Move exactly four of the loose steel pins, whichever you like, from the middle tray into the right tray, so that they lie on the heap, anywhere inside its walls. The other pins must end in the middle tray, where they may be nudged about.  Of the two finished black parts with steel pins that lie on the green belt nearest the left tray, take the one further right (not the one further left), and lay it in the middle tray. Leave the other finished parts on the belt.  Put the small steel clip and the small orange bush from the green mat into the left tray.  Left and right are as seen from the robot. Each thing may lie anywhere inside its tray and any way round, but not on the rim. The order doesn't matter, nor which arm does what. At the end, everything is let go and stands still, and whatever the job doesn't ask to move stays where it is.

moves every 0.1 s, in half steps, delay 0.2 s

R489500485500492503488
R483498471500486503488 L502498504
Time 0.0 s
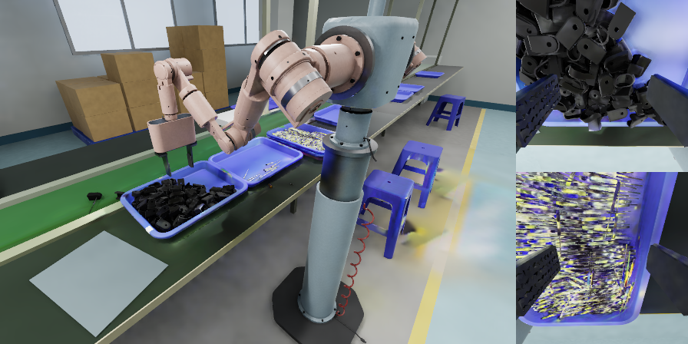C530 R575605593502600502567498575082e620572577 L432605436498600500568501574082e480573426

R465498444499472507495 L502498504
R448498420498460509500e488498495 L500498503
R436498404498452511500e483494495
R433496398499448513500
R428498391499448513500
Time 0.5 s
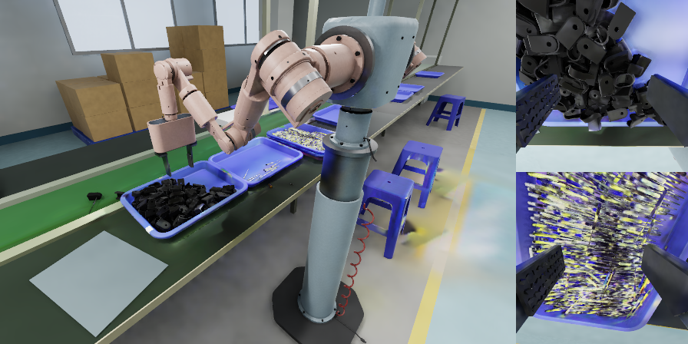C530 R566605579496600500547502588073e617573574 L432605436498600500568501574082e480573426

R428498391499446513500e464492483
R428496389499446513500e464486489
R430496393499446513500
R428496391496446513500
R430498393498448511500
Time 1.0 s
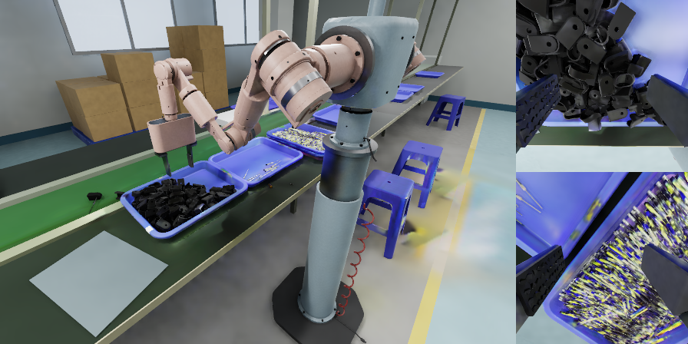C530 R547605550484599494499506600072e608571568 L432605436498600500568501574082e480573426

R428496391499448513500
R428496391498448514500e450482468
R433496395498450511500e452478470
R436498401499452510500
R447496419499462510500
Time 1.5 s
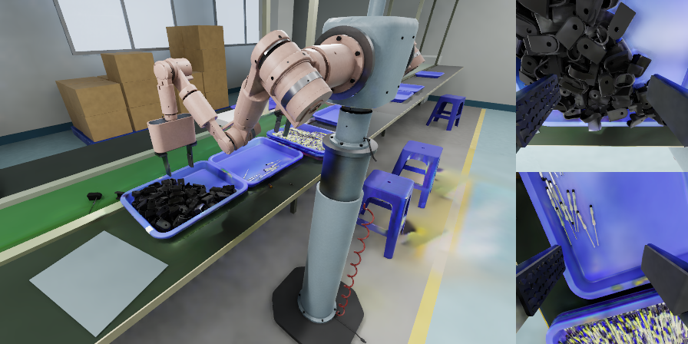C530 R527605522478596483450504587072e595569559 L432605436498600500568501574082e480573426

R460496437499472507500
R470498453499478504500
R479498467499484504500
R491498486500494503500
hold
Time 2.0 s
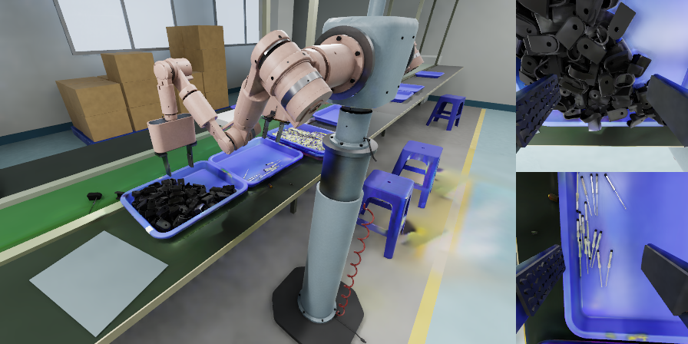C530 R516604504477594475426500568072e586565551 L432605436498600500568501574082e480573426

hold
hold
R491508495497498500460
R481516485496494502460
R463530469493490505468
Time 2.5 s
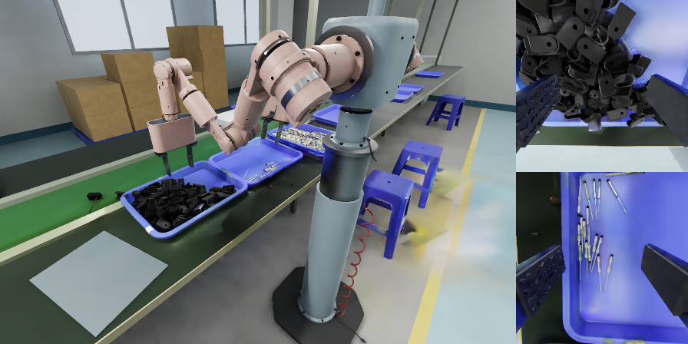C530 R514604502477594474425500566061e585565550 L432605436498600500568501574082e480573426

R450542457489488506480
R439554445485486508491
R429562435483484509500
R432560438485484508500
R438556443486486506500
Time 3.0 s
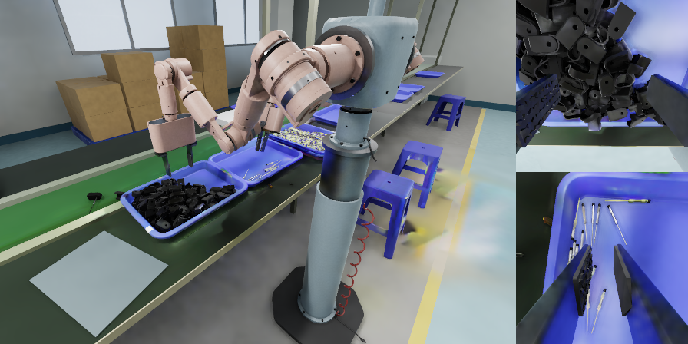C530 R502615492475589463418500557019e584567544 L432605436498600500568501574082e480573426

R448544450488490508500
R460534458490492505500
R472522472493494502500e478476483
R482514481494496500500e484478494
R490504493
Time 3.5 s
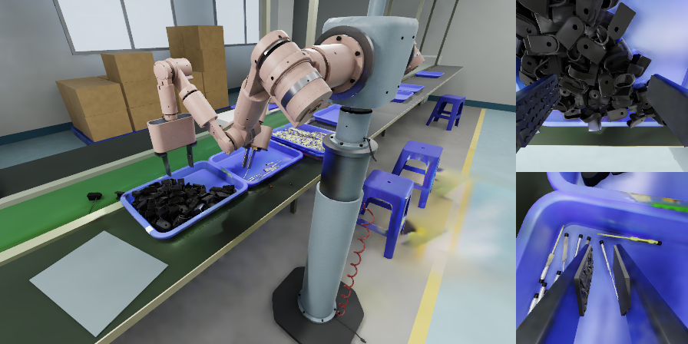C530 R488628480474583451411500547018e578566533 L432605436498600500568501574082e480573426

hold
hold
hold
R500520497
R501538496
R501538496
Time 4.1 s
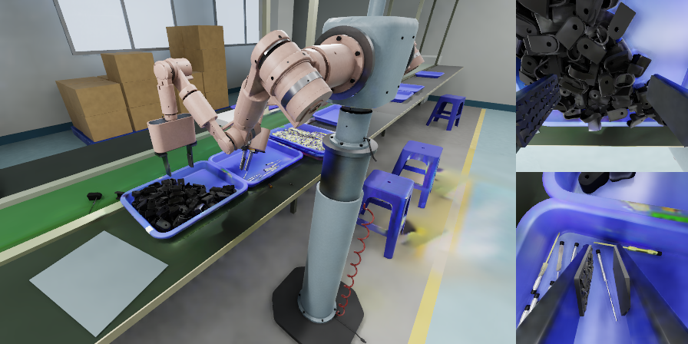C530 R486629478474582449411500545018e576563532 L432605436498600500568501574082e480573426

R501536499
R501520499
R501506499
hold
hold
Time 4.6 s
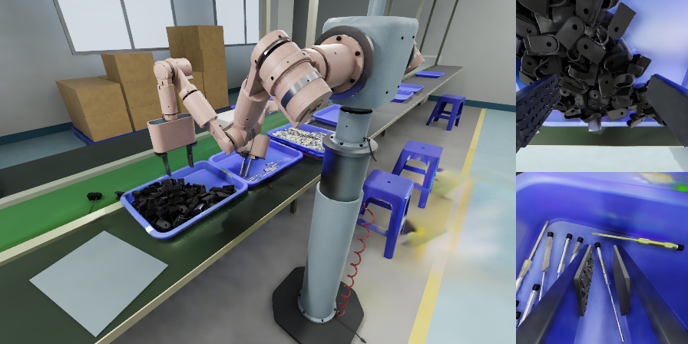C530 R486637477475582449411500545018e576564530 L432605436498600500568501574082e480573426

hold
R500500500500500500483
R500500500500500500483
hold
hold
hold
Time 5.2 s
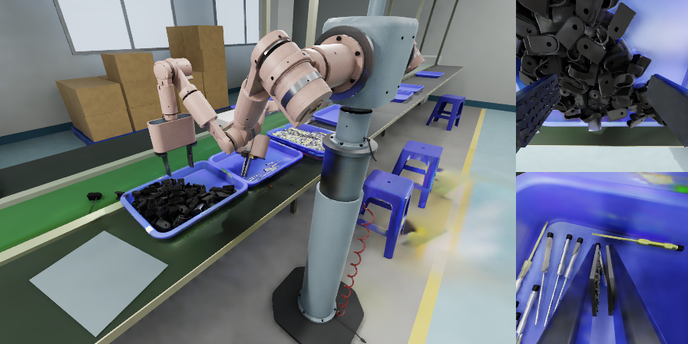C530 R486637477474582449411500545005e577564530 L432605436498600500568501574082e480573426

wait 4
R500482500
R500466500
R513444515
R527426530
R554446563
R578470587
R589486598
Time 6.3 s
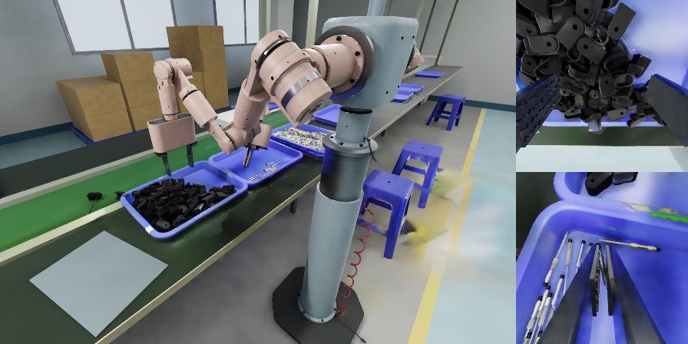C530 R490624481474582449411500545005e580566537 L432605436498600500568501574082e480573426

R589486598
R587486598
R587488598
R589488598
R589488598
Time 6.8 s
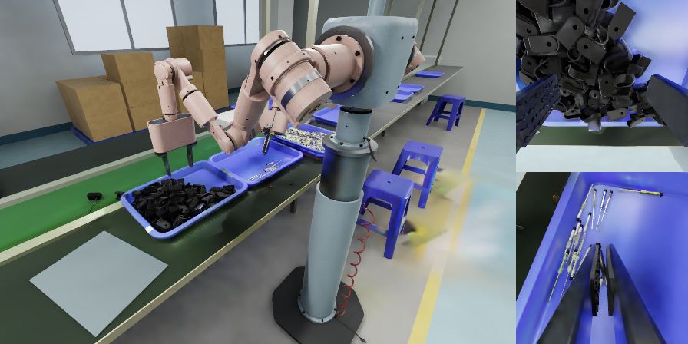C530 R512618504474582449410500544005e598573558 L432605436498600500568501574082e480573426

R589494598
R591496596
R591500596
R591502596
R591502596
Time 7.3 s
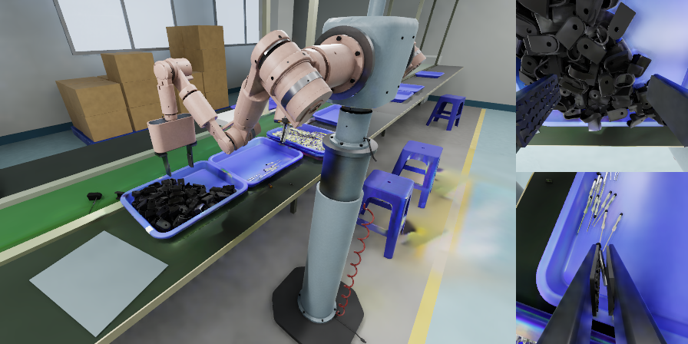C530 R535616529474582449410500545005e621573574 L432605436498600500568501574082e480573426

R591502596
R585512591e586488522
R579522583e577492511
R561532564
R548540549
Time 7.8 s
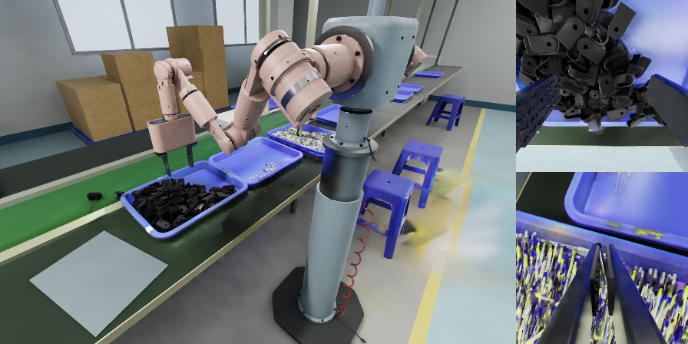C530 R557617553474582449410499544005e643569583 L432605436498600500568501574082e480573426

R530532530
R518524519
R508512510
hold
hold
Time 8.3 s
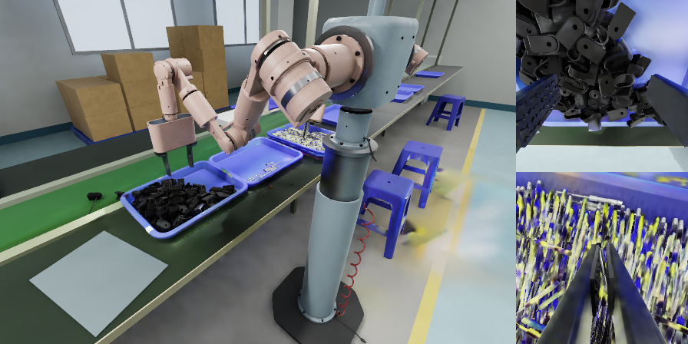C530 R566625562475582449411500545005e652569583 L432605436498600500568501574082e480573426

hold
R499500499499500501514
R500500500499500501512
R501500499500502500505
hold
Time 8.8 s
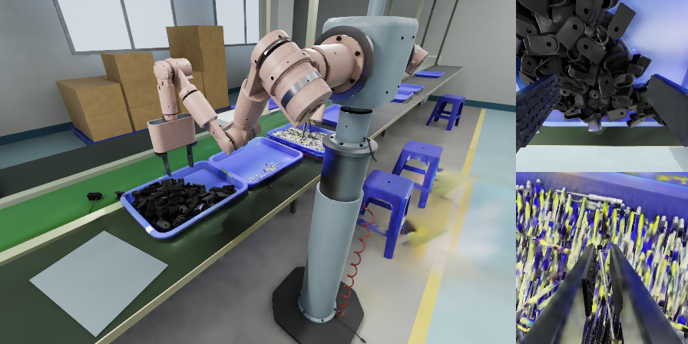C530 R566625562474582448411500545014e652569583 L432605436498600500568501574082e480573426

hold
hold
R493486493503502497500
R485474484505504494500
R463462463514510491500
R445456442519514488500
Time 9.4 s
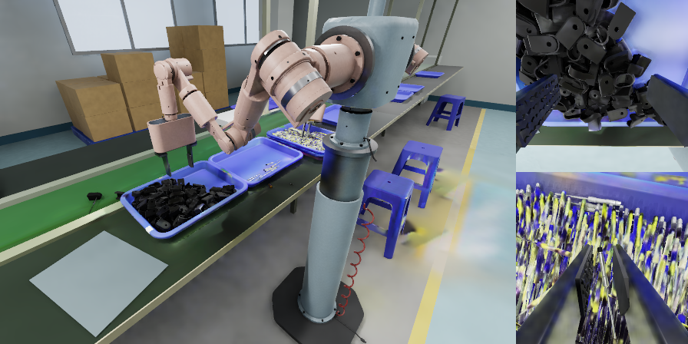C530 R565623561474583450412501547017e650568583 L432605436498600500568501574082e480573426

R424470423521514486500
R411490411522516485500
R406500404523514486500
R406504401521514486500
R408512402521516486500
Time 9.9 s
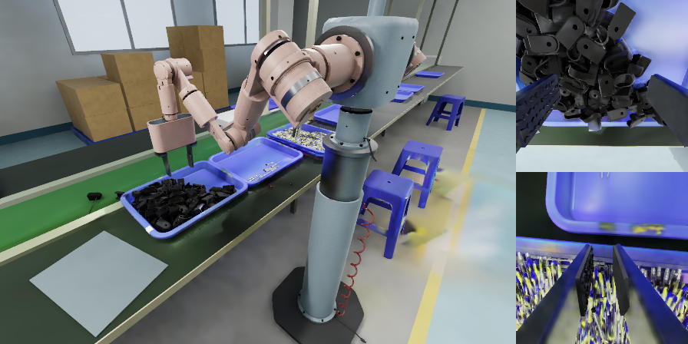C530 R549618544481593469422505562017e627569579 L432605436498600500568501574082e480573426

R406518398522514485500
R414528405520514483500
R421536412519516485500
R434534427516512488500
R448528439511508491500
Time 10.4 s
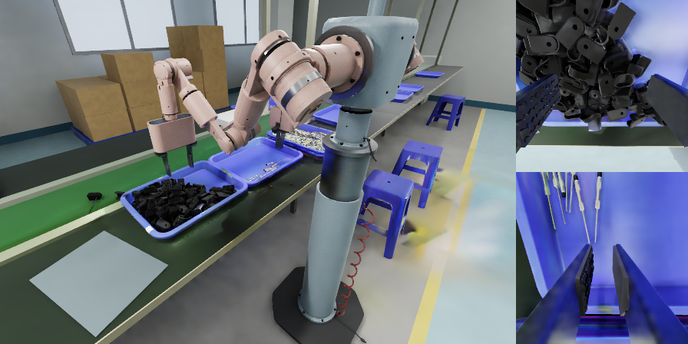C530 R526624521493599490433502575017e592567557 L432605436498600500568501574082e480573426

R464520456508506494500
R479514473507504495500
R488506486
R497500494
hold
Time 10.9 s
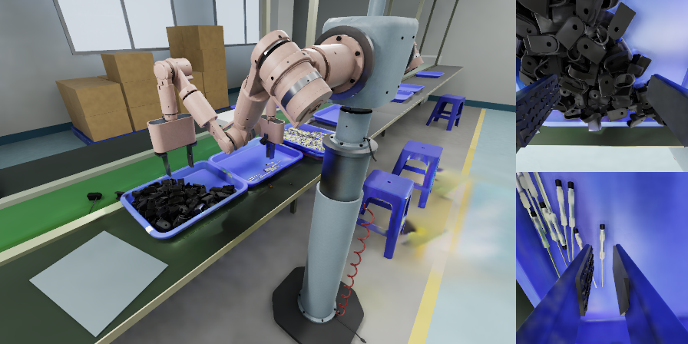C530 R516630510500600500438500579017e578562539 L432605436498600500568501574082e480573426

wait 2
R500520500
R502536504
R503538503
R501536501
R501520501499500499483
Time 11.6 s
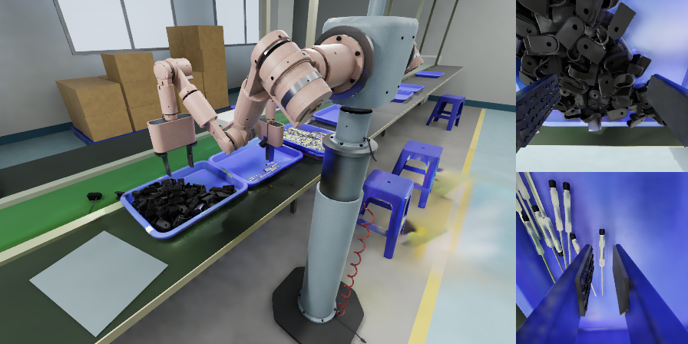C530 R516634510499600500439499579017e579563538 L432605436498600500568501574082e480573426

R501506501499500499483
hold
hold
hold
hold
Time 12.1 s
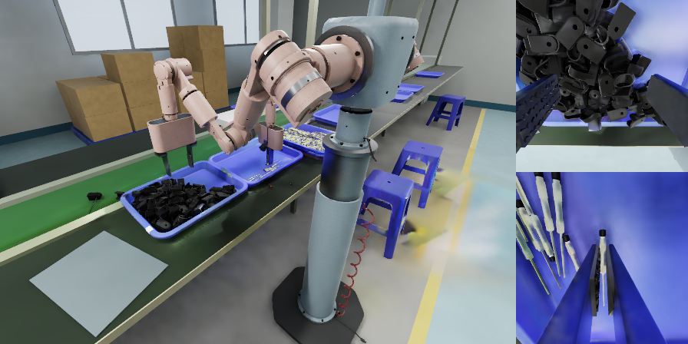C530 R516638510500600500439500579005e579564538 L432605436498600500568501574082e480573426

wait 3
R500482500
R500466500
R510436509
R522414517
R549418544
R574432565
R591460581
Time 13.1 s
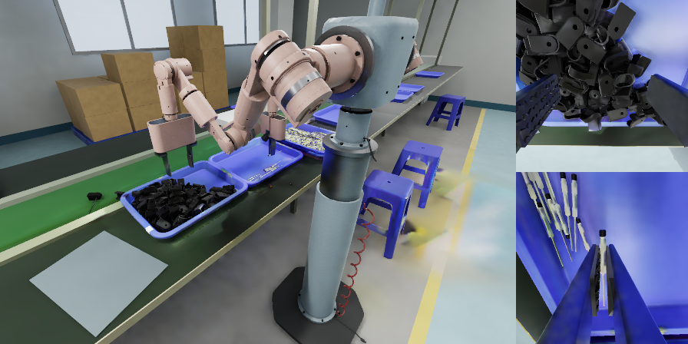C530 R520624513500600500438500579005e580562544 L432605436498600500568501574082e480573426

R596484585
R603498586
R605502587
R603502586
R606502586
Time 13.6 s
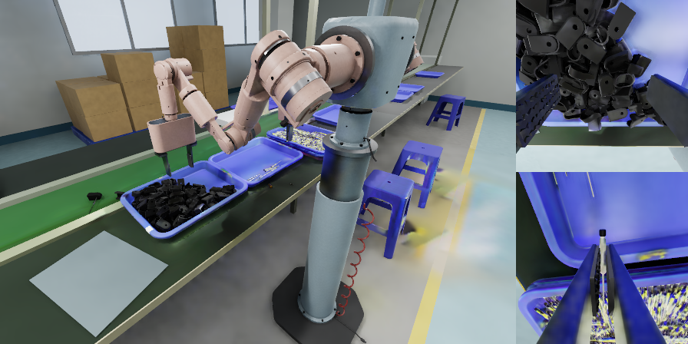C530 R544616533500600500438500579005e597566564 L432605436498600500568501574082e480573426

R596514579e612492573
R587526577e618486567
R568536562
R552544550
R533536530
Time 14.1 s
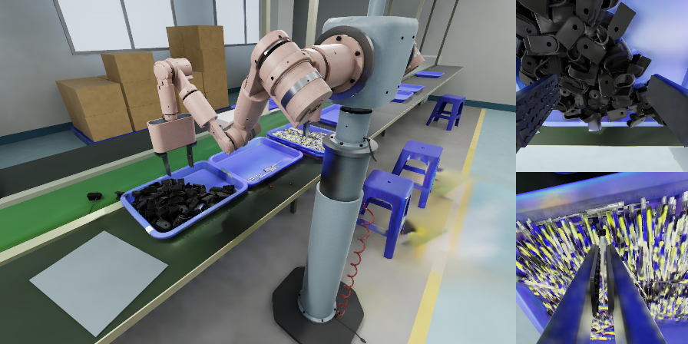C530 R567619553500600500439500579005e622566581 L432605436498600500568501574082e480573426

R521528519
R509514508e522488512
R504504504e510486512
hold
hold
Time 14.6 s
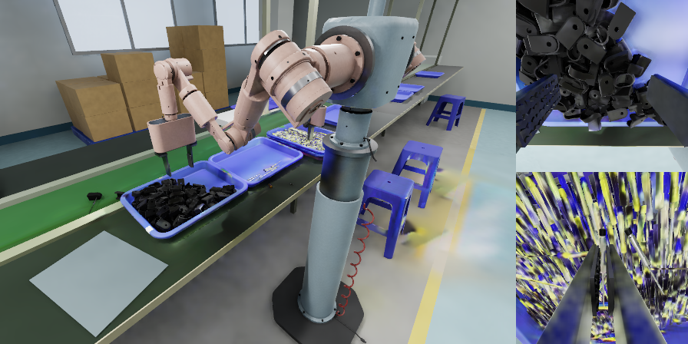C530 R573626558500600500439500579005e634566584 L432605436498600500568501574082e480573426

hold
hold
R500500500501500501514
R500500500500500503511
hold
hold
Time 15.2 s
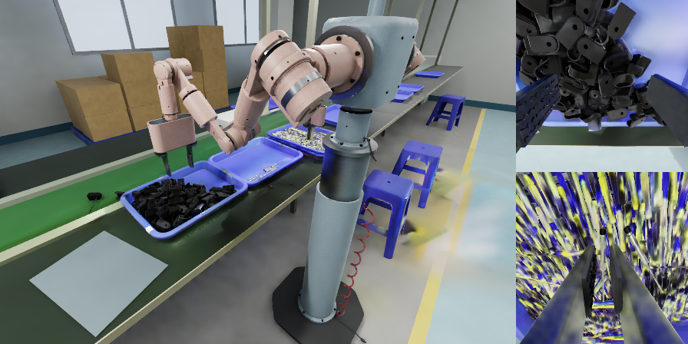C530 R573626558500600500439500579014e634565585 L432605436498600500568501574082e480573426

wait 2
R493486493
R487472485500498500500
R464458462499492501500
R444448443497488503500
R423466424496488504500e405486476
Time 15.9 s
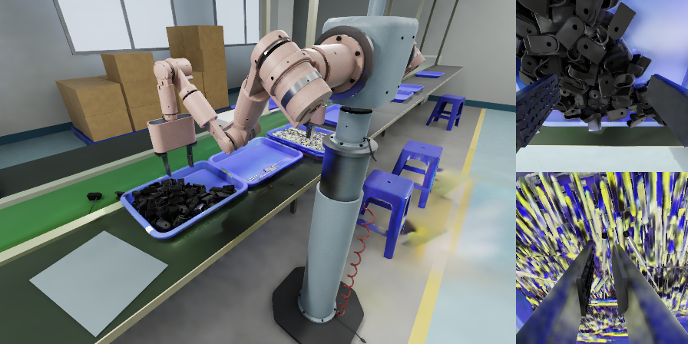C530 R572623556500600500438500578016e630564584 L432605436498600500568501574082e480573426

R410486412496488504500e401490461
R404498407496486504500
R404504407496486504500
R406514404496486504500
R407522407496488504500
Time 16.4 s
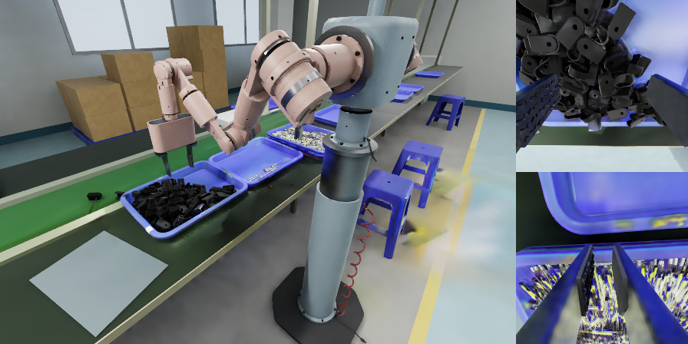C530 R551617536497600496430501572016e607563574 L432605436498600500568501574082e480573426

R414532411496488504500
R420540416496488504500
R436536434497490503500
R451532447497492503500
R469524463
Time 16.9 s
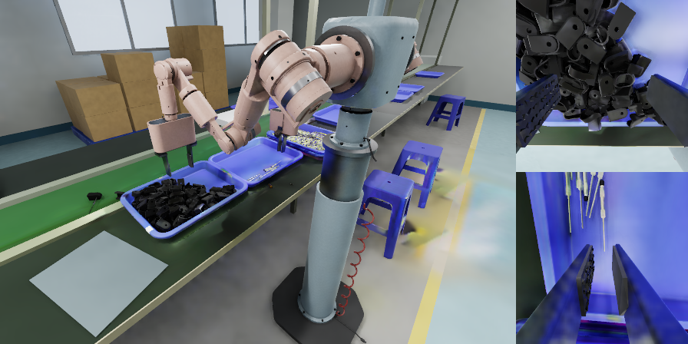C530 R529625514494600493423500563016e590564557 L432605436498600500568501574082e480573426

R479518475
R490508488
R498502496
hold
hold
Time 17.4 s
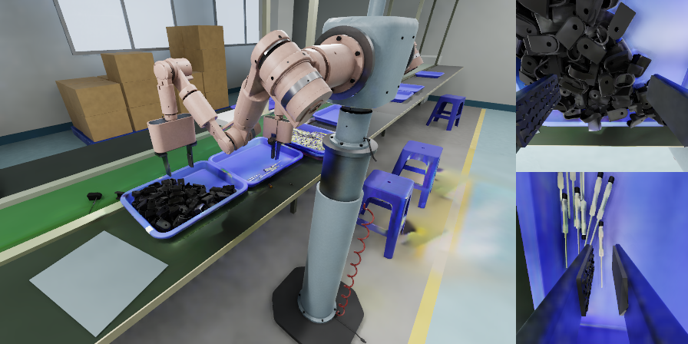C530 R522630507493599492421500561016e585565550 L432605436498600500568501574082e480573426

R500518503501498499500
R502536504503498497500
R501538501
R500534500
R501520501
R503506500
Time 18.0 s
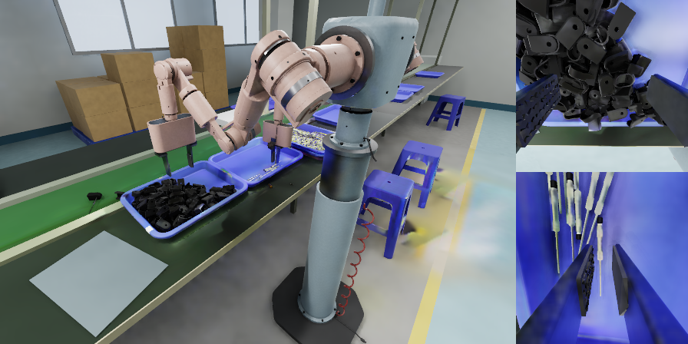C530 R522636508494600493420500561016e586566549 L432605436498600500568501574082e480573426

hold
hold
hold
R500500500500500500485
R500500500500500500485
hold
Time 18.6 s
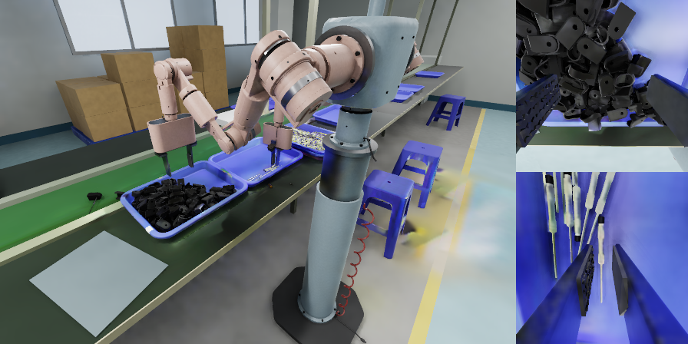C530 R522638508494600493420500561010e586567549 L432605436498600500568501574082e480573426

hold
hold
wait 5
R500500500500500500514
R500500500500500500511
hold
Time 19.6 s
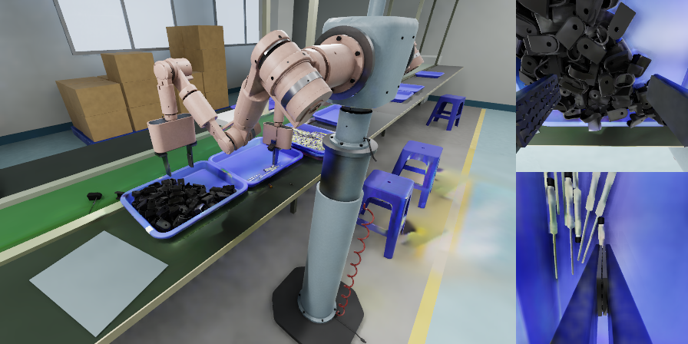C530 R522637507494600493420500560004e586567549 L432605436498600500568501574082e480573426

hold
hold
hold
R503502506507500495500
R506502514511500491500
R503500508510500492500
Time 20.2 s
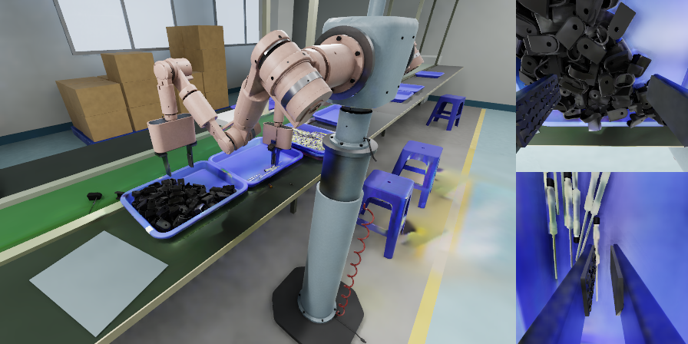C530 R522638507494600493420500560012e586567548 L432605436498600500568501574082e480573426

R502502504508500494500
R497502497
R492500490
R491500489
R491502486
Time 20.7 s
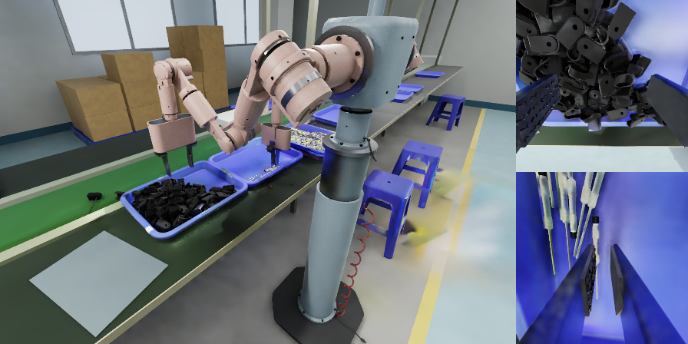C530 R522638508500600500420500560012e582564544 L432605436498600500568501574082e480573426

R492502490
R500500500
R500500500
R505500507
R506498508
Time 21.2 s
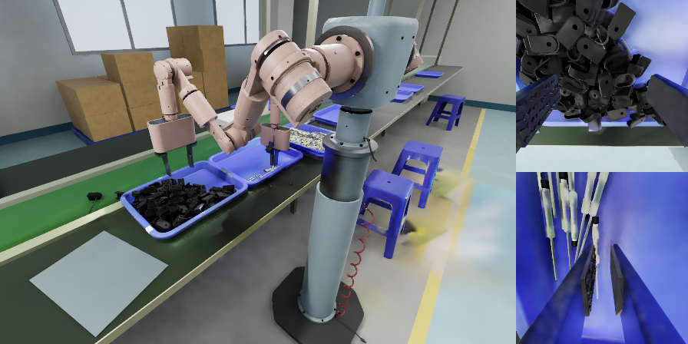C530 R521638507500600500420500560012e581564543 L432605436498600500568501574082e480573426

R502500504
hold
hold
R501492501
R501486501
R501488499
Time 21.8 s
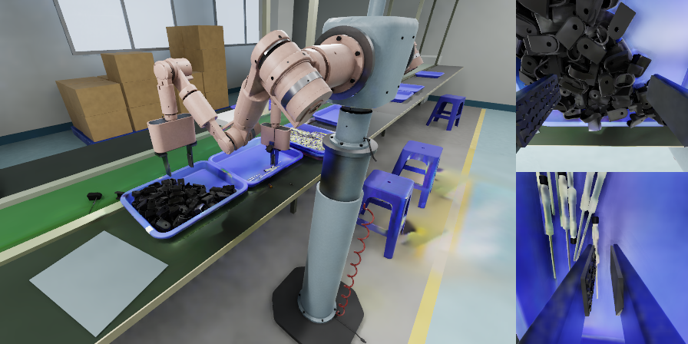C530 R522638508500600500420500560012e581564544 L432605436498600500568501574082e480573426

R500492497
R504498496
R505500494
R503500497
hold
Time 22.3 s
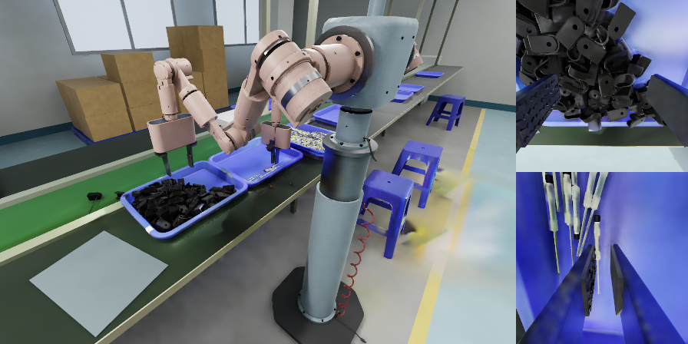C530 R522636507500600500420500560012e581563544 L432605436498600500568501574082e480573426

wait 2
R503498500
R504500501
R503504500
R503504500
R500504500
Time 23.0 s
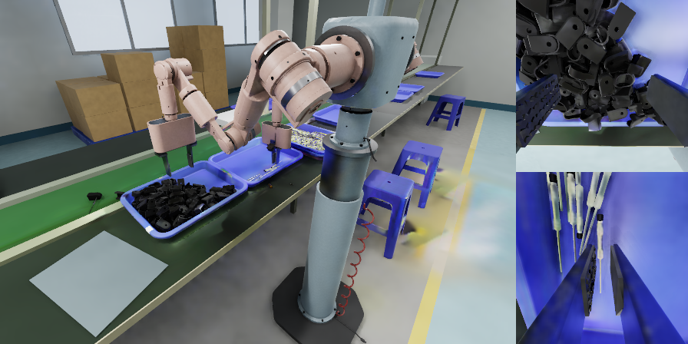C530 R523636507500600500420500560012e581564544 L432605436498600500568501574082e480573426

hold
R500502500
R500504500
R500504500
R500504500
hold
R500504500
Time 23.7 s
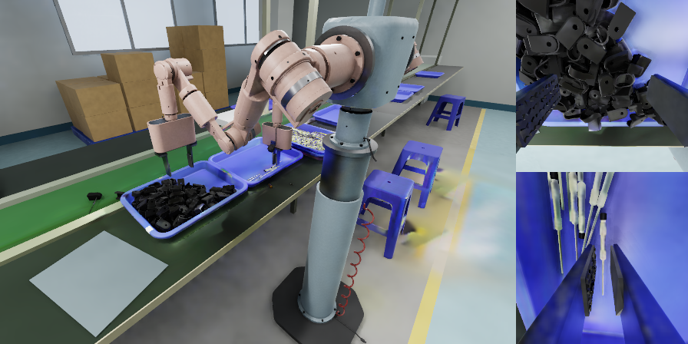C530 R524637507500600500420500560012e582564544 L432605436498600500568501574082e480573426

R499504501
hold
R500504500
R500504500
R499504501
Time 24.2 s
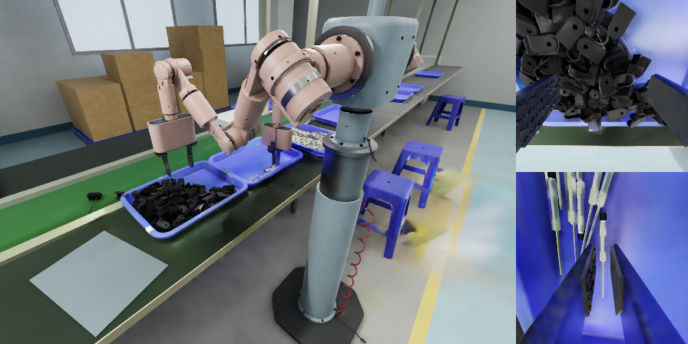C530 R524638507500600500420500560012e582565544 L432605436498600500568501574082e480573426

hold
R500504500
hold
hold
R500502500
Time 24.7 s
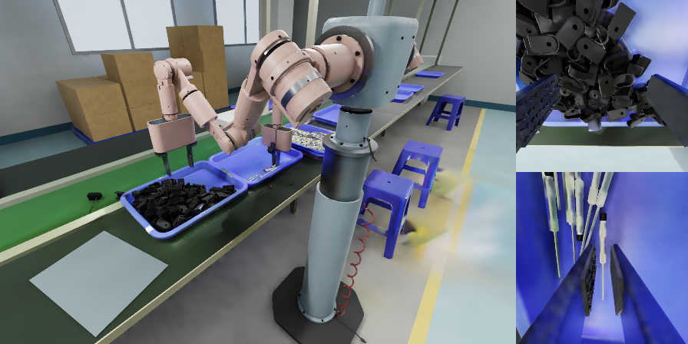C530 R524639507500600500420500560012e582565544 L432605436498600500568501574082e480573426

R500504500
R500500500
R500500500
R500500500
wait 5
R500498500
R500496500
R500498500500500500488
R500500500500500500488
hold
hold
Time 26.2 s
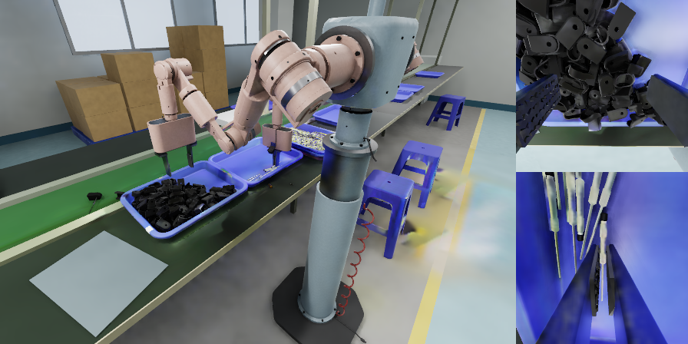C530 R524639507500600500420500560005e582565544 L432605436498600500568501574082e480573426

hold
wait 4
R500482500
R500466500
R506436511
R511412521
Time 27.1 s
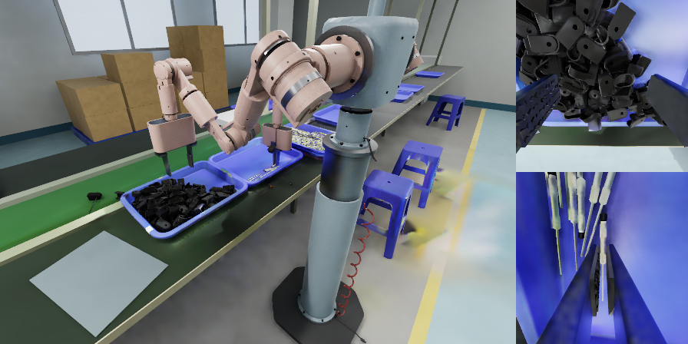C530 R524637507500600500420500560005e582564545 L432605436498600500568501574082e480573426

R528414553
R543422580
R556456602
R563484615
R566496617
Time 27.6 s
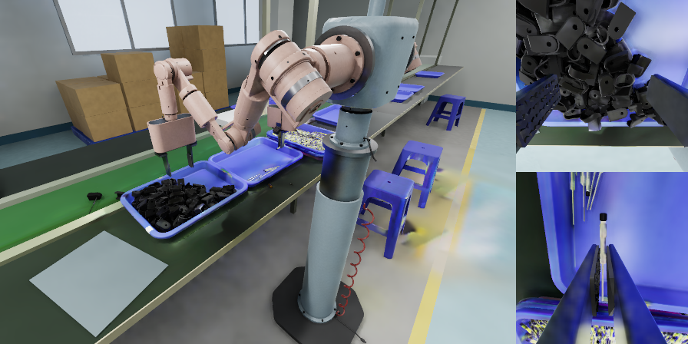C530 R531617519500600500420500560005e585558557 L432605436498600500568501574082e480573426

R568500619
R568502619
R568502616
R564514607
R560524595
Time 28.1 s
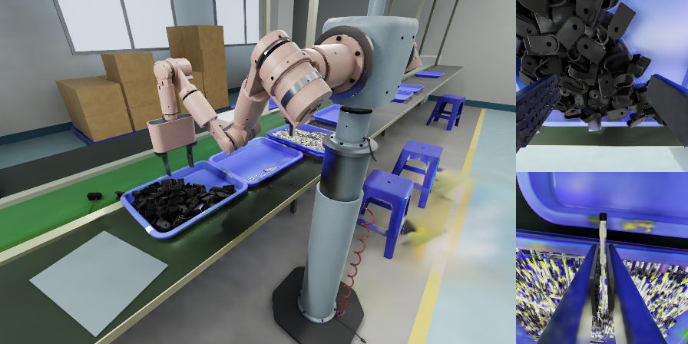C530 R548616548500600500420500560005e605557578 L432605436498600500568501574082e480573426

R550536573
R539544555
R527538533
R519528520
R509512508
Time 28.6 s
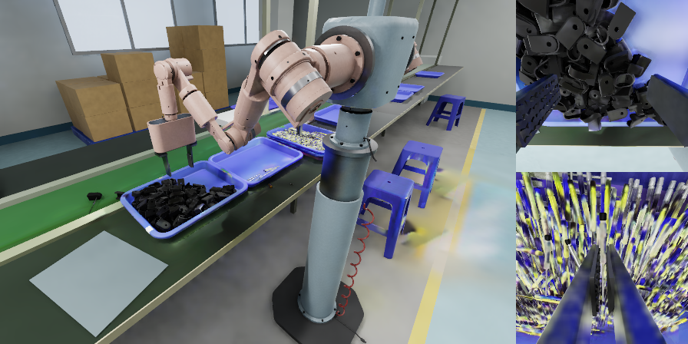C530 R560623567500600500420500560005e624557587 L432605436498600500568501574082e480573426

R503504503
hold
hold
R500500500500500500514
R501500501500500500506
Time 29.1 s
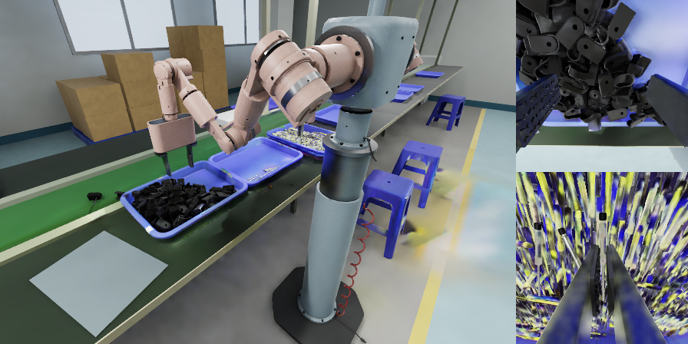C530 R562626569500600500420500560005e627558587 L432605436498600500568501574082e480573426

hold
hold
hold
hold
hold
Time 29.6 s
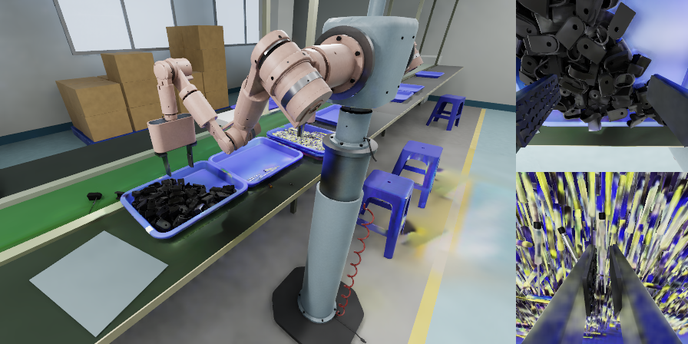C530 R562626569500600500420500560011e627558587 L432605436498600500568501574082e480573426

R493486493499500501500
R487472485497498503500
R471458463493498505500
R456450441489498506500
R442466415488496508500
R434486397489494509500
R433496390489494509500
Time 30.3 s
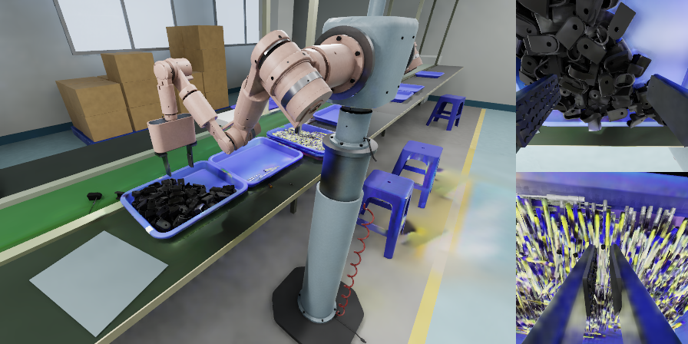C530 R555618560497600494420501560011e620557586 L432605436498600500568501574082e480573426

R431502388488496508500
R431506388488496508500
R433506387488494508500
R433508387488494508500
R433510387488496508500
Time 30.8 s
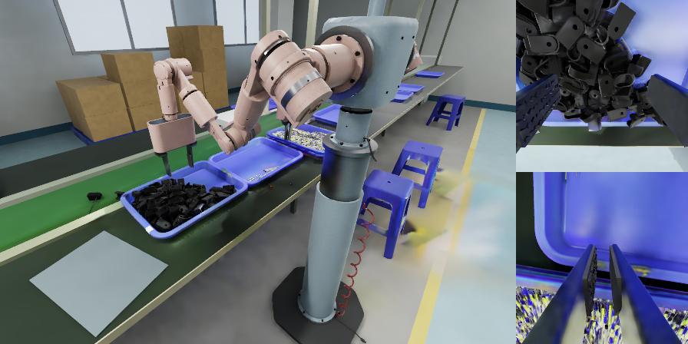C530 R537617532490598483417501556011e604562574 L432605436498600500568501574082e480573426

R434512388488496508500
R433514387488496508500
R431516388488496508500
R433514390488494508500
R434514388488496508500
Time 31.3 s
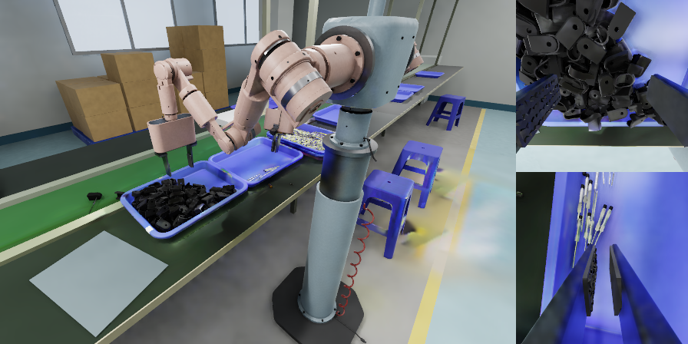C530 R519621504483595472416501554011e591567557 L432605436498600500568501574082e480573426

R433514387488496508500e464508415
R442512398489496506500
R446510405489498506500
R462520432493498505500
R474530452494498503500
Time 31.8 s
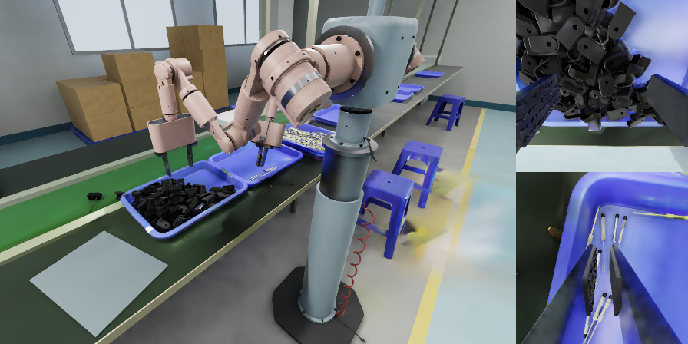C530 R502625477478590462413500550011e582568538 L432605436498600500568501574082e480573426

R486534474
R498538493
R501528499e502500504
R501522499e499496507
R499508501
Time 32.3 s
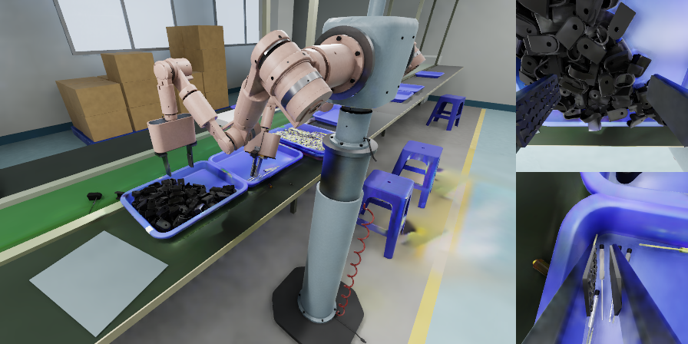C530 R497633468477588459413500549011e580569530 L432605436498600500568501574082e480573426

hold
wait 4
R500502500
R500504500
hold
R500504500
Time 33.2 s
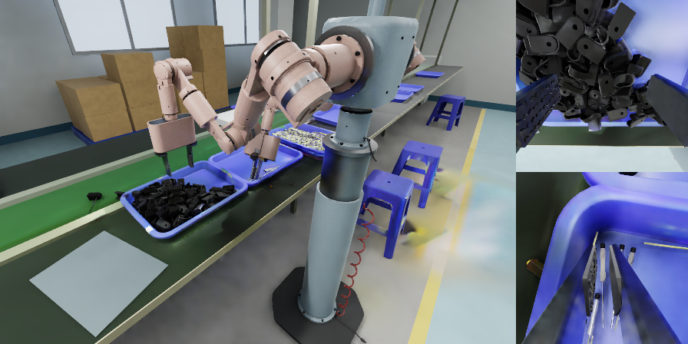C530 R497635468477588459413500549011e580569531 L432605436498600500568501574082e480573426

R500504500
R500504500
R500504500
R500504500
R501504499
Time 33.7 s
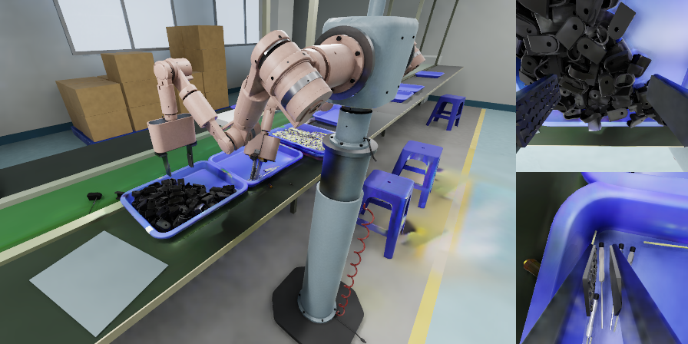C530 R497635468477588459413500549011e580569531 L432605436498600500568501574082e480573426

R500504500
R500504500
R500504500
R500504500
R500504500
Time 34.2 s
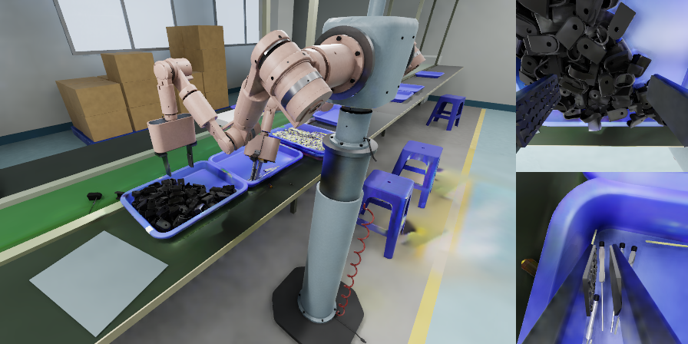C530 R497636468477588459413500549011e581569531 L432605436498600500568501574082e480573426

R500504500
R500504500
R500506500
hold
hold
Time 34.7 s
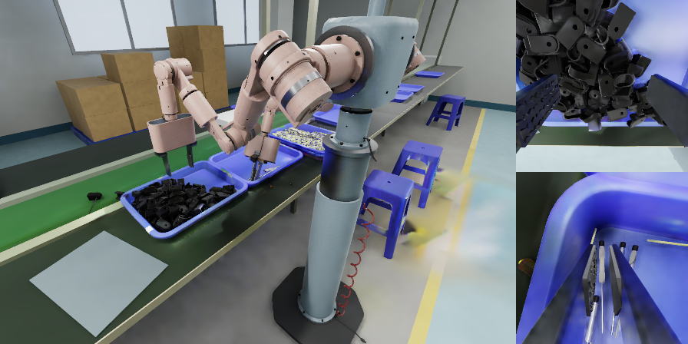C530 R497637468477588459413500549011e581569530 L432605436498600500568501574082e480573426

R501504501
R501504501
R500500500
R500500500
hold
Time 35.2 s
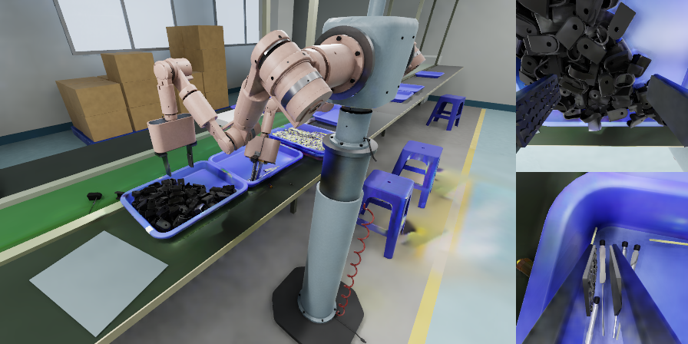C530 R497638468477588459413500549011e581570530 L432605436498600500568501574082e480573426

hold
hold
hold
hold
hold
R500500500500500500490
R500500500500500500490
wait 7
R500484500
R500468500
R512442514
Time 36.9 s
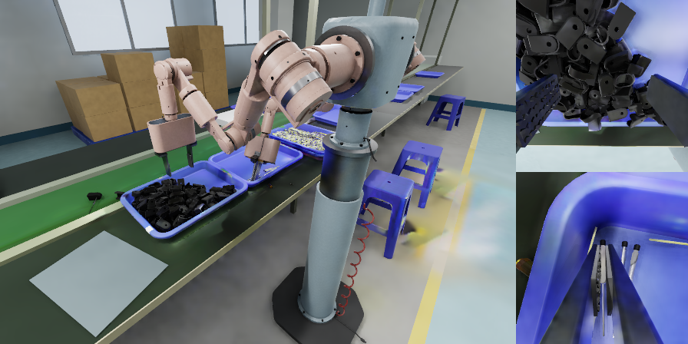C530 R497637468477588459413500549004e581569531 L432605436498600500568501574082e480573426

R527422527
R552442558
R576468583
R588480596
R588482594
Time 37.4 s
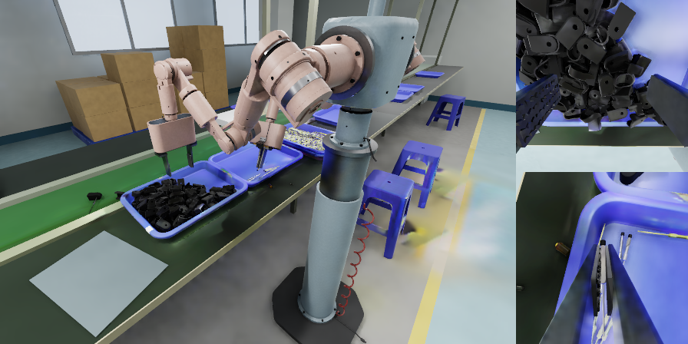C530 R505623476476588459413500549004e585569541 L432605436498600500568501574082e480573426

R589484595
R588484594
R589486595
R589486595
R589492595
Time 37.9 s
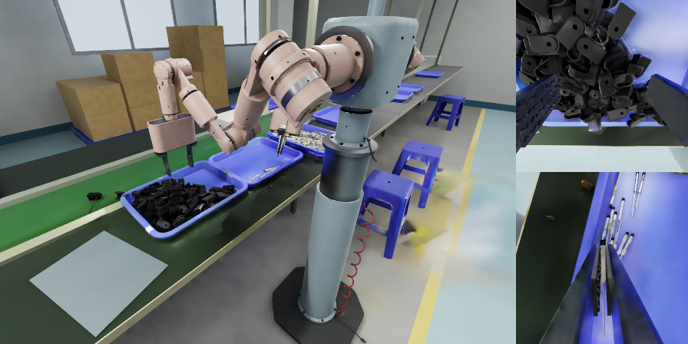C530 R528618499477588458413500549004e605572564 L432605436498600500568501574082e480573426

R592496598
R592500595
R591502594
R593504593
R593504593
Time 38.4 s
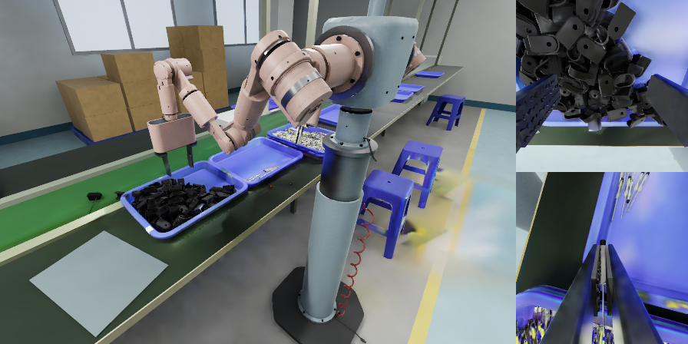C530 R552616523477588458413500548004e631568581 L432605436498600500568501574082e480573426

R588512588
R579524583e607448522
R564534564e584460512
R549540550
R531534531
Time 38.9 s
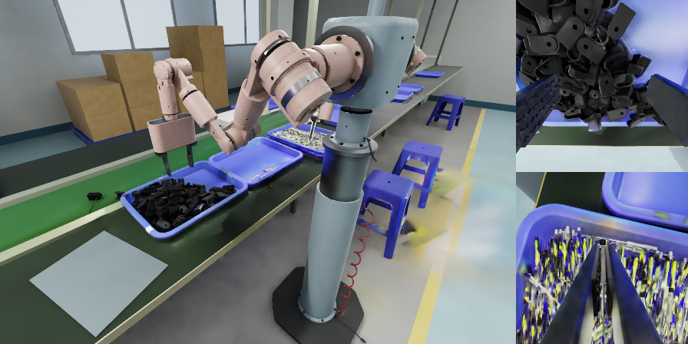C530 R573618544476588459413499548004e659559589 L432605436498600500568501574082e480573426

R519524518
R509512508
R503504503
hold
hold
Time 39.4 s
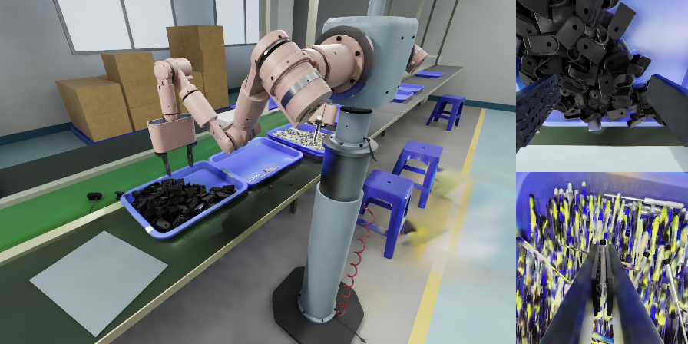C530 R579625550477588459413500549004e667556588 L432605436498600500568501574082e480573426

hold
R500500500500500500518
R500500500500500500518
R500500500500500500508
hold
hold
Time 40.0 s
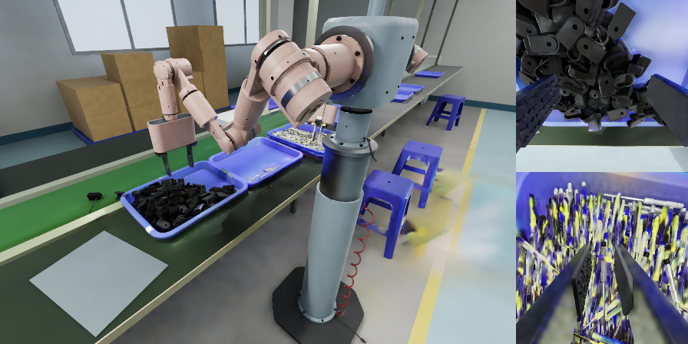C530 R579625550477588459413500549020e668556588 L432605436498600500568501574082e480573426

hold
R503486503
R505472507
R509448514
R514428518
R512430519
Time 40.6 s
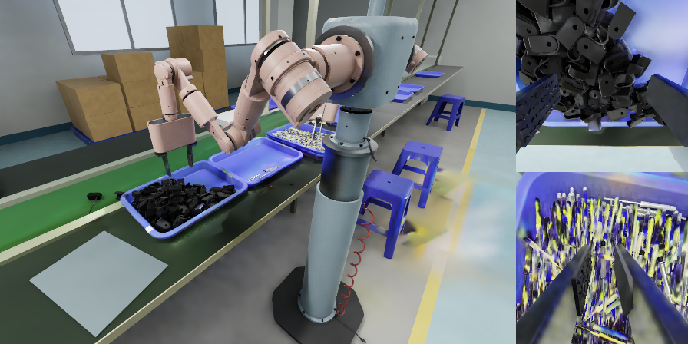C530 R580621551477588458413500549020e668554589 L432605436498600500568501574082e480573426

R512440516
R508456512e508462512
R505472510e506468511
R503486506
R501496501
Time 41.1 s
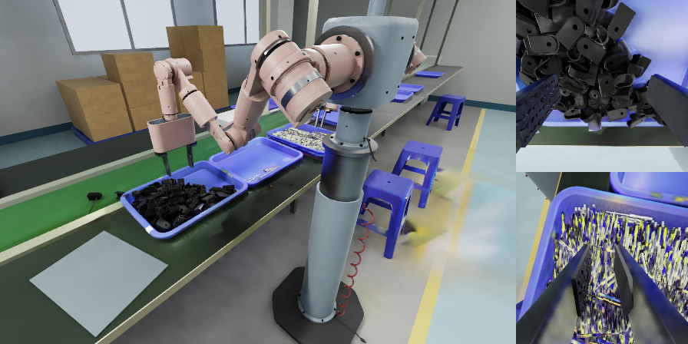C530 R583606554477588459413500549020e670545593 L432605436498600500568501574082e480573426

hold
hold
L484502499501498501484
L469504499503496503484
L438510497505492507494
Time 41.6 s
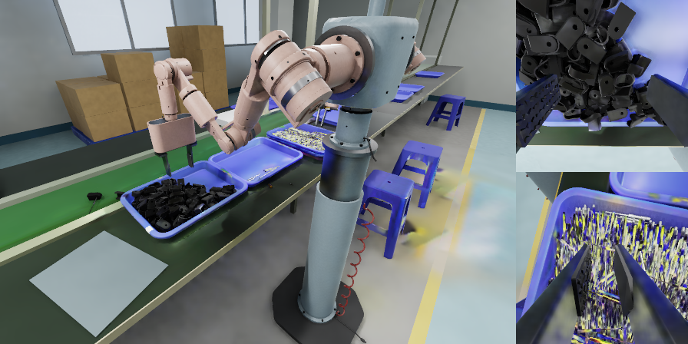C530 R583605555477588459413500549020e671543593 L431606437498600500568501574077e479573425

L412514496506488508500
L389518494508486510500
L377518493509486511500
L374520490509486511500
L374520490508484512500e441480457
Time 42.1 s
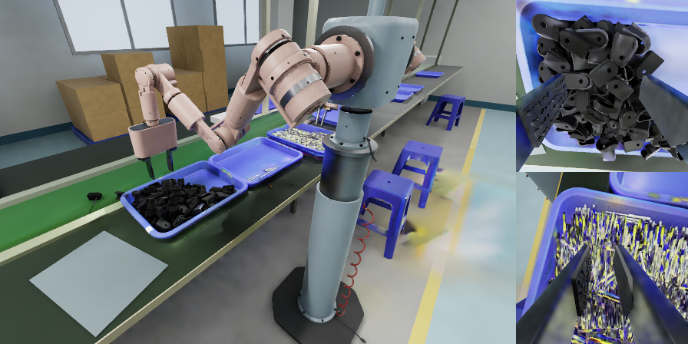C530 R583605555477588459413500549020e671543593 L410609436491600505561501579068e471570421

L381522491506484511500e446478459
L386522491508488510500
L406518490506490508500
L426514492505490507500
L449510494503492506500
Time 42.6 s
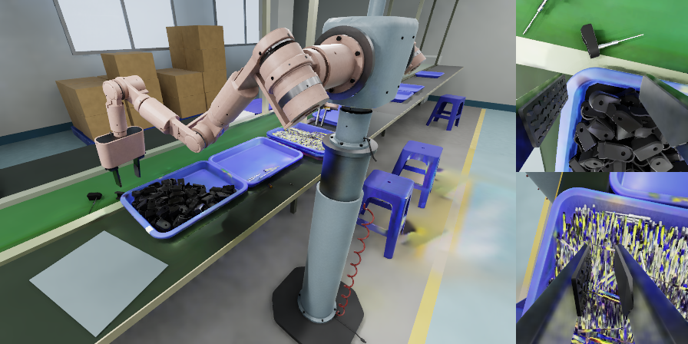C530 R583605555477588459413500549020e671543593 L380616434481598510550501587067e458564412

L466506496503496503500
L483502498
L496498499
hold
hold
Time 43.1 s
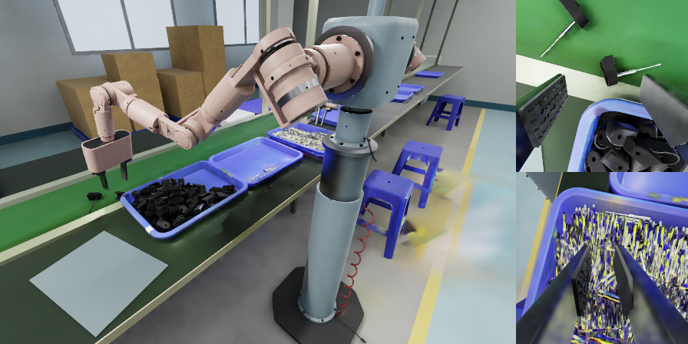C530 R583605555477588459413500549020e671543593 L370618434477597512546500589067e453560409

L493514507500490500479
L488528516500480500479
L484544521499472501491
L480554525499466501500
L487554518500480500500
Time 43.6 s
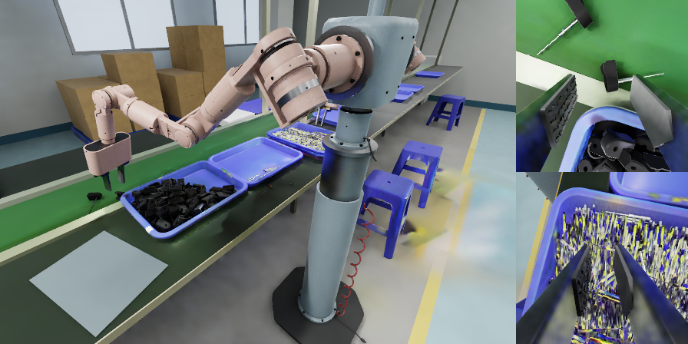C530 R583605555477588459413500549020e671543593 L368622435476597510535499594049e453560410

L492546512
L496538504
L499530501
L501516499499498499462
L501504499500498500462
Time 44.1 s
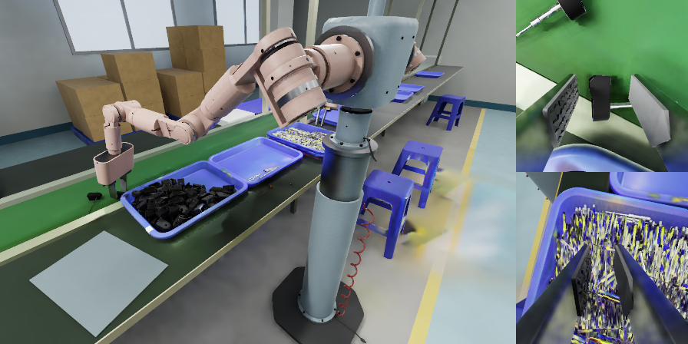C530 R583605555477588459413500549020e671543593 L365634439475597507524500597047e453558411

L500500500500500500485
L500502500500500500492
L499500499500500500492
L500500500500500500493
hold
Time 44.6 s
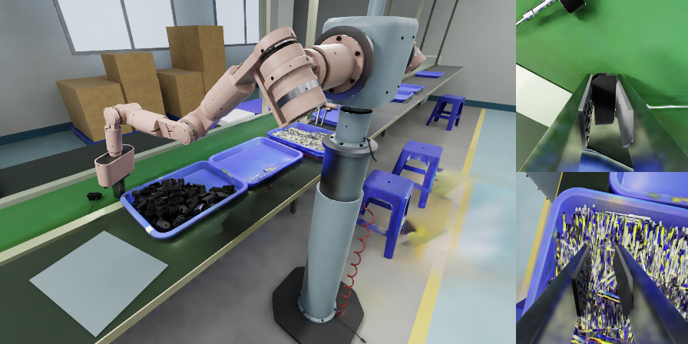C530 R583605555477588459413500549020e671543593 L365635439475597506523500597017e452558411

hold
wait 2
L501482501
L503464503
L515430511
L529406516
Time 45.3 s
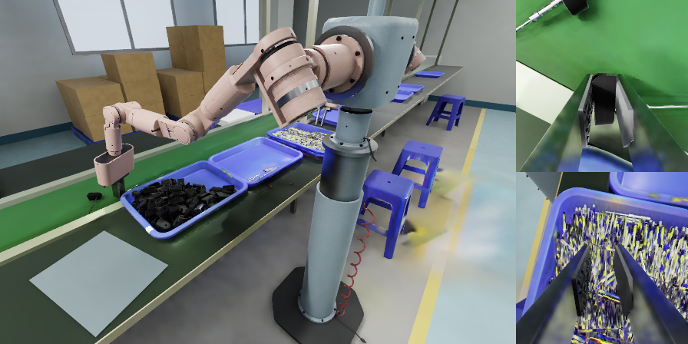C530 R583605555477588459413500549020e671543593 L365633439475597506522500597017e453558412

L565422538500512500490
L596446555500524500490
L615476564501528501490
L621498567500528500490
L626508566500528497490
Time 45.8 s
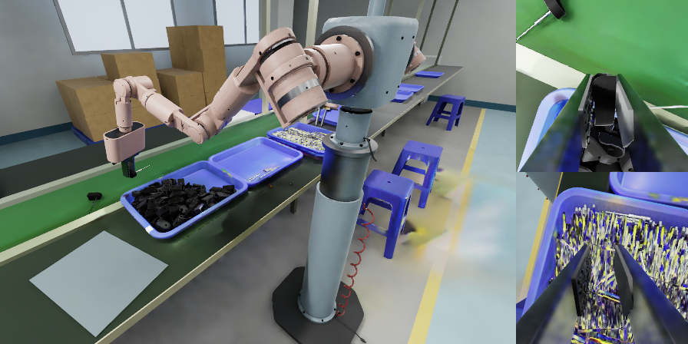C530 R583605555477588459413500549020e671543593 L380614447475596509533500594017e462562419

L624504569501528499490e567548512
L625504568501526499490e562546503
L623506564500528500490
L623504564500528500490
L625504565501528499490e555528505
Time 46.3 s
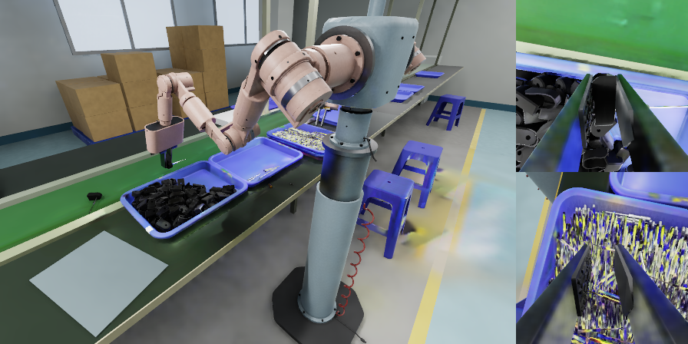C530 R583605555477588459413500549020e671543593 L411614464478596515556500583017e480573425

L625504568501528499490e545526498
L622504565499530499490
L623502564499530499490
L622500562500528500490e515516492
L619506562500530500490e507514490
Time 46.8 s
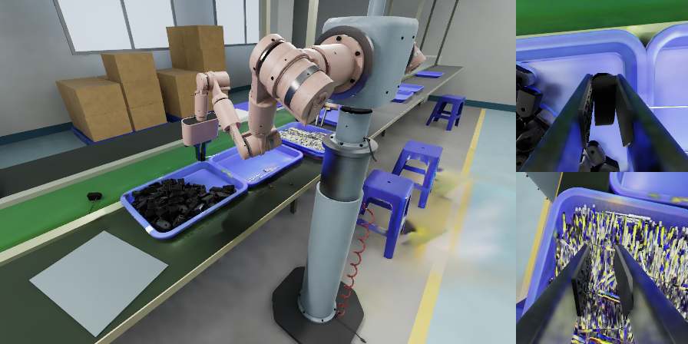C530 R583605555477588459413500549020e671543593 L443615481483597519575500566017e494580427

L616512560499532501490
L594536548499524501490
L578558539500516500490e510520480
L549572523500508500490e496524469
L527578509
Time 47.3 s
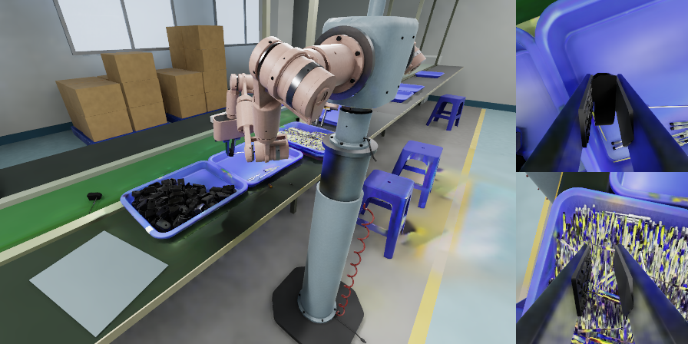C530 R583605555477588459413500549020e671543593 L471619497488596524588500547017e499583426

L513556504
L510540501e475508480
L504518501e471502487
L497506497
hold
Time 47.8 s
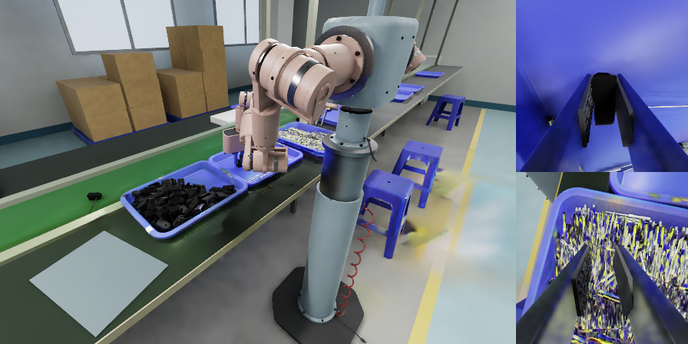C530 R583605555477588459413500549020e671543593 L478634499489597523589499545017e498587420

hold
hold
L500500500500500500516
L500500500500500500516
L500500500500500500507
hold
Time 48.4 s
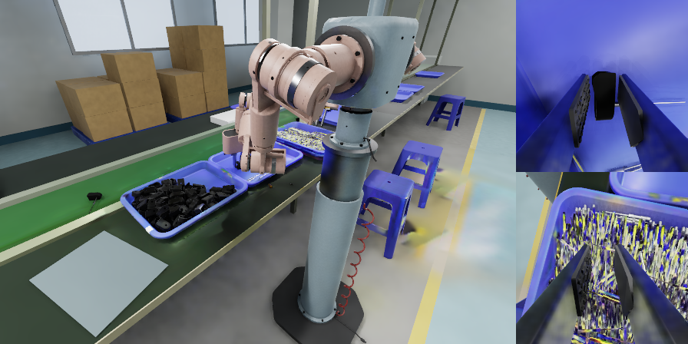C530 R583605555477588459413500549020e671543593 L477634499489597523589500545029e496587419

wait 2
L501482499496500499500
L503466497493500496500
L518440484486500495508e469460540
L535424467477502493508e468446552
L562448441474506493500
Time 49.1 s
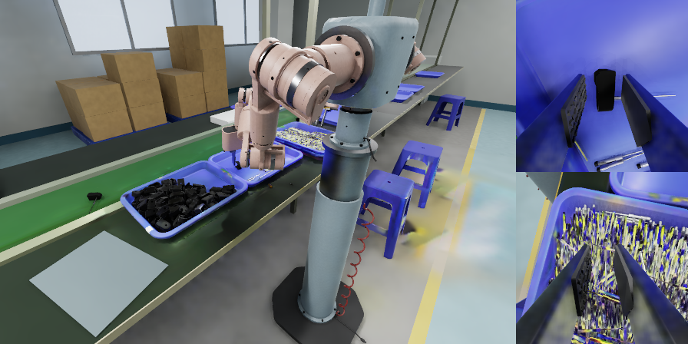C530 R583605555477588459413500549020e671543593 L478629497490598518589500546035e496585422

L584480420474504493500
L596498409473504491500
L599504409473502491500e527514495
L596506412474504490500e517514491
L587508414476506491500
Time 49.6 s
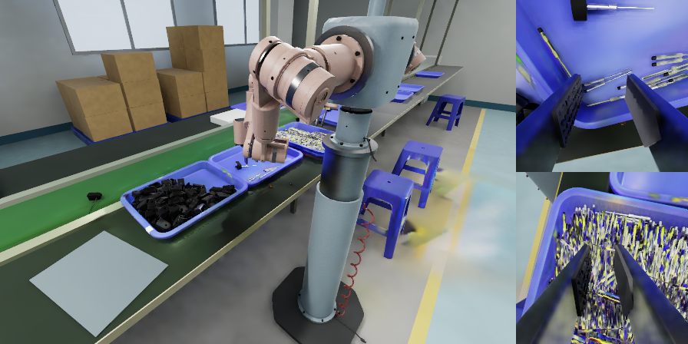C530 R583605555477588459413500549020e671543593 L497621479497600495590505543040e498581429

L568522432478504494500
L551536450481502494500e505516483
L534534469487502496500e488508486
L515528481491502498500
L505514491
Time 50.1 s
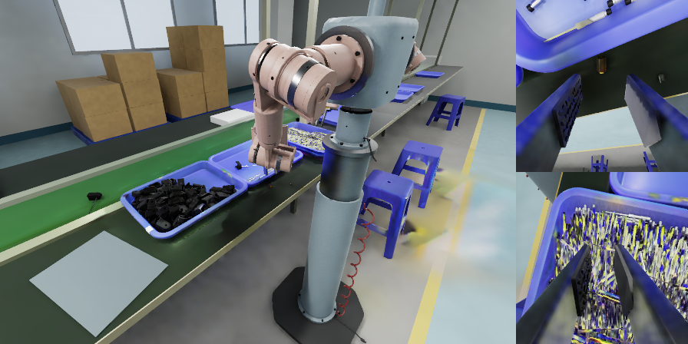C530 R583605555477588459413500549020e671543593 L516625462504597476591506540040e503584426

L501504496
hold
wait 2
L497506500507502504500
L494512497513502506500
L491522495520502510500
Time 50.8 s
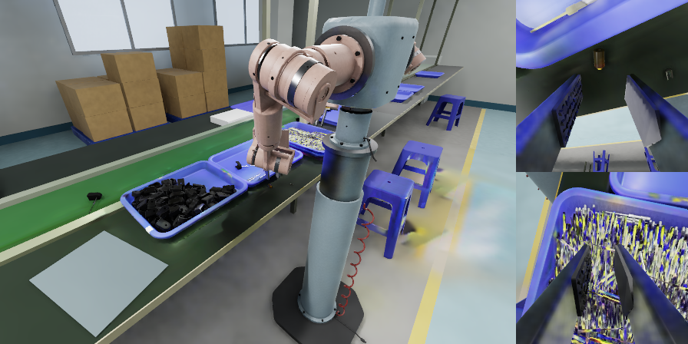C530 R583605555477588459413500549020e671543593 L517628460504596474592507539040e502586424

L491528495526502516500e478530447
L494534495522500512500e502534445
L494538495516502506500
L499532499511500502500
L501526499508498500500
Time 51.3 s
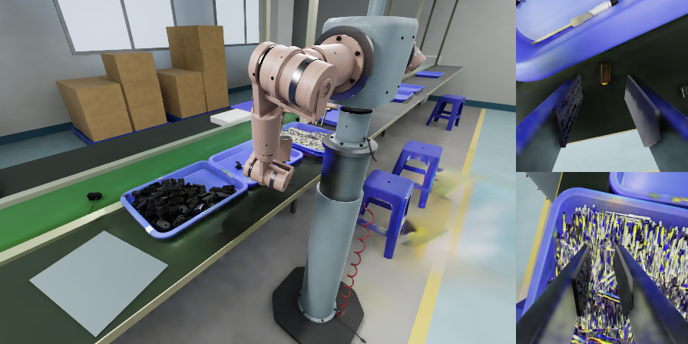C530 R583605555477588459413500549020e671543593 L515635460494600492591508540040e500592414

L501514499503500500461
L501506499500500500461
L500500500500500500486
L500500500500500500489
L500500500500500500489
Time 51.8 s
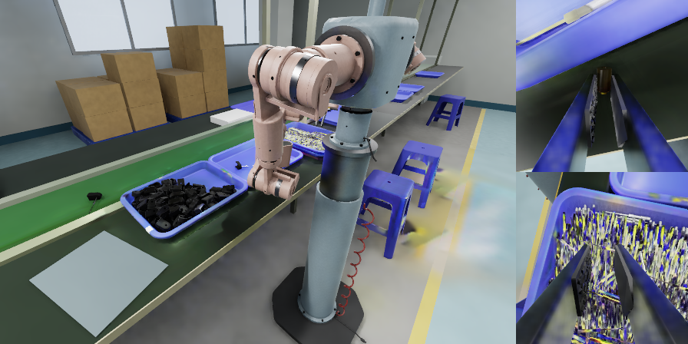C530 R583605555477588459413500549020e671543593 L515639460494600497591507540012e504596408

L500500500500500500489
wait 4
L500484500497500500490
L500468500493500499490
L501436501483500492490
L501412501475498486490
L459426509487498488490
L416448512497498492490
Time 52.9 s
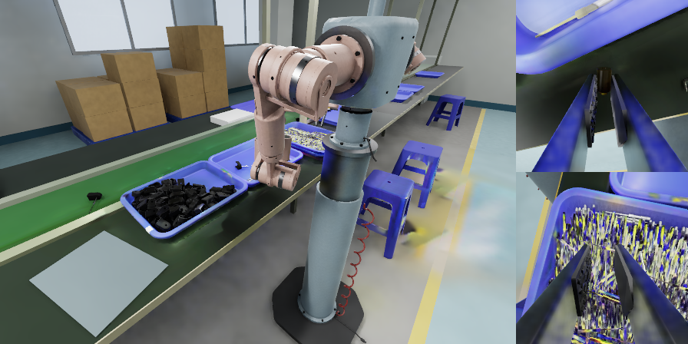C530 R583605555477588459413500549020e671543593 L515630458497599487591508540012e504592414

L387474508506498497490
L376488509513498501490e381480470
L372494507513498504490e373476458
L366494505512500505490
L371498504513498504490
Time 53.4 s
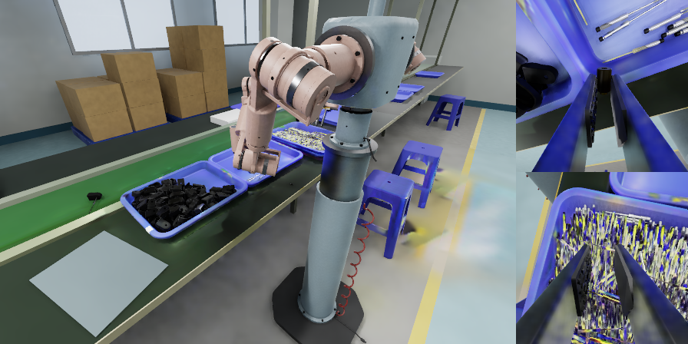C530 R583605555477588459413500549020e671543593 L492621461503599488592502540012e488585418

L371504504513496504490
L393528502509496502490
L415548501507498501490
L445558498
L464562495
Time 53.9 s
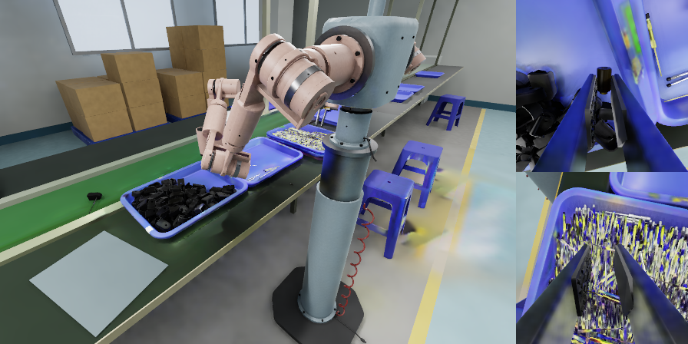C530 R583605555477588459413500549020e671543593 L461624463500600500592500540012e468580407

L481548497
L491532498
L496516499
L499504499
hold
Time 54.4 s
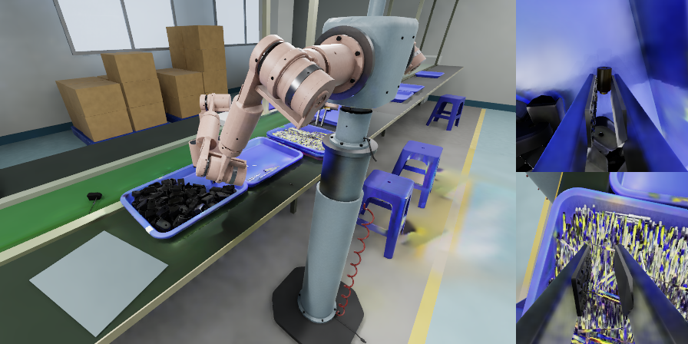C530 R583605555477588459413500549020e671543593 L455635463500600501592499540012e466582400

hold
L500500500500500500516
L501500501500500500516
L500500500500500500507
hold
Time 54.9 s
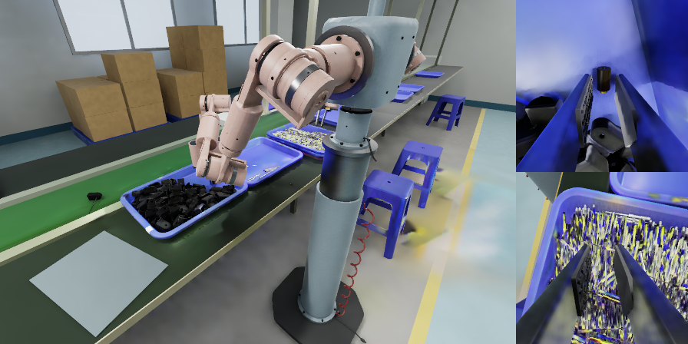C530 R583605555477588459413500549020e671543593 L455636463501600501592499540023e466582400

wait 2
L503484500497496500500
L503466500496494499500
L517436502496490496505
L533414503494484495505
L578438506491482495500
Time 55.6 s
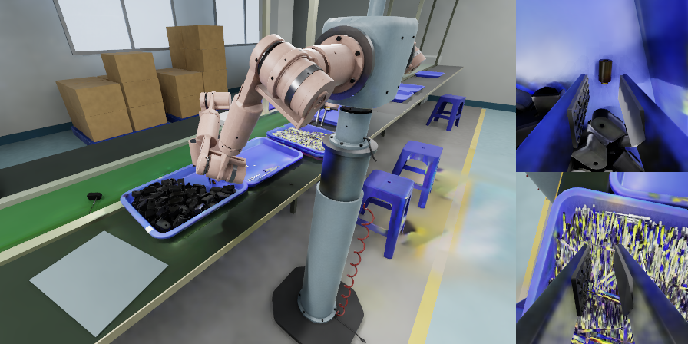C530 R583605555477588459413500549020e671543593 L455631462501600497590500544028e467581403

L616470509490482493500
L635492509491484492500
L635500509493484493500
L636502508491484492500
L636502508492484490500e566512528
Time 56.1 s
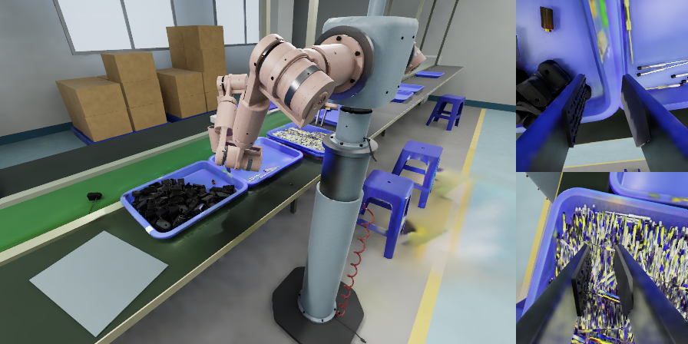C530 R583605555477588459413500549020e671543593 L479620463507599490580500560031e479581417

L635502507493484493500e562508521
L632502504491488492500
L632502504491486492500
L633502505491484492500
L613508503493486493500e506494511
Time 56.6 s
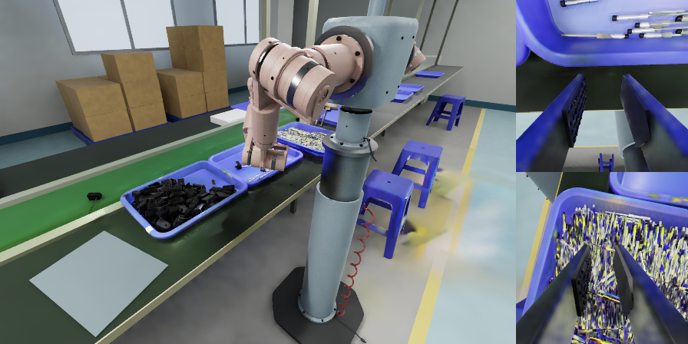C530 R583605555477588459413500549020e671543593 L514621465516598484569500573031e498584424

L591514502494490495500
L554526500494494497500
L528532502497494497500e487502494
L517526499e480502492
L508520497
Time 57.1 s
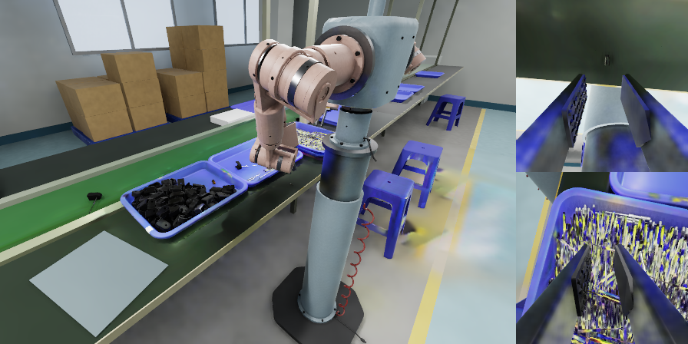C530 R583605555477588459413500549020e671543593 L538625466523595481560502580031e504585426

L503510500
hold
hold
hold
L497518497500500506500
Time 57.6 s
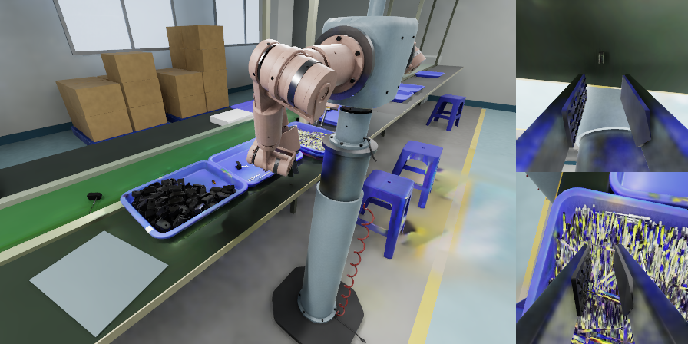C530 R583605555477588459413500549020e671543593 L540628466524595481559502581031e502585425

L494536495501502511500
L495542493508502510500
L498544496516500506500
L498534496511500502500e517528461
L501524496
L503512497
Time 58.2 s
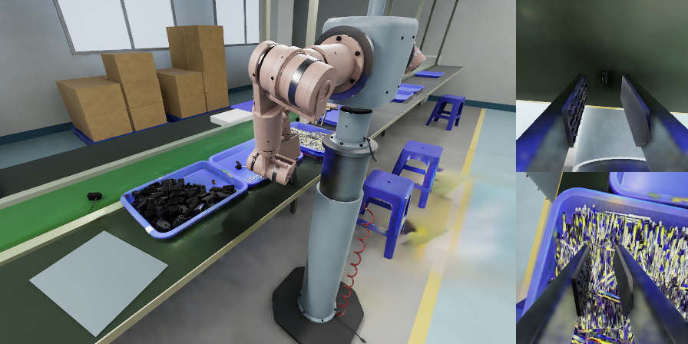C530 R583605555477588459413500549020e671543593 L538637465517598487559501580031e502589420

hold
hold
hold
L500500500500500500469
L500500500500500500469
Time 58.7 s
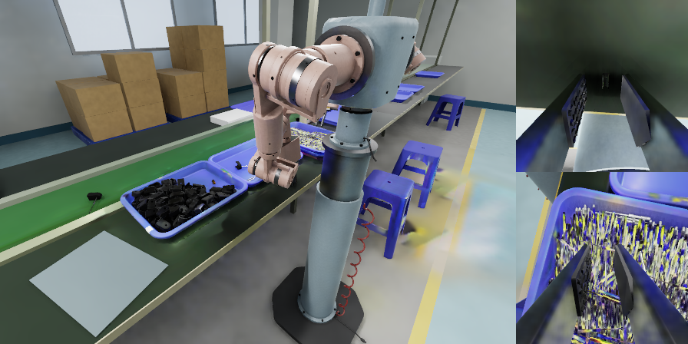C530 R583605555477588459413500549020e671543593 L539639465517598488559500581031e503591417

L500500500500500500493
L500500500500500500495
L500500500500500500495
L500500500500500500495
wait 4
L500484500496500499495
L500466500493500499495
L501432501489500498495
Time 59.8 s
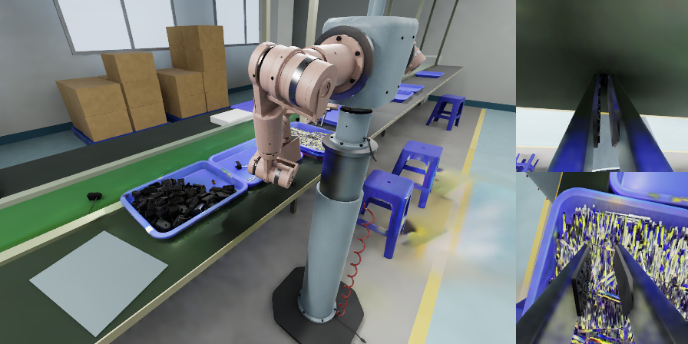C530 R583605555477588459413500549020e671543593 L538639464517598487559500581006e503590418

L500406503486500498495
L454426509494500500495
L403454512503502503495
L376480509505500507495e398472493
L370492512507498507495e389470480
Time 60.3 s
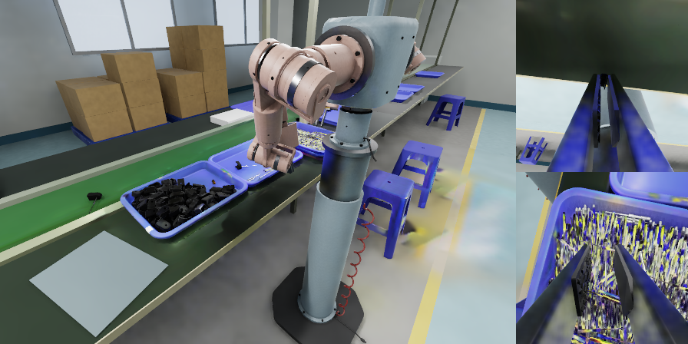C530 R583605555477588459413500549020e671543593 L533623465518596479559506580006e500583427

L363496511509498508496
L365496509509498508495
L369496507507498507496
L367496506507498507496
L366496508507498507496
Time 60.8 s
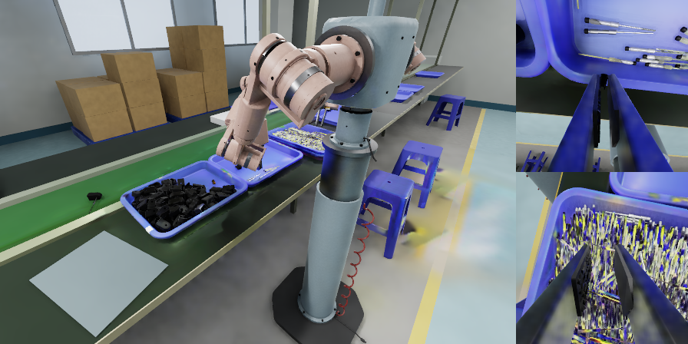C530 R583605555477588459413500549020e671543593 L499621467513598486560504580005e476576421

L367496509507498507496
L367498509507498507496
L367500509509496508496
L386522507507496507496e470488473
L402542503506498505496e483498477
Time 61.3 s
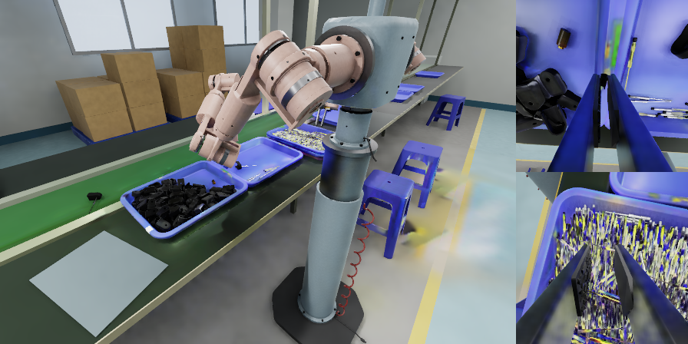C530 R583605555477588459413500549020e671543593 L466620470507600494560501580005e460569413

L436556502
L460562499
L479548500
L489534498
L500500500
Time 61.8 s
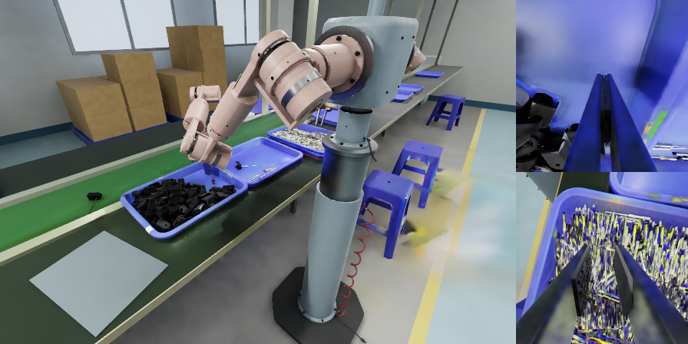C530 R583605555477588459413500549020e671543593 L447632472504600498559499581000e455568408

L500500500
L499506501
L499504501
hold
hold
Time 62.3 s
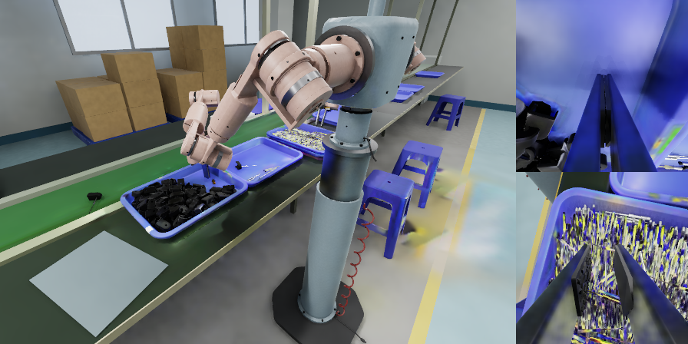C530 R583605555477588459413500549020e671543593 L446634471505600498559499581000e456568407

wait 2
L500482500500500500530
L500464500500500500530
L497434497500500500540
L493412493500500500540
L488412492501500501521
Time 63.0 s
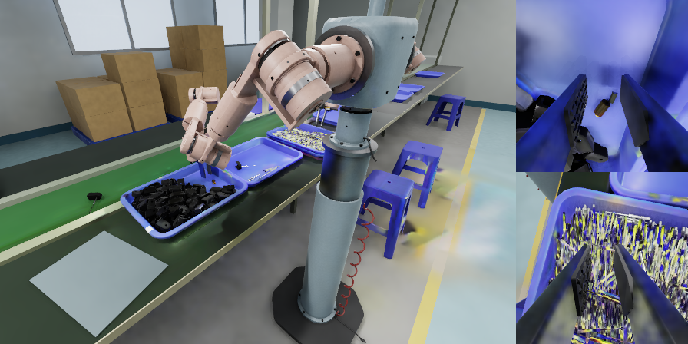C530 R583605555477588459413500549020e671543593 L446630471504600497559500581039e455567408

L487420491501500501505
L488444492e495484509
L491464495e500492508
L499484499
L500496500
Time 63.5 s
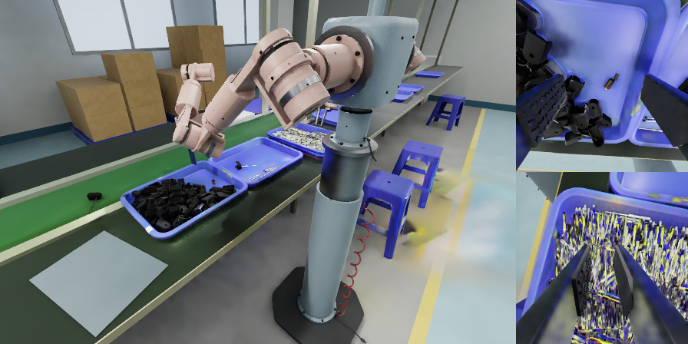C530 R583605555477588459413500549020e671543593 L443611468504600497559500581070e451560410

hold
hold
L506506503501508501460
L512514505503516503460
L520526508504530504469
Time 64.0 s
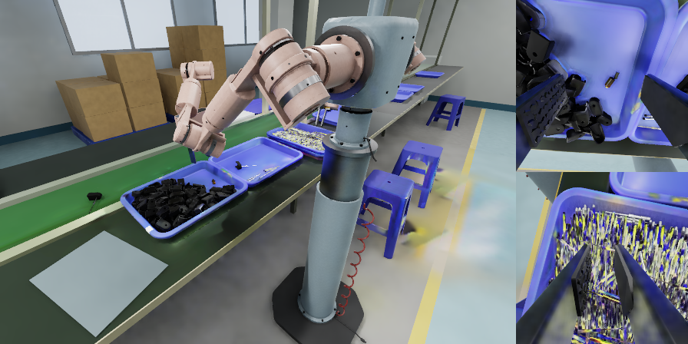C530 R583605555477588459413500549020e671543593 L443610468504600497560500580058e451560410

L530540509506542505481
L533546508507546507492
L533548508507548507500
L523552505504532504500
L514554502501514501500
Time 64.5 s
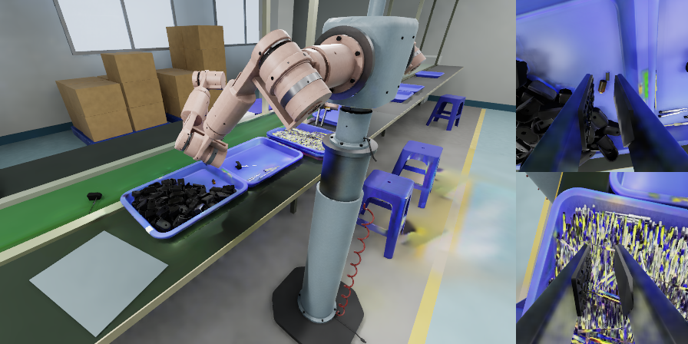C530 R583605555477588459413500549020e671543593 L450618472499600503584499555017e453565406

L507548498e519530488
L503540497e519526491
L501528499
L500518500
L500510500
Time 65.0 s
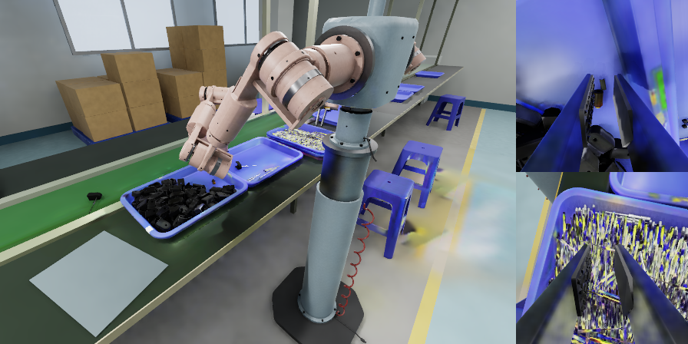C530 R583605555477588459413500549020e671543593 L452630472498600505589500545017e456571403

hold
hold
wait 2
L500510500
L500518500
L501522499
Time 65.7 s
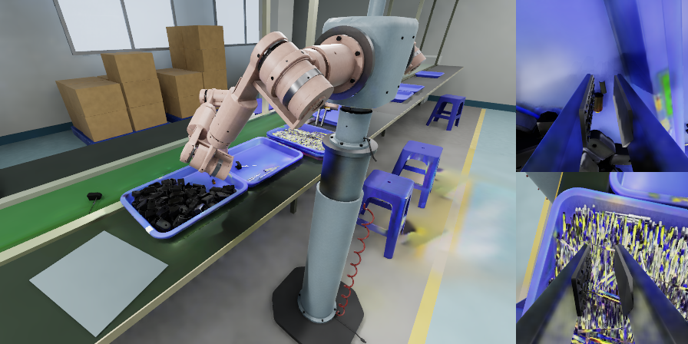C530 R583605555477588459413500549020e671543593 L452632472498600505589500545017e456572402

L501522499
L501518499
L500514500
L500508500
hold
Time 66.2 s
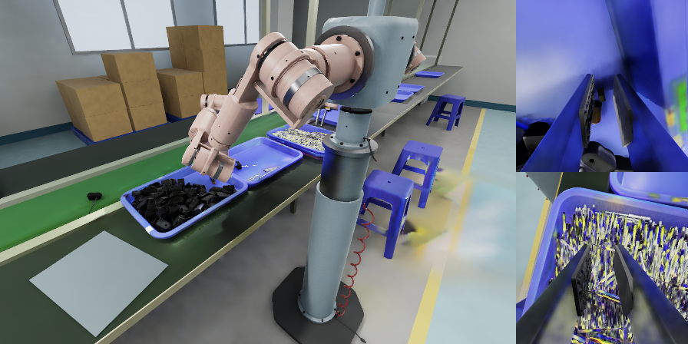C530 R583605555477588459413500549020e671543593 L453636472498600505589500545017e457574401

hold
hold
L500498500501500501484
L500498500501502501484
hold
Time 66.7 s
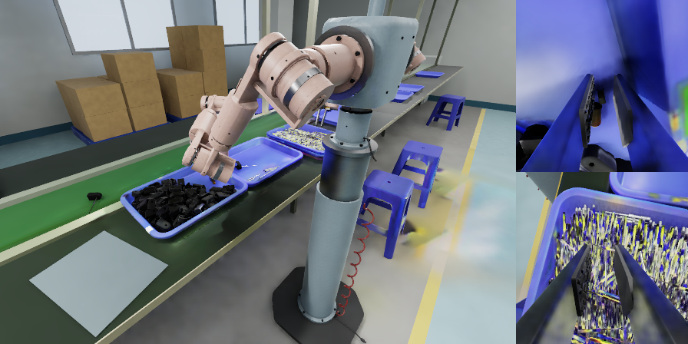C530 R583605555477588459413500549020e671543593 L453637472498600505589500545011e458574401

L500500500500500500495
L500500500500500500495
L500500500500500500495
hold
hold
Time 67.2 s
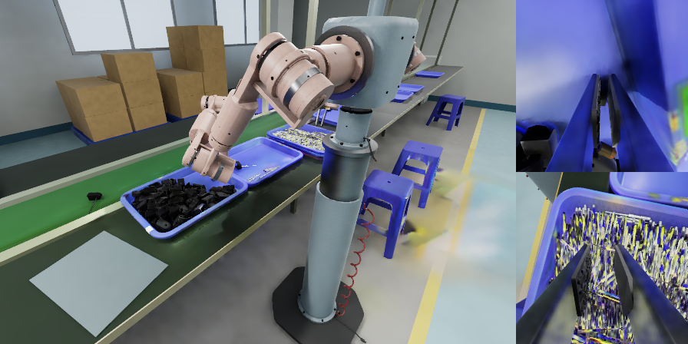C530 R583605555477588459413500549020e671543593 L452637472497600506589500545006e458574401

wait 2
L492486500
L483472498
L476486500
L473506500
L482514499
L489514498
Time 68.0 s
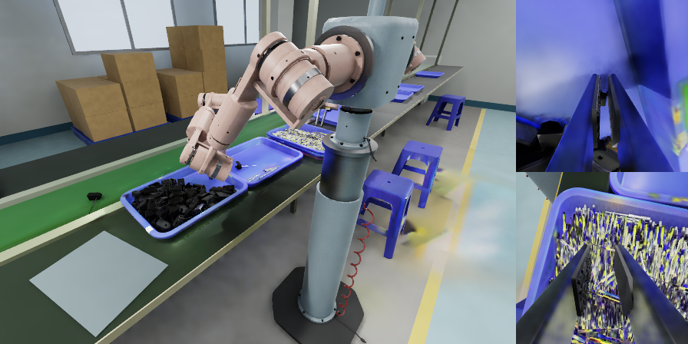C530 R583605555477588459413500549020e671543593 L450635472498600505590500544006e456573401

L496508499
hold
hold
hold
L500500500500500500515
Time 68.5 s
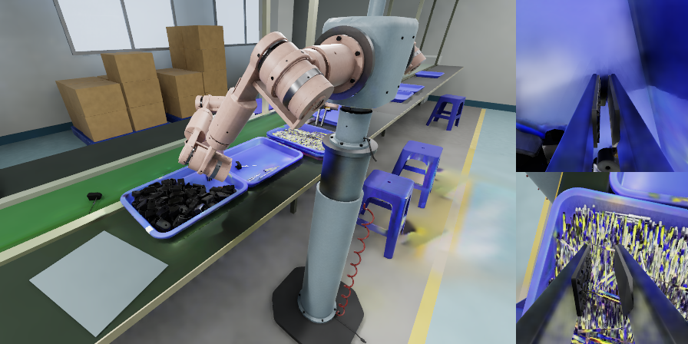C530 R583605555477588459413500549020e671543593 L448637472498600505590500545006e456572400

L499500499500500500515
L500500500500500500506
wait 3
L499482499
L500462500
L494428497500500500530
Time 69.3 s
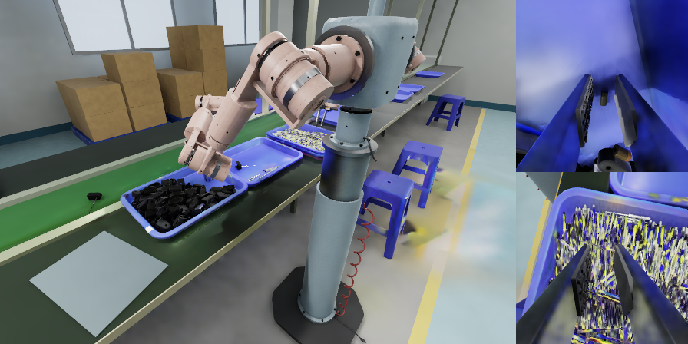C530 R583605555477588459413500549020e671543593 L447637471498600505590500544020e455572400

L486400495500500500530
L480402492501500501510
L478414491e485470513
L484438494e492480512
L490460496
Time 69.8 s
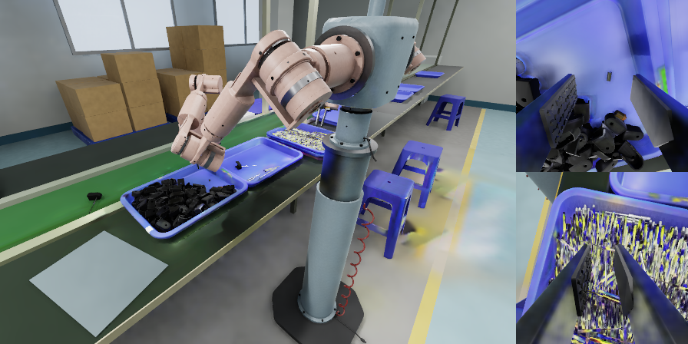C530 R583605555477588459413500549020e671543593 L444617469498600504589500545050e451565403

L496480499
L499494499
hold
hold
hold
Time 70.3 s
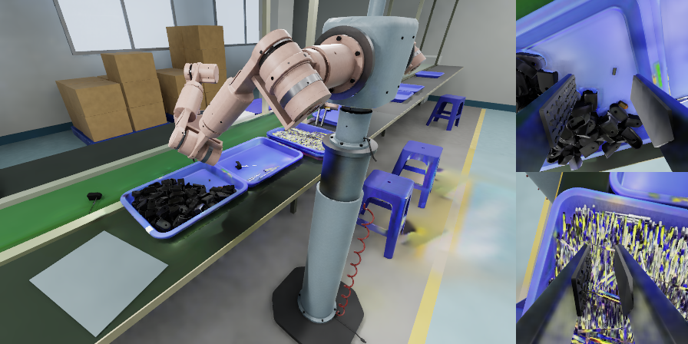C530 R583605555477588459413500549020e671543593 L443610468497600505589500545050e449562404

hold
hold
hold
hold
hold
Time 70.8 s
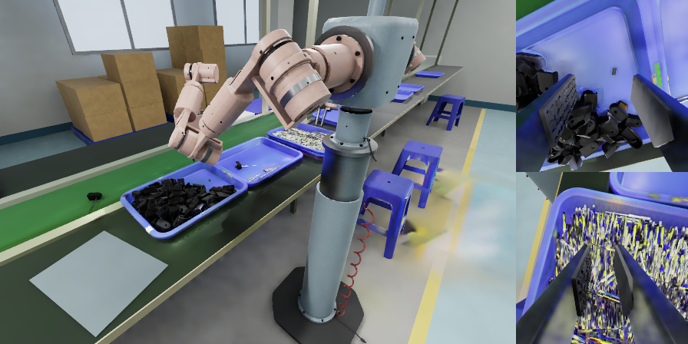C530 R583605555477588459413500549020e671543593 L443610468497600505589500545050e449562404

hold
hold
hold
hold
hold
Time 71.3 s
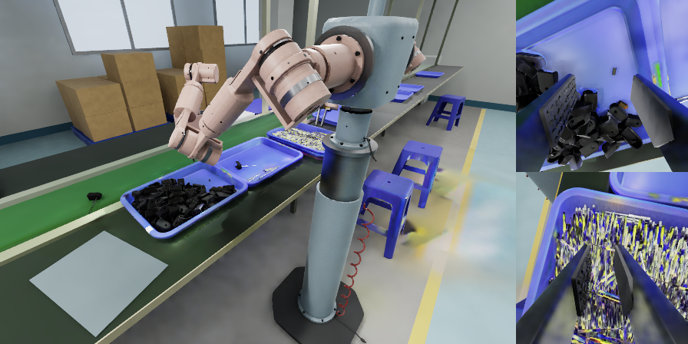C530 R583605555477588459413500549020e671543593 L443610468497600505589500545050e449562404

done
